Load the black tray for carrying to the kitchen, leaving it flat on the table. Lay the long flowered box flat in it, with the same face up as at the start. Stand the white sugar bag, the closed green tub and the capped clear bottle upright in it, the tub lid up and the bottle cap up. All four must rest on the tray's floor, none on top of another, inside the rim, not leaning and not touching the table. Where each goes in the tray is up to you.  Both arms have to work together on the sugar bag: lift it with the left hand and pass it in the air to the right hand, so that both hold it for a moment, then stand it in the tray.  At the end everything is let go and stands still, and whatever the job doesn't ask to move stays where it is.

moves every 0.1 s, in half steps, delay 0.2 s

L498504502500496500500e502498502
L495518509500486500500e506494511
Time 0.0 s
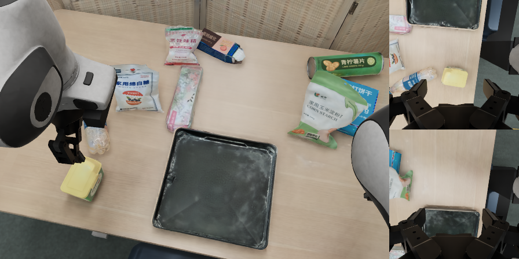C563 R575643302500600501484501401085e556560185 L449645321500600498487498401085e432560205

L488538516500474500500e513488522
L485560522500462502500e519482536
L479572525500450502500e525480545
L475580524502442502500e524480551
L469588521502438502500e523480557
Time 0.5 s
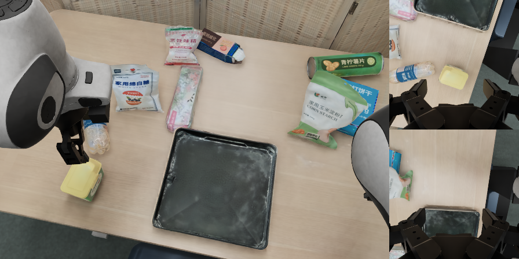C563 R575643302500600501484501401085e556560185 L446655324500600498515498401085e435557211

L466594513502434502500e521482562
L465594507500434502500e518484568
L464590501502434500500e514486567
L465584495502436500500e507490564
L468576489502440502500e504494558
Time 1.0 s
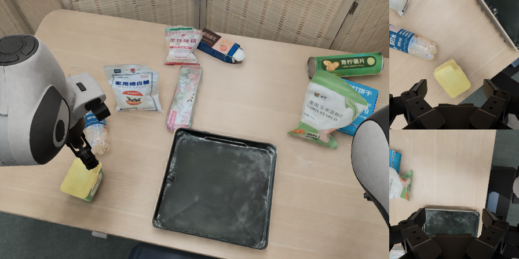C563 R575643302500600501484501401085e556560185 L437678327500600499569499428085e439553226

L474566486500448502500e502496552
L480552487500458502500e500498544
L484538488502468500500e499498533
L493522493502482500500e499500518
L498508498500494500500e501500506
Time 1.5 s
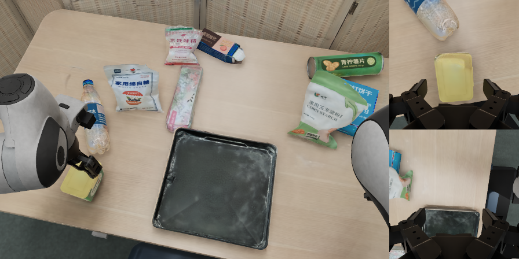C563 R575643302500600501484501401085e556560185 L430694323500600499594500465085e440552238

hold
hold
hold
hold
hold
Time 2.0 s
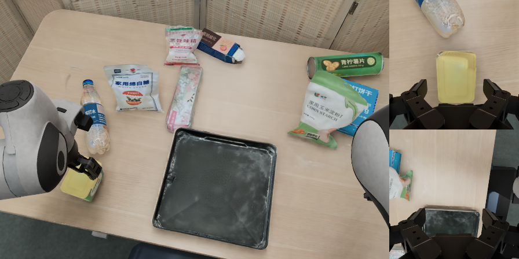C563 R575643302500600501484501401085e556560185 L429695323500600499594500467085e440552242

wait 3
L502524500
L502548498
L500542500
L498534500
L498524502
L502536500
L500526500
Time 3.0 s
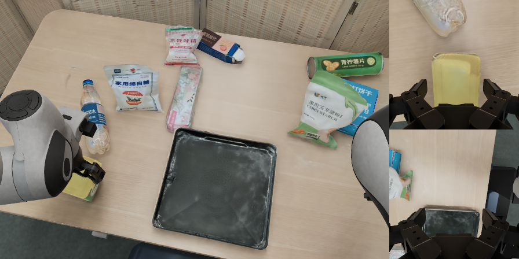C563 R575643302500600501484501401085e556560185 L430703322500600499594500467085e438553251

L498514502
L498510502
L500518500
L500520500
L500516500
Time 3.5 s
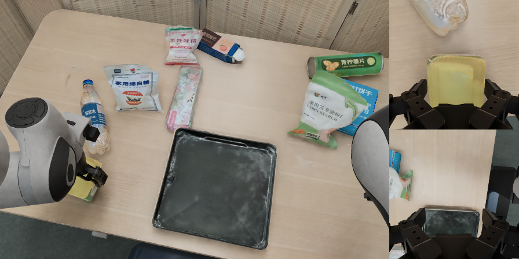C563 R575643302500600501484501401085e556560185 L430709322500600499594499467085e436554258

L500512500
L500514502502498500500
L498510502
L498504500
hold
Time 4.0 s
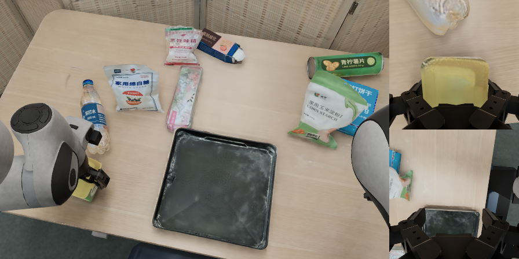C563 R575643302500600501484501401085e556560185 L430712322500600499595499468085e435555263

hold
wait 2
L498498498500500500460
L500498498500500500460
L500500500500500500460
L500500500500500500460
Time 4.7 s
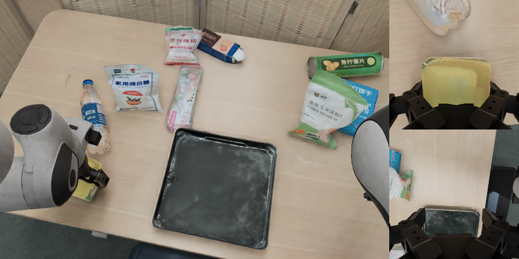C563 R575643302500600501484501401085e556560185 L430712322500600500595500468073e435555263

L500500500500500500460
L500500502500500500460
L500500502500500500460
L500500502500500500460
L500480502
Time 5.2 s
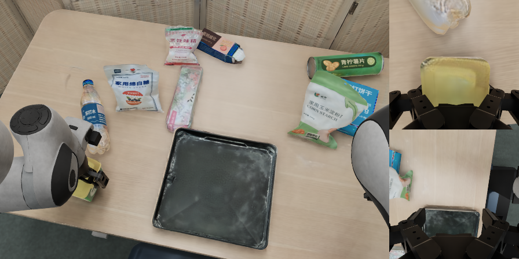C563 R575643302500600501484501401085e556560185 L430712322500600500595500468062e435555262

L500462500
L500438500
L501430496
L518436495500506500490
L531442493500512500490
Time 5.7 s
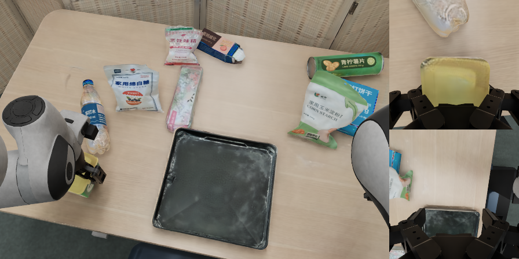C563 R575643302500600501484501401085e556560185 L430702323500600500595500468062e438553251

L553464492500520500490
L563480491500526500490
L570496492500526500490
L570500494500526500490
L566500494500526500490
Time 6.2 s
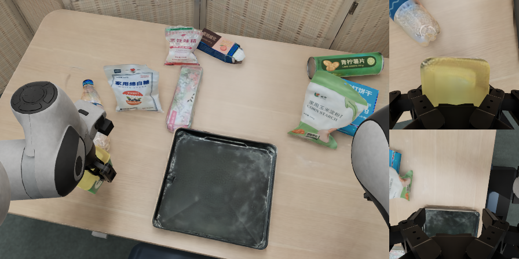C563 R575643302500600501484501401085e556560185 L443694321500600500587500451062e441552237

L568500494500528500490
L568500494500528500490
L570500496500526500490
L568502496500526500490
L568502496498528500490
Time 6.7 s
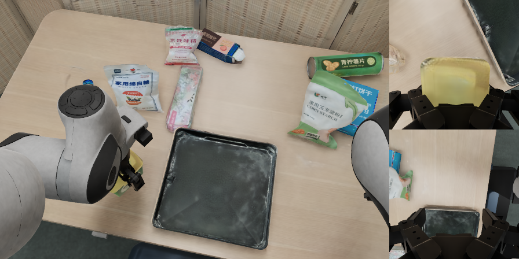C563 R575643302500600501484501401085e556560185 L460694320500600500571500430062e443552237

L568502496498528500490
L568500498500526498490
L568502496500526500490
L568502494500526500490
L570502496500528500490
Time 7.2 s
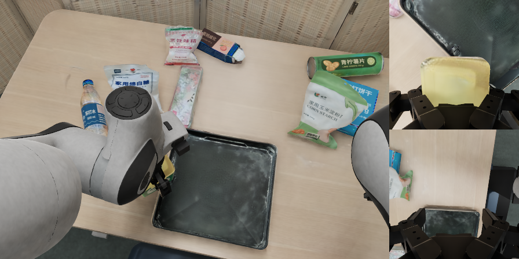C563 R575643302500600501484501401085e556560185 L478694318500600500551500414062e445552241

L568500498500528500490
L568502496500526500490
L568502496500526500490
L568502496500528500490
L568502496500528500490
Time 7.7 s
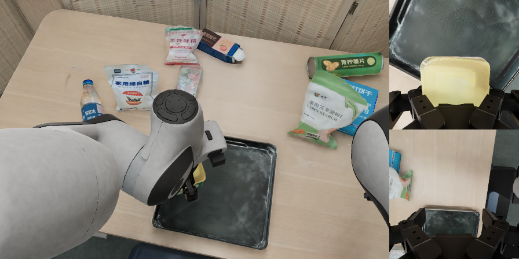C563 R575643302500600501484501401085e556560185 L496695317500600500528500404062e448553247

L568502496500526500490
L568502496500526500490
L566502496500528502490
L566502496498528502490
L542500500498516500490
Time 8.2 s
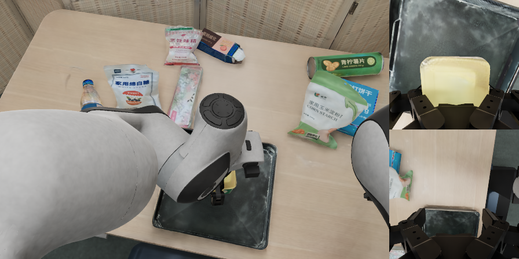C563 R575643302500600501484501401085e556560185 L514695315500600500502500400062e452554254

L535500501500512500490
L530502500502514500490
L544504496500516500490
L532504497500510500490
L514508502500506500490
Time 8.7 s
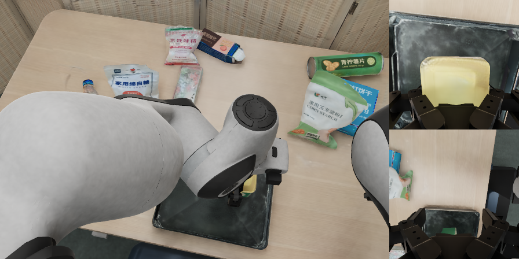C563 R575643302500600501484501401085e556560185 L525696314500600500487500401062e455556260

L510510501500506500490
L514514500
L516512502500504500490
L512510502502504500490
L512510500502504500490
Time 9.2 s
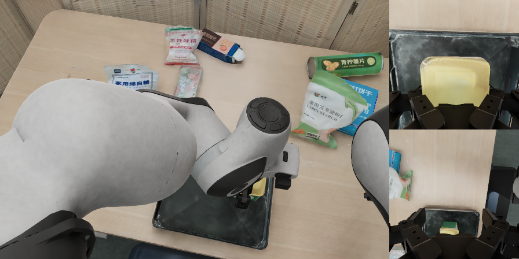C563 R575643302500600501484501401085e556560185 L528698314500600499482499402062e457558264

L512510500500504500490
L508508501
L505502503
hold
hold
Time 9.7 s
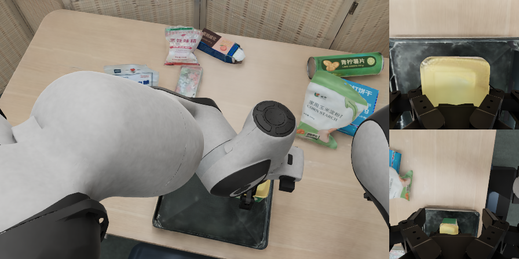C563 R575643302500600501484501401085e556560185 L531700314500600499479499402062e459560268

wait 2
L500516500
L500532500
L502540500
L502524502
L502512502
L502512500
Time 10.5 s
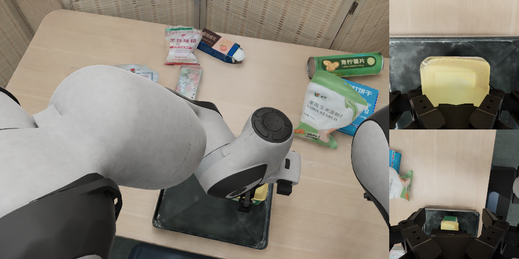C563 R575643302500600501484501401085e556560185 L530706314500600499479499402062e461562271

L502518500
L502520502
L502516502
L502516500
L502514500
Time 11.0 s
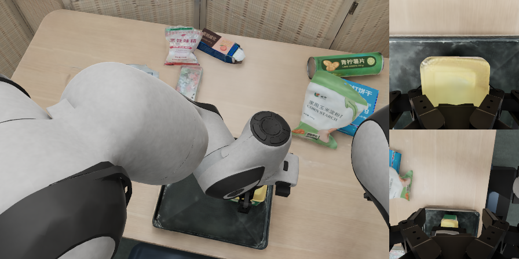C563 R575643302500600501484501401085e556560185 L530709314499600499479499402062e462563274

L502508502
hold
hold
hold
L500502500502500500523
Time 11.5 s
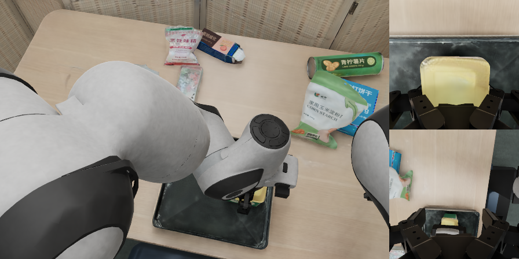C563 R575643302500600501484501401085e556560185 L531711314499600499479499402062e463564275

L500502500502500500523
L500500498500500500523
L500500500500500500516
L498500500500500500507
hold
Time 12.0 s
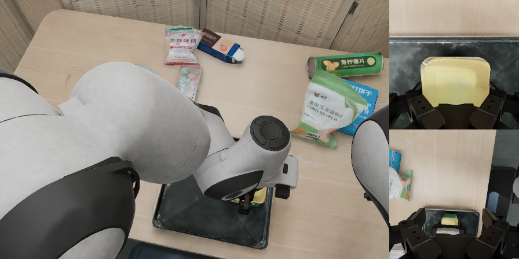C563 R575643302500600501484501401085e556560185 L531711314500600500479500402085e463564275

hold
L500486500
L500472500
L498456498
L497450496
L497442496
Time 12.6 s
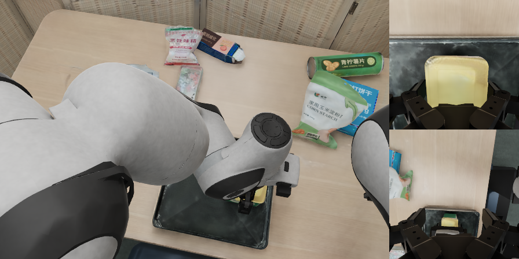C563 R575643302500600501484501401085e556560185 L531707315500600501479501402085e461562271

L500432498
L492428503
L485432508498500498500
L473446520497500494500
L464454528497498494500
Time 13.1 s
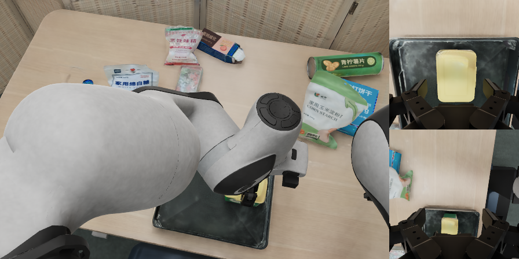C563 R575643302500600501484501401085e556560185 L530690316500600501479501402085e456556259

L454464533499498494500
L453468535499498494500
L451474538499498492500
L449476540497498492500
L453474539497498492500
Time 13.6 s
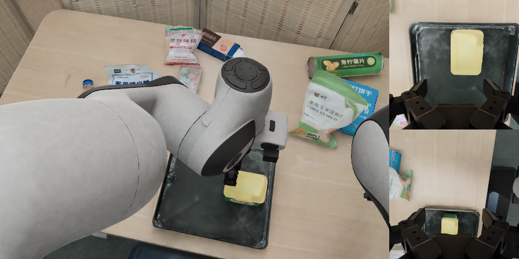C563 R575643302500600501484501401085e556560185 L519681325505600500481501402085e451554250

L453474539499496492500
L453474539499496492500
L451476540499498492500
L449478540497498492500
L452478541499498492500
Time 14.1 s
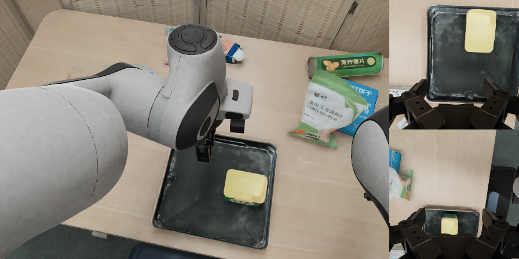C563 R575643302500600501484501401085e556560185 L506674335512599499484501401085e447553248

L453480541499498492500
L453482541499498492500
L452486541497498492500
L450488544497498490500
L452490545497498490500
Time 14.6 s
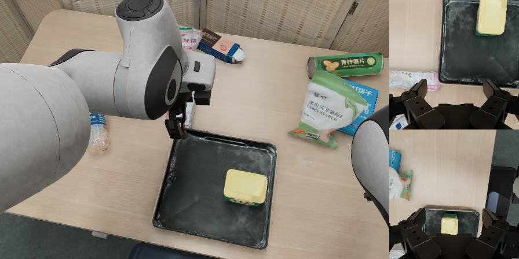C563 R575643302500600501484501401085e556560185 L493670346518598499487501401085e445553249

L452490545499498492500
L454490545499498492500
L452494545499498492500
L450496546497498490500
L450496546499498492500
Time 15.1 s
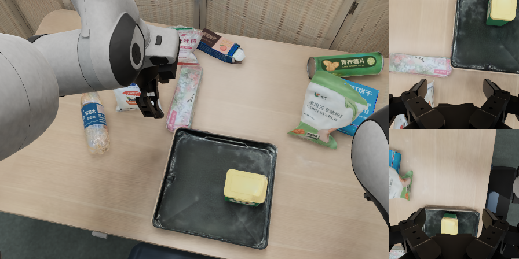C563 R575643302500600501484501401085e556560185 L481667357525597499489501401085e443553254

L452496545499498492500
L452498545499496492500
L452500545497498490500
L450500548499498490500
L450500548499498490500
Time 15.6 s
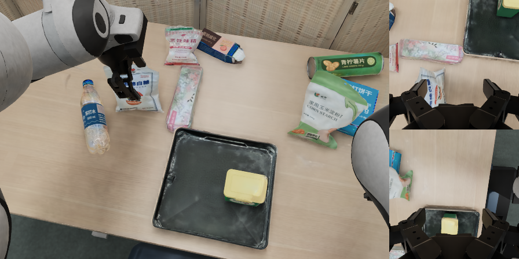C563 R575643302500600501484501401085e556560185 L466667369532595498493501400085e440555263

L450500546499498492500
L474500528
L477500526499498496500
L479500523499498494500
L466502531499498494500
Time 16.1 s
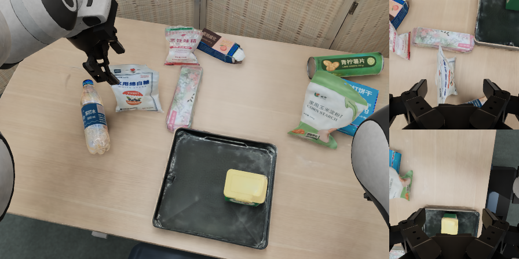C563 R575643302500600501484501401085e556560185 L456667378537593498494500400085e437558272

L479502519
L492500515
L494498511499500496500
L484500514
L484502514
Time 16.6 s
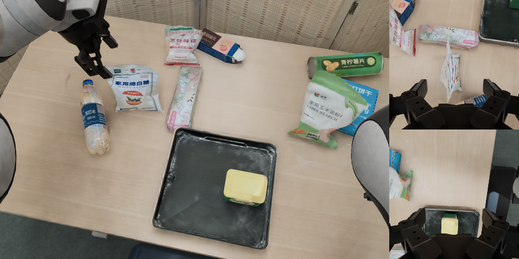C563 R575643302500600501484501401085e556560185 L450667383539592498496500400085e435560275

L492500511
L494500511500500498500
L489500510
L488502512499498496500
L495500507
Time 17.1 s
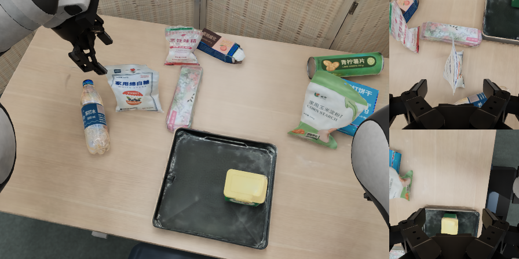C563 R575643302500600501484501401085e556560185 L447668386541591498496500400085e434561278

hold
hold
hold
hold
L512524500500500500462
L524548500500500500462
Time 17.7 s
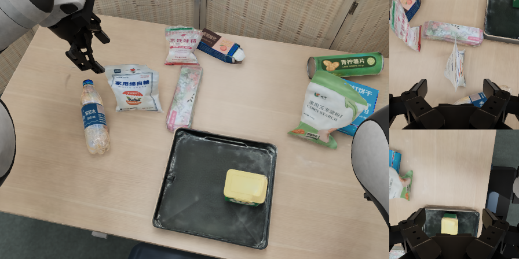C563 R575643302500600501484501401085e556560185 L446668387542591498497500400085e434562280

L530564500500500500465
L525554502500500500475
L514534502502500500484
L506516501502498500493
L508518499
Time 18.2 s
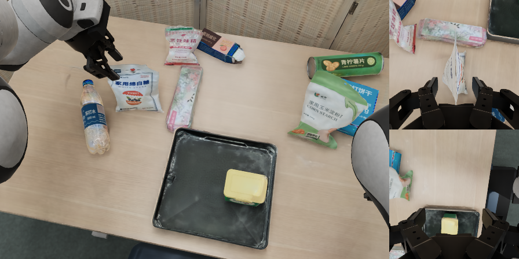C563 R575643302500600501484501401085e556560185 L452679387542591498496499400047e434564283

L508518501
L510522503
L508520501
L506516501
L506512499
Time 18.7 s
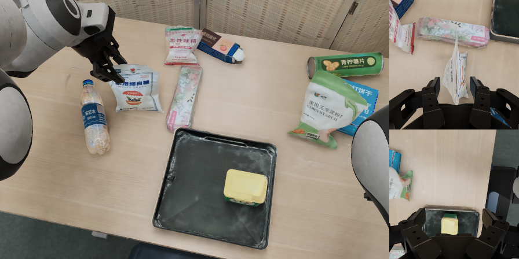C563 R575643302500600501484501401085e556560185 L454684387542591498497499400046e435566285

L508516501
L506514501
L502508502
hold
hold
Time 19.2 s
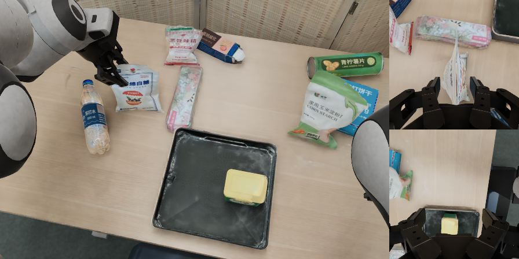C563 R575643302500600501484501401085e556560185 L455686386542591498497499400046e435566286

hold
L500500500500500500460
L500500500500500500460
L500500500500500500460
L500500500500500500466
L500500500500500500476
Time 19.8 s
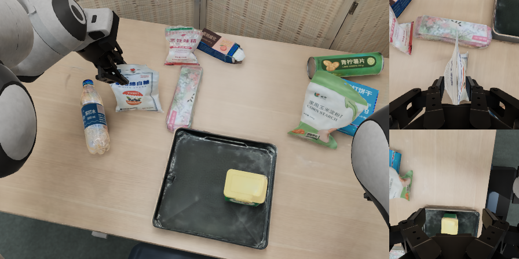C563 R575643302500600501484501401085e556560185 L455686387542591499497500400024e435566286

L500500500500500500485
L500498500500500500491
L500498500500500500491
L500498500500500500491
hold
R484504513501500506462 L500480500
R467510525502502512462 L500462500
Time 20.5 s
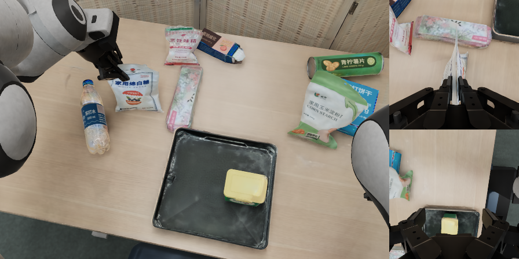C563 R575643302500600501484501401085e556559186 L455686386542591499497500400009e435566285

R457514535502502514465 L500438500
R459514534502502514474 L500430498
R460510530502500514483 L507430493
R460510530502500516492 L514434486
R460510532502500514500 L534460471498504500491
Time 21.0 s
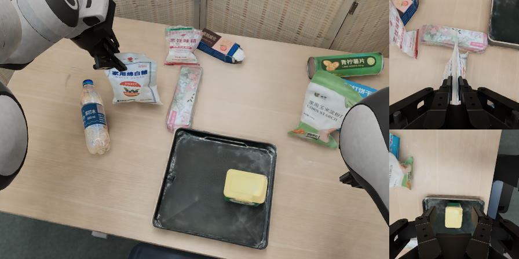C563 R566646309489599503483501401047e558557191 L455672386542591499497500400009e436562280

R459512534504502514500 L548484459498506500491
R458510532504502514500 L558504451500506500491
R458512530502502516500 L556506453
R460512532502500516500 L554502454502504500491
R461512534502500514500 L554504454500504500491
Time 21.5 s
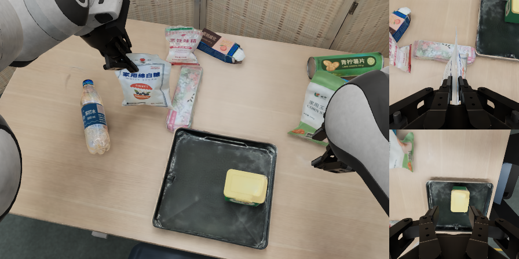C563 R555648316476597505482501402047e561555198 L467667377542591497493500400009e438558272

R460512532502502514500 L556504455500504500491
R458510532502502514500 L554504456500504500491
R461510534504500516500 L554504454500504500491
R460512532504500514500 L554502456500504500491
R460512532502502514500 L554502456500504500491
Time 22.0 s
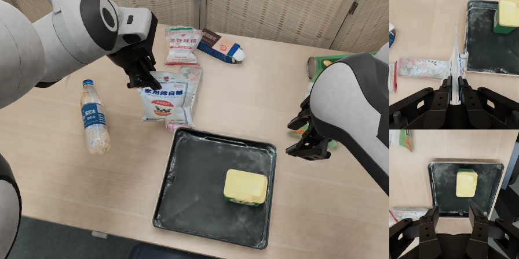C563 R545651324465593508481501402047e563553207 L481668365542591494487499401009e441556264

R460512532502502514500 L556504455500504500491
R459510534502500516500 L554504456500504500491
R460512532504500516500 L554504456500504500491
R477508520503502508500 L532500473
R480506517501502506500 L527500478502502500491
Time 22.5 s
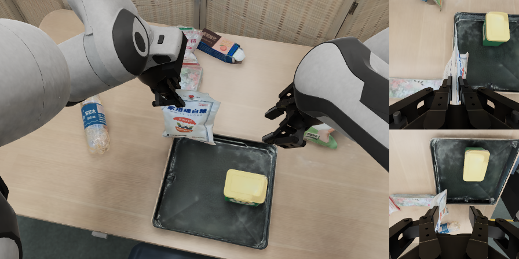C563 R535654332453588510480500402047e563552215 L495670353541591492482499402009e444554258

R478504517501500508500 L527502478
R471506522501500510500 L536502470500502498491
R486508514 L524500482
R489504510501500504500 L513498490
R489502510501500506500 L513500490500502500491
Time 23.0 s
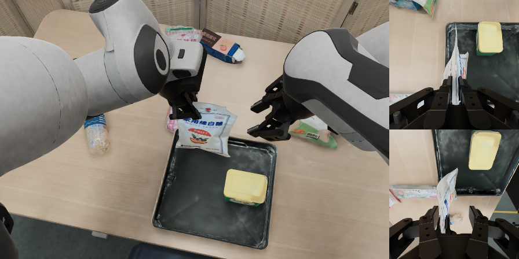C563 R530656336449585511479500402047e563552221 L502670347541591491480499402009e445554255

R485504510 L520500485
R489506510501500504500 L516500487
R491502509 L511500492
R491502509503502504500 L511500490
R491504509 L515498490
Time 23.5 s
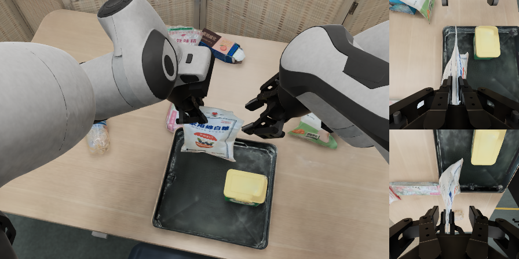C563 R527656337446583511479500402047e562552224 L505671345541591491479499402009e446553254

R491504507501500504500 L513498490500500500491
R495504505 L507498493
R499502504 L504500497
hold
hold
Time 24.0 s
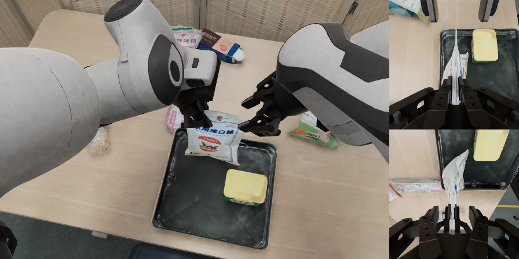C563 R526656339444582512479500402047e562552226 L508671343541591490479499402009e446553254

hold
R486518502
R475536506
R469548509500502500500
R475540508
R482524505
R490512501
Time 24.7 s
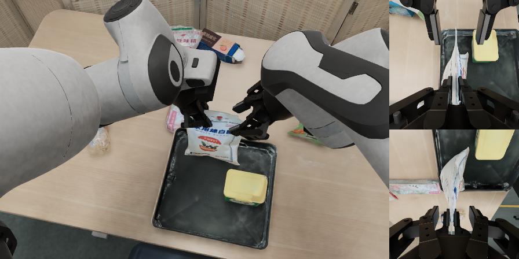C563 R520664340444582512478499402047e560552230 L508671343541591491479499402009e446553254

R492514501
R492514503502502502500
R490516503
R490516501
R490514501
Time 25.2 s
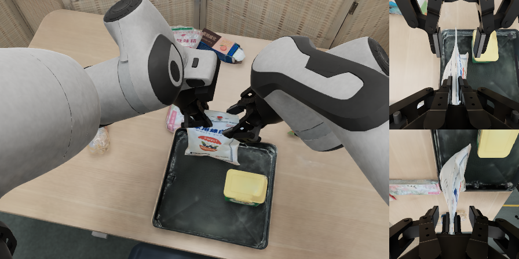C563 R518667340443581513478500403047e559553233 L508671343541591491479499402009e446553253

R492512503
R492512503
R496506503
R498504502
R500500502
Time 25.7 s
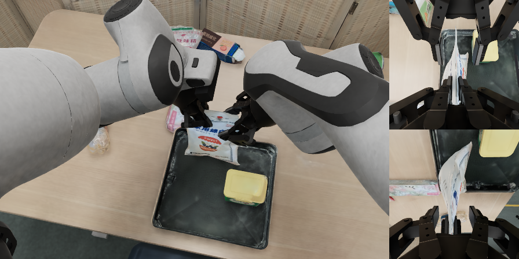C563 R516670340443581513478500403047e558553236 L508671343541591491479499402009e446553253

hold
R500500500500500500460
R500502500500500500460
R500502500500500500460
R500502500500500500466
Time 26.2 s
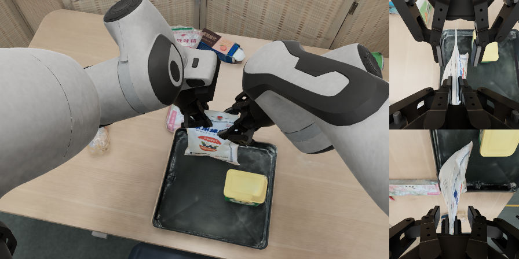C563 R516670341443581513478500403034e558553236 L508671343541591491479499402009e446553253

R500500500500500500475
R497500496500500500484 L499498504
R497500496500500500491 L499500504
R497500496500500500491 L499500504
R499500496498500500491 L501500504
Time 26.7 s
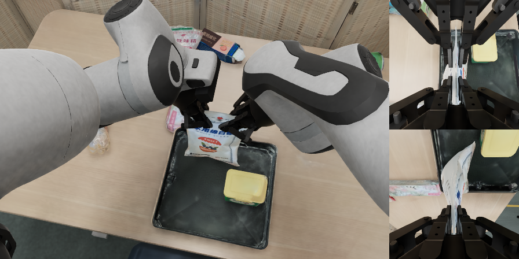C563 R516670341443581514477500403009e558553236 L508670343541591490479499402008e446553253

R499500496 L501500504
R499500496 L501500504
R499500496 L501500504
R499500496 L501500504
R499500496 L501500504
R499500496 L501500504
R499500496 L501500504
R499500496 L501500504
R499500496 L501500504
R499500496 L501500504
R499500496 L501500504
R499500496 L501500504
R499500496 L501500504502500500538
R499500496 L501500504502500500538
L501500504502500500537
L500500500500502500528
R500496502 L500502498500502500519
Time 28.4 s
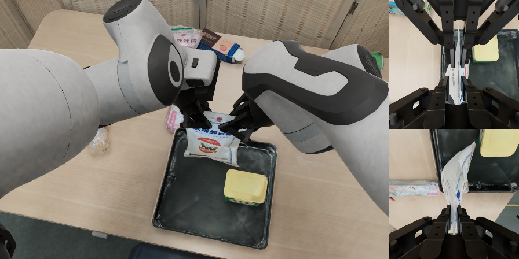C563 R516671340443581513477499403009e558553236 L508670344541591491479500402028e446553253

R501494506 L499504494498502500510
R501496504 L499504496
hold
hold
hold
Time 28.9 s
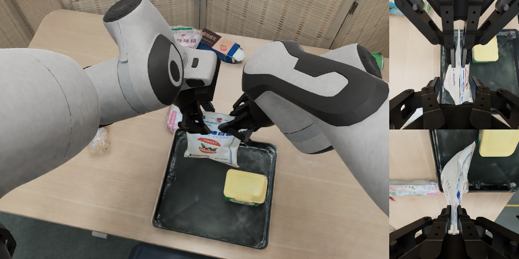C563 R516670340443581513477500403009e558553236 L508670343541591491479500402047e446553253

R518500497 L492484501500500500533
R535502491502500500492 L484466504500500500533
R547502487 L474444504500500500530
R544500483502498500492 L470436502500500500521
R538500486 L471438508498492502512
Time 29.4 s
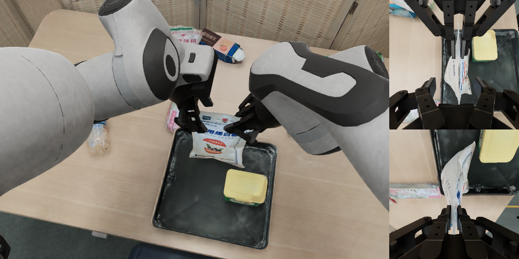C563 R522671339443581514477500403009e559553235 L505665344541591491478500402068e445553250

R541500488 L472442514497484505500
R541504488502498500492 L481462523495474509500
R539506488 L490478526493466509500
R525518490 L496490527494464511500
R515526492 L496490529494464511500
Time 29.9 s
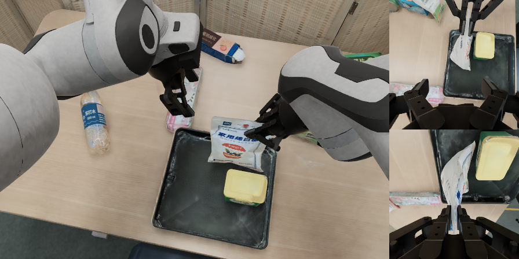C563 R532672337444582514478502402009e561553233 L499652349538592495496496400080e444552245

R506532497 L494490531494464511500
R502534502 L494492531493462509500
R498530502 L494504531493462509500
R496528503 L494512529496464511500
R496524503 L494526531496464511500
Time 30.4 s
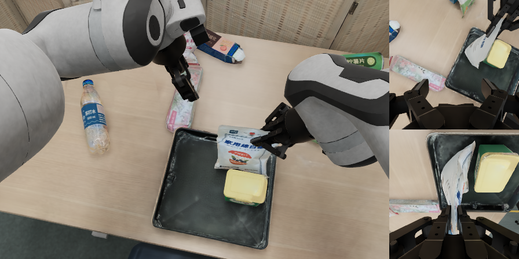C563 R535679335444582514478501402009e561553236 L497651356531595501531491405080e444553248

R499520504 L494532531494464511500
R501516504 L494540531494464511500
R498514502 L494544531494464511500
R498508502 L496552531496464511500
R498504502 L496558529495464509500
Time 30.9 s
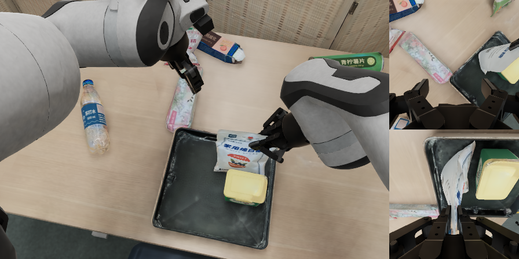C563 R535684336444582514478501402009e560554240 L495659364521598504561490421080e445554258

L496560531495464509500
L496562529495466509500
L496560529496468511500
L496562527495470509500
L496562525495470509500
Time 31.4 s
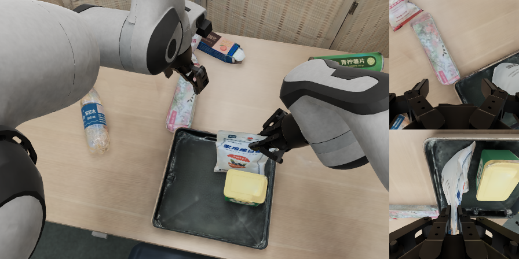C563 R535684336444582514478502402008e560555241 L494675371511599504583493445080e446559271

L496564527497472508500
L498538516499484506500
L500532514499486504500
L498528512499482504500
L498540514497484507500
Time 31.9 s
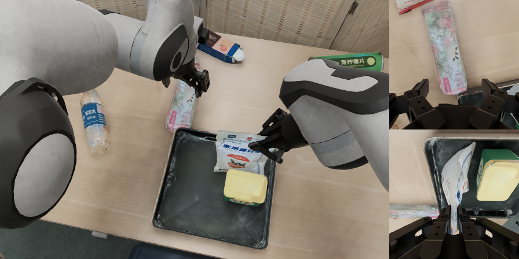C563 R534685336444582514478502402008e560555241 L493688376505600502593496463080e447565283

L503528510498492502500
L499514508500492502500
L497510507500490502500
L499520506498492502500
L503520508498494502500
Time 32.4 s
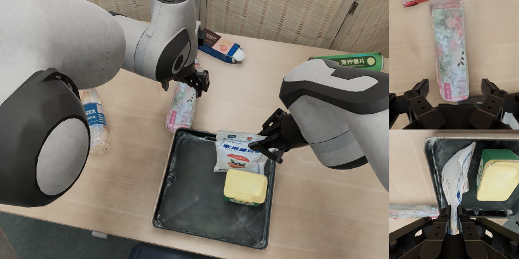C563 R534685336444582514478502402008e560555241 L491695378502600501596498474080e449568288

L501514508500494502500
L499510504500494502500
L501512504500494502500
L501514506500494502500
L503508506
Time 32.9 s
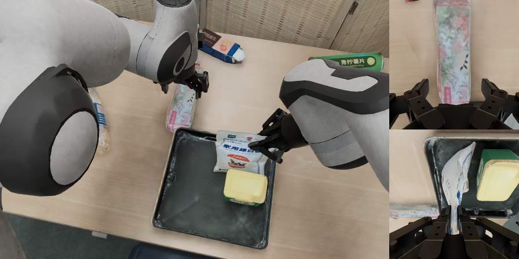C563 R534685336444582514478502402008e560555241 L491699379501600500598499479080e450570290

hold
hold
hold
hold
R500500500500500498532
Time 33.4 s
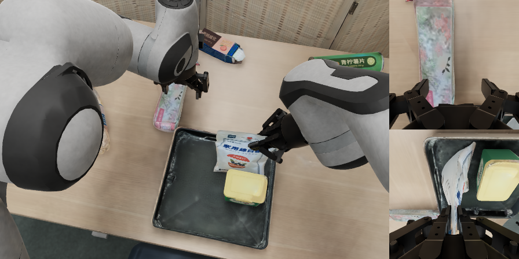C563 R534685336444582514478502402008e560555241 L492700380501600500598499480080e450571291

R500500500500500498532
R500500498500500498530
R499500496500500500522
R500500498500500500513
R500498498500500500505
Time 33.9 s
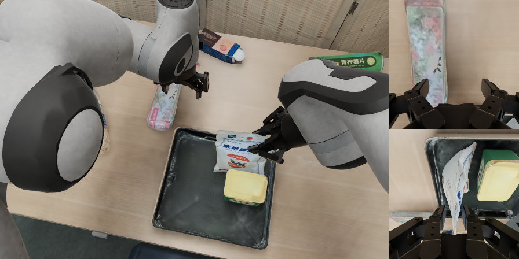C563 R534685336444582514478502402035e560555241 L492700380500600500598500480080e450571291

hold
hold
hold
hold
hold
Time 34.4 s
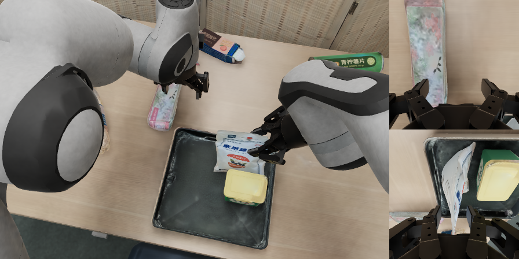C563 R534684336444582514478502402040e561554239 L492700380500600500598500480080e450570290

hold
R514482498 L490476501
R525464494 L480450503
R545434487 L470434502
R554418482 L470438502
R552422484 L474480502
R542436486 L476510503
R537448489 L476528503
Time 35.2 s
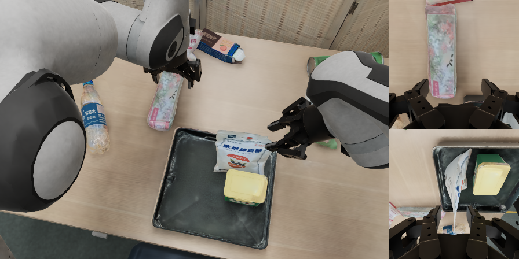C563 R545668333445582515478503403040e564552228 L485688381500600501598500480080e448567286

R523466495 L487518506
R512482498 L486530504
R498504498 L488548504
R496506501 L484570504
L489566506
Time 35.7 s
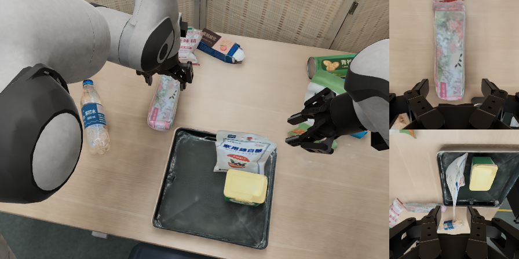C563 R550661331444582514478502402040e565552220 L480695381500600500598500480080e447568288

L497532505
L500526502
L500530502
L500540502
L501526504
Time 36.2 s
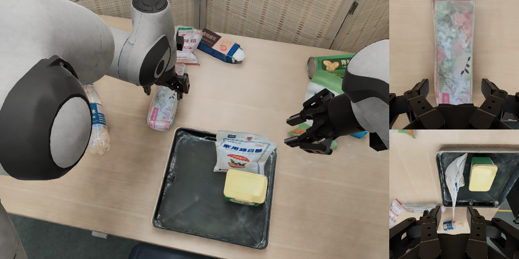C563 R550661332445582514478502402040e565552221 L479706382500600500598500480080e447573294

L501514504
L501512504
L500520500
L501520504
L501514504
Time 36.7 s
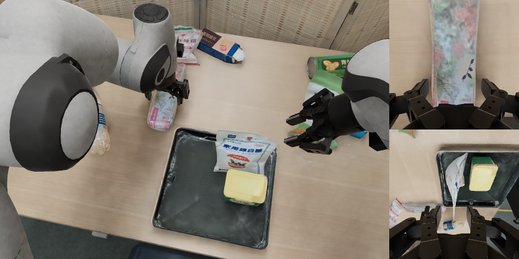C563 R550661332445582514478502402040e565552221 L479712382500600500598500480080e447575296

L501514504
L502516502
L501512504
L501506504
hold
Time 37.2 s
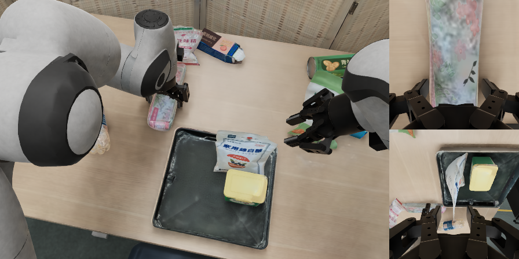C563 R550661332444582514478502402040e565552221 L479716382500600500598500480080e448577298

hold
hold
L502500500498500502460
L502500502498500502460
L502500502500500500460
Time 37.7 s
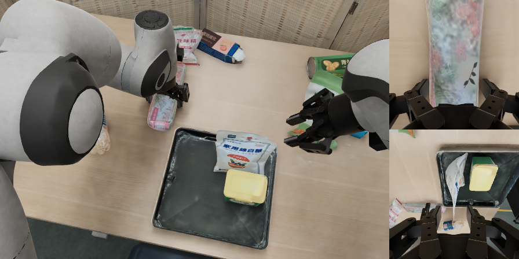C563 R550661332444582514478502402040e565552221 L479716382500600500598500480077e448577298

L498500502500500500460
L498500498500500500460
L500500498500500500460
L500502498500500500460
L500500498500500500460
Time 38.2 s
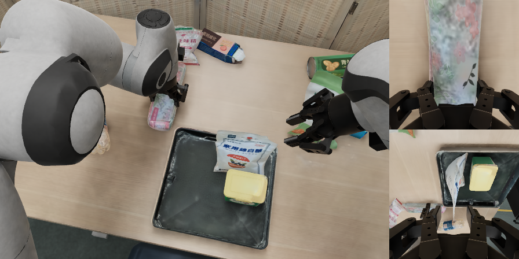C563 R550661332444582514478502402040e565552221 L479715382500600500598500480056e448577298

L500482498
L500464498
L500440500
L502428500
L504432489
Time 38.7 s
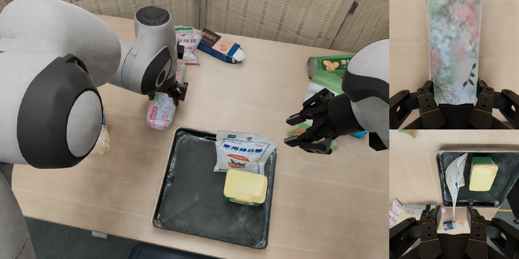C563 R550661332444582514478502402040e565552221 L479710382499600500598501480056e448575295

L507436481
L514458458
L516474443
L518494431
L519498435
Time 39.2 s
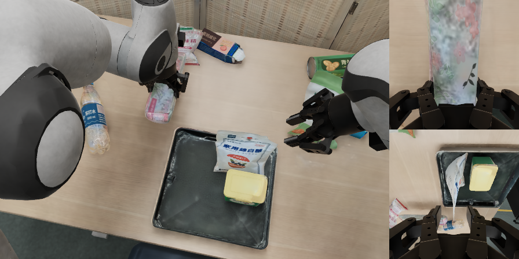C563 R550661332444582514478502402040e565552221 L480697375499600499598501480056e447567286

L519498437
L519496437
L519496437
L521496436
L521498436
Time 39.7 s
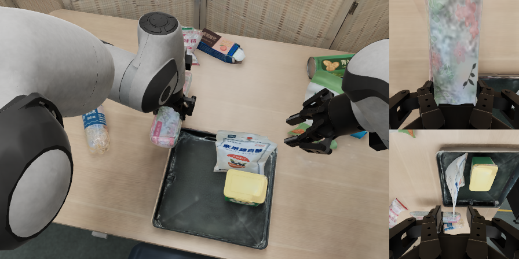C563 R550661332444582514478502402040e565552221 L485697358499600499598501480056e448561276

L519498437
L517496435
L519496435
L521496434
L521498436500502500490
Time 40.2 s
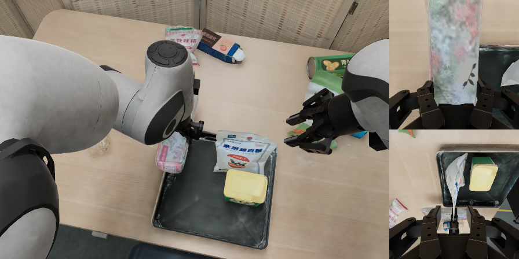C563 R550661332444582514478502402040e565552221 L489698341499600499598501480056e448557266

L517498437
L517496439
L513496464
L511498468
L512500470
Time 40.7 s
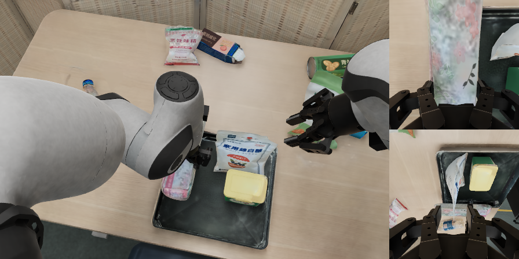C563 R550661332444582514478502402040e565552221 L493698326499600499598501479056e449554257

L512502460
L510496474
L506502487
L507510491
L506514489
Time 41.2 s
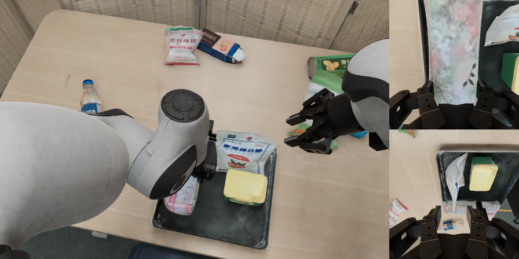C563 R550661332444582514478502402040e565552221 L494699319499600499598501479056e449554254

L507512491
L505508493
L507508491
L507508491
L505506495
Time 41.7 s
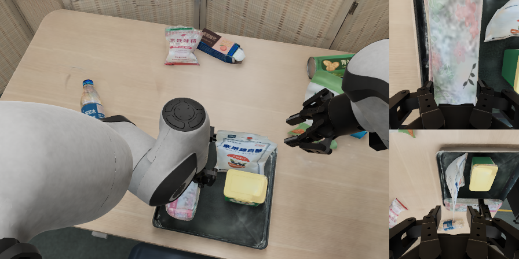C563 R550661332444582514478502402040e565552221 L495702316499600499598501479056e450554255

L504500499
L504498501
L504498501
L504498501
L504498501
L502498502
hold
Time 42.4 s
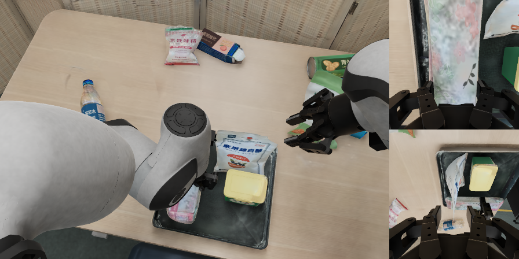C563 R550661332444582514478502402040e565552221 L496703316499600499598500479056e450554256

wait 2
L502518500
L502532500
L502542502
L501524504
L501514504
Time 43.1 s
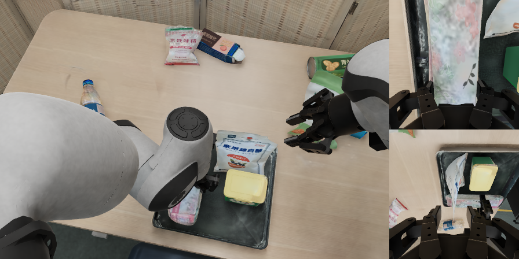C563 R550661332444582514478502402040e565552221 L496708315499600499598501479056e451555260

L500512500
L500520500
L500520502
L502516502
L502514500
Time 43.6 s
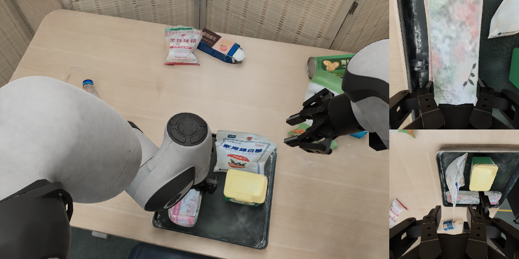C563 R550661332444582514478502402040e565552221 L496712316499600499598501479056e452557266

L502516500
L500510502
L500504502
hold
hold
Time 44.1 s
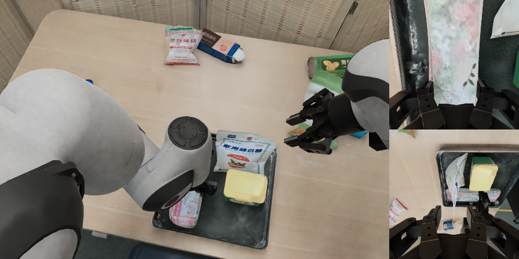C563 R550661332444582514478502402040e565552221 L496714316499600499598501479056e453559269

L500500500500500498515
L500500500500500498515
L500500500500500498515
L500500498500500500509
hold
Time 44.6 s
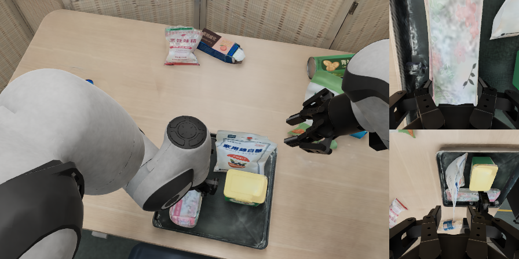C563 R550661332444582514478502402040e565552221 L496714316500600499598500479070e453559268

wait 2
L500480500
L500460500
L498436500
L498430498
L491434505
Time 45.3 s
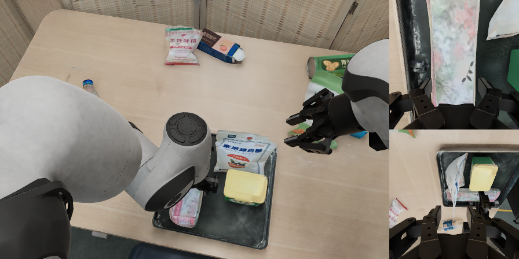C563 R550661332444582514478502402040e565552221 L496707316500600500598500479070e451556262

L482438513496498499500
L464460532492494499500
L456476543488492500500
L449494552486490500500
L451500552488492500500
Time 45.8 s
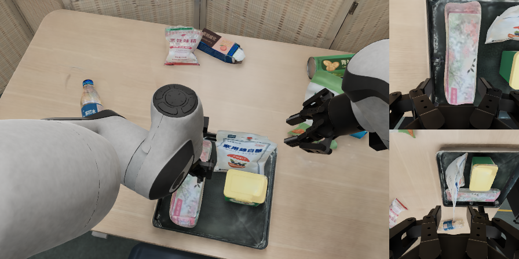C563 R550661332444582514478502402040e565552221 L490694321500600496599499484070e447553249

L453500549488492500500
L453500549488492500500
L451500550488492500500
L449500552490492499500
L451500550488492500500
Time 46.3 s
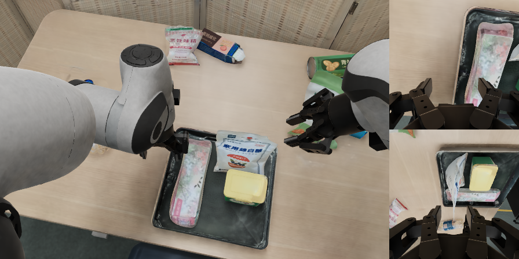C563 R550661332444582514478502402040e565552221 L477694334501599486600498492070e445554259

L451500552488492500500
L451500552488492500500
L449500552488490500500
L449500550488490500500
L451500552488492500500
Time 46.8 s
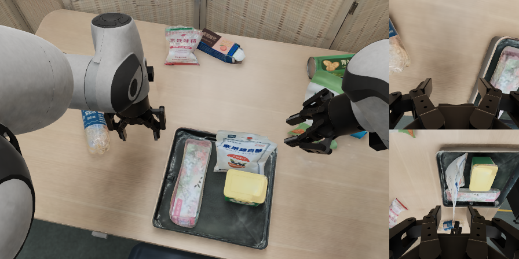C563 R550661332444582514478502402040e565552221 L463694346503597476600497502070e442558270

L451500550488492500500
L451500550488492500500
L449498552488492500500
L449500552488492500500
L449500552488492500500
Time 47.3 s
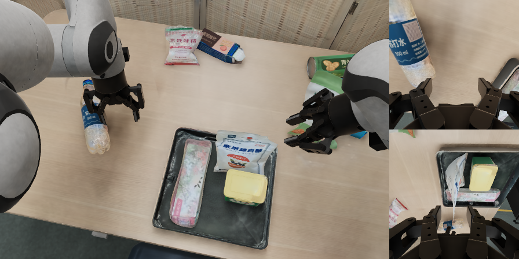C563 R550661332444582514478502402040e565552221 L450693358506594467599498511070e438564282

L449500552488492498500
L449500552488492498500
L449500552488490500500
L454500547490492499500
L463498540490494499500
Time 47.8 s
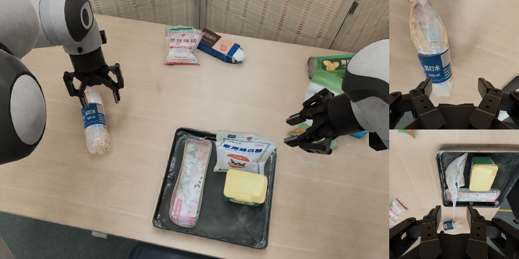C563 R550661332444582514478502402040e565552221 L437693371510591459598498520070e434572294

L470498531492494499500
L485500518
L486500516
L488500514496498499500
L482502517
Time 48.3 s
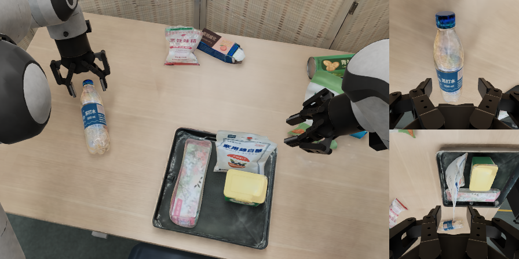C563 R550661332444582514478502402040e565552221 L430693378512588455597499524070e431580301

L484504514496498499500
L490502512498498500500
L492498511
L490500512496498501500
L490502512
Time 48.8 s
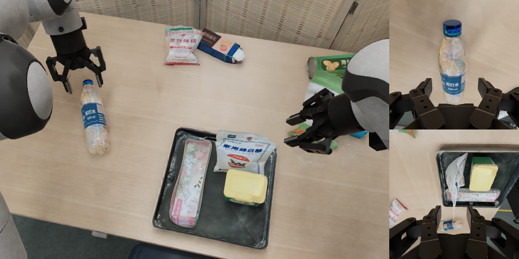C563 R550661332444582514478502402040e565552221 L427693381513587453597500526070e430584304

L493502507
L497500505
hold
hold
hold
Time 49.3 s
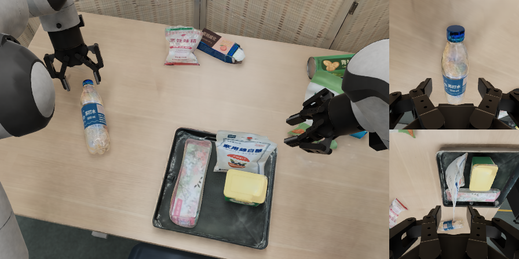C563 R550661332444582514478502402040e565552221 L426693382513587452596500527070e429586306

L506524483498500500515
L511548468498500500515
L513562462500500500512
L510550470
L505532479
L504518489
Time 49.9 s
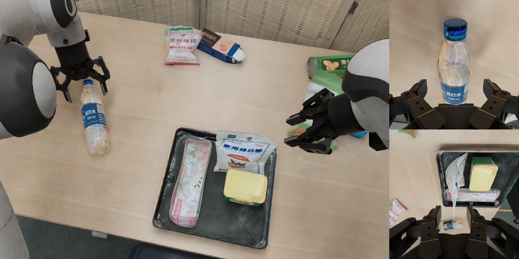C563 R550661332444582514478502402040e565552221 L428703376513586451596501527085e430585305

L505518491
L505518491
L504520489
L503518492
L503514495
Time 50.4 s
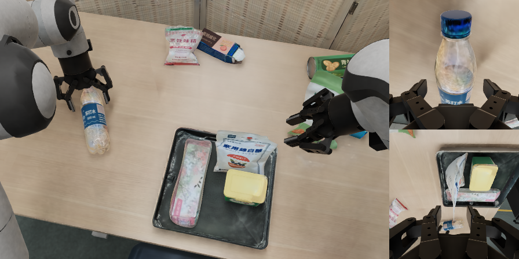C563 R550661332444582514478502402040e565552221 L428708373513586451596501527085e430585305

L503514495
L505516493
L503516493
L504510497
L502504500
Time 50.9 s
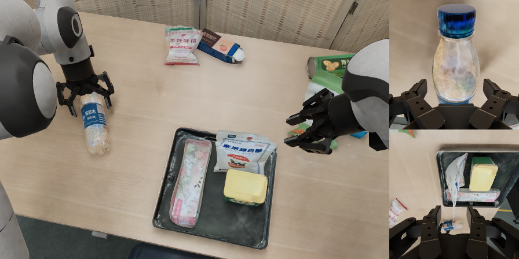C563 R550661332444582514478502402040e565552221 L429711371513586451596501527085e430585305

hold
hold
L500500502502500500460
L500500502502500500460
L502500500500500498460
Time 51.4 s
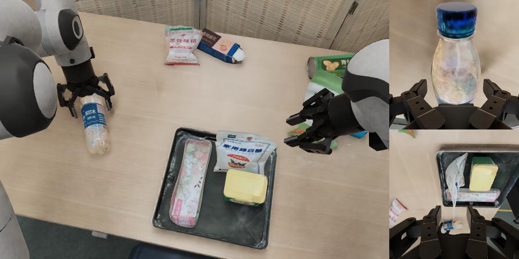C563 R550661332444582514478502402040e565552221 L429711371513586451596501527082e430585305

L502500498500500498460
L500500500500500500460
L498502502500500500460
L500502500500500500460
L500502500500500500460
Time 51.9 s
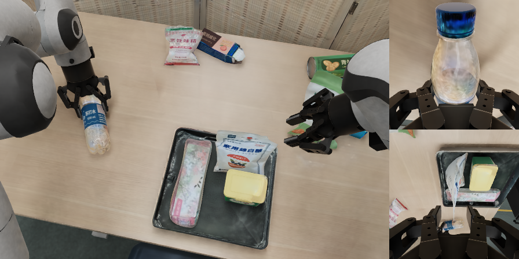C563 R550661332444582514478502402040e565552221 L429711371514586451596500527056e430585305

L500478500502502500490
L500454500502504498490
L500430500509512491490
L501424496512518484490
L514438482515522480490
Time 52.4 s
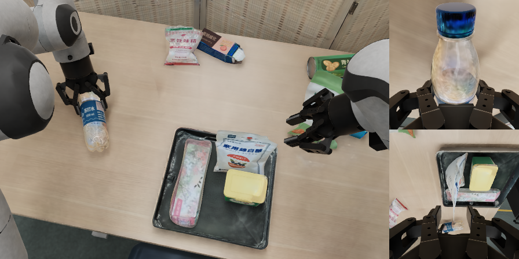C563 R550661332444582514478502402040e565552221 L429706372514587453597498524056e430582303

L528450472517524477490
L543462463519524477490
L546468457519524477490
L548476453517524477490
L550480452519524479490
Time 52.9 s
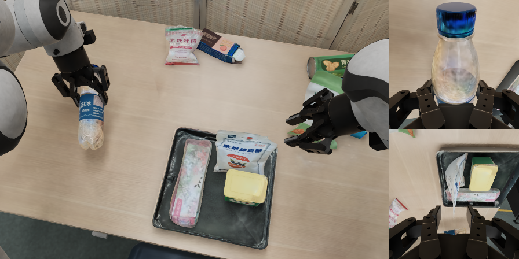C563 R550661332444582514478502402040e565552221 L436691366522590463597476498056e430569288

L552478454519524479490
L552476452519524479490
L550476452517524477490
L550480454517522477490
L550480454517522477490
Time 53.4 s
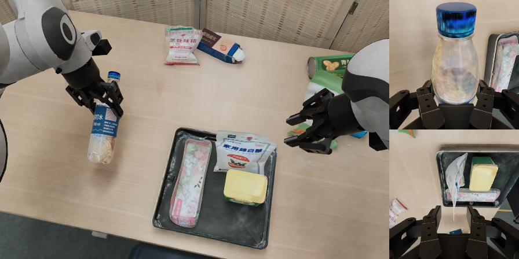C563 R550661332444582514478502402040e565552221 L449685354532590471587460471056e434560274

L552478454519524479490
L552476454517524479490
L552476454517524477490
L550476454517524477490
L550476454517522477490
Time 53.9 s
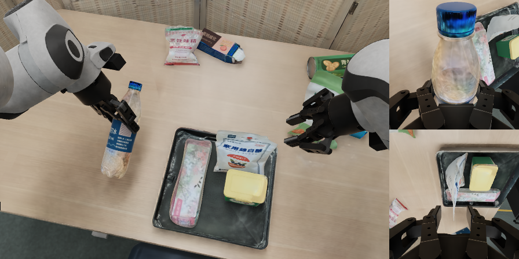C563 R550661332444582514478502402040e565552221 L462680343543587476569452446056e438555261

L552476454519522479490
L554476454519524477490
L552478454517524477490
L552476454517524477490
L552476456517524477490
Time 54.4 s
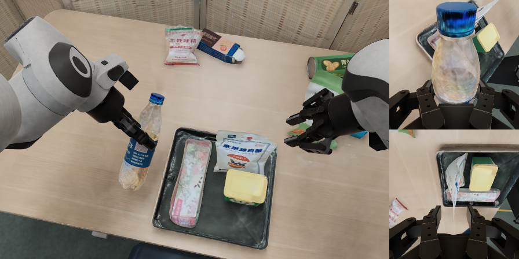C563 R550661332444582514478502402040e565552221 L475675332554581479545451426056e442552248

L552476452517524477490
L550476454517524477490
L550476454517522477490
L552474454517522477490
L552476454519524477490
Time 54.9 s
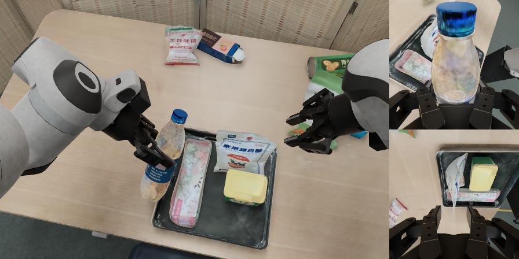C563 R550661332444582514478502402040e565552221 L488669320564573477517457411056e443552238

L550476454519524477490
L550474454517524477490
L550474454517524477490
L552474456517522477490
L550482456517522477490
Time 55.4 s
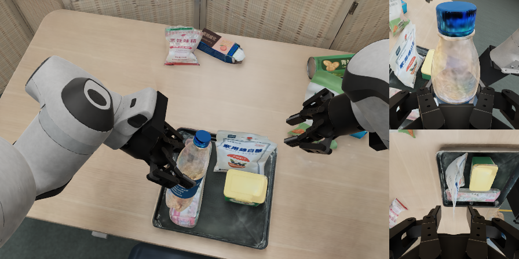C563 R550661332444582514478502402040e565552221 L501664309572564473489472405056e443553230

L548486455517524477490
L528492474510514486490
L522510483510514486490
L520522485514518484490
L523524480510516484490
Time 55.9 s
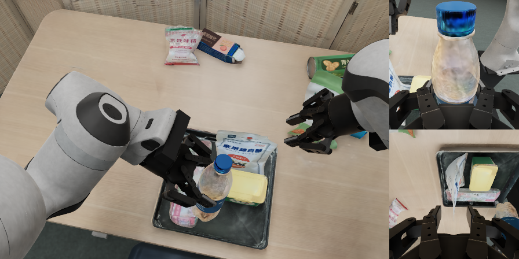C563 R550661332444582514478502402040e565552221 L510661300576557468469487406056e442553229

L513522494506508489490
L504514501505506493490
L502520500503506493490
L502516502503504495490
L502510502503502495490
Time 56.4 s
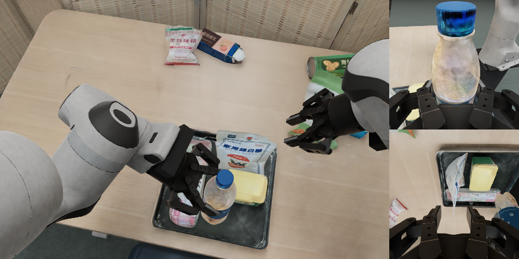C563 R550661332444582514478502402040e565552221 L513668298577552463459496409056e443552237

L504510501503502495490
L504512499501504496490
L504514499501504496490
L504504501
hold
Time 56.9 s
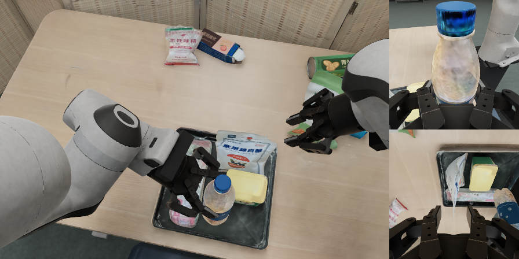C563 R550661332444582514478502402040e565552221 L514672297577551461456499410056e443552242

L502496502
L502496502
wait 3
L500522500
L502540500
L502550500
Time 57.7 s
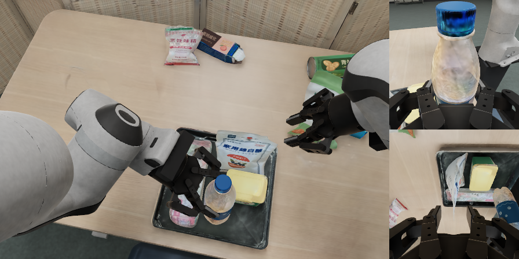C563 R550661332444582514478502402040e565552221 L514672298577550462456500410056e444552245

L502528502
L503516504
L502516502
L502524500
L502522500
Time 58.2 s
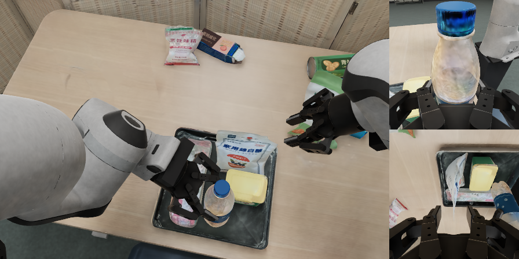C563 R550661332444582514478502402040e565552221 L514680297578550462456499410056e445553252

L502516502
L502516502
L502518502
L502516502
L502508502
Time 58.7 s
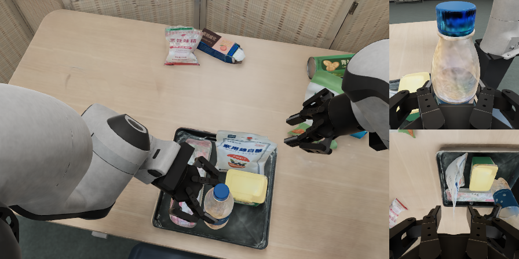C563 R550661332444582514478502402040e565552221 L514684297578550462456499410056e445554256

hold
hold
hold
L500502500500500502529
L500502500500500502529
L500500500500500500529
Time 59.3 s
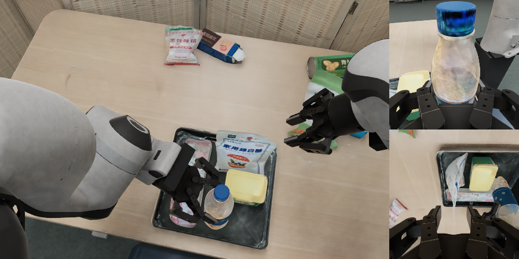C563 R550661332444582514478502402040e565552221 L514685297577550462456499410056e446554258

L500500500500500500522
L500500500500500500513
hold
hold
hold
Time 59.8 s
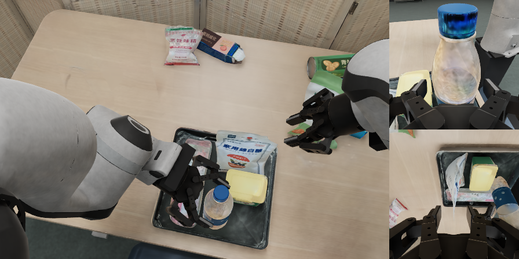C563 R550661332444582514478502402040e565552221 L514685297577551462456499410085e445554257

L487492506
L473482512
L457470521
L449464522
L452456519
L460446518
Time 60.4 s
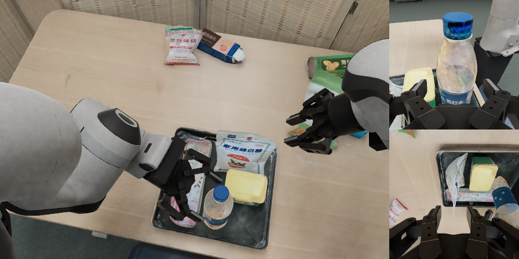C563 R550661332444582514478502402040e565552221 L508681301577551462456500410085e444553254

L471438512
L477436509
L477436507
L477436507
L484462504
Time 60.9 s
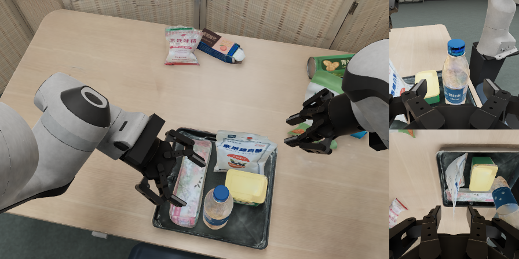C563 R550661332444582514478502402040e565552221 L500665305577551462456500410085e441552243

L496488499
L502508498
L500506500
hold
hold
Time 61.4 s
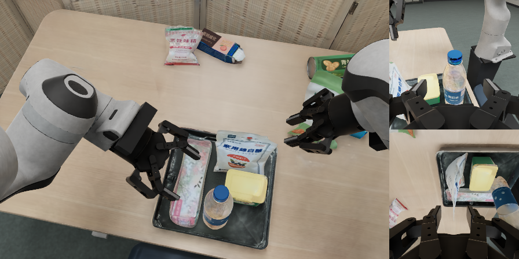C563 R550661332444582514478502402040e565552221 L498661306577551462456499410085e441552238

hold
hold
hold
hold
hold
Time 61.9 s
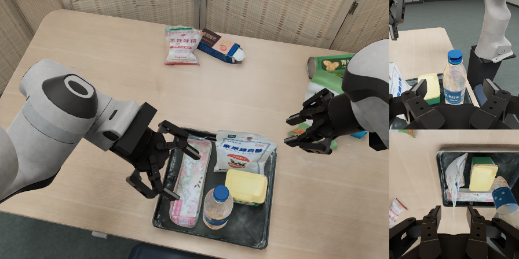C563 R550661332444582514478502402040e565552221 L498661306577551462456499410085e441552238

hold
hold
hold
hold
hold
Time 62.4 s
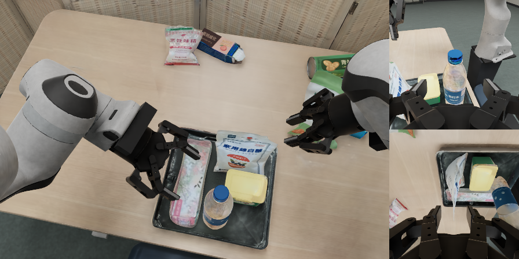C563 R550661332444582514478502402040e565552221 L498661306577551462456499410085e441552238

hold
hold
hold
hold
hold
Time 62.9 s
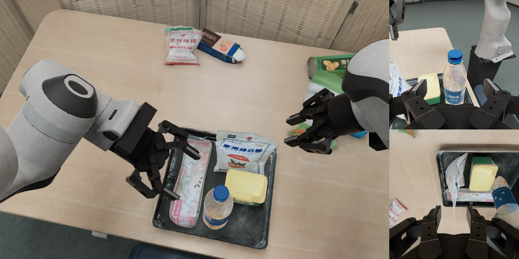C563 R550661332444582514478502402040e565552221 L498661306577551462456499410085e441552238

done
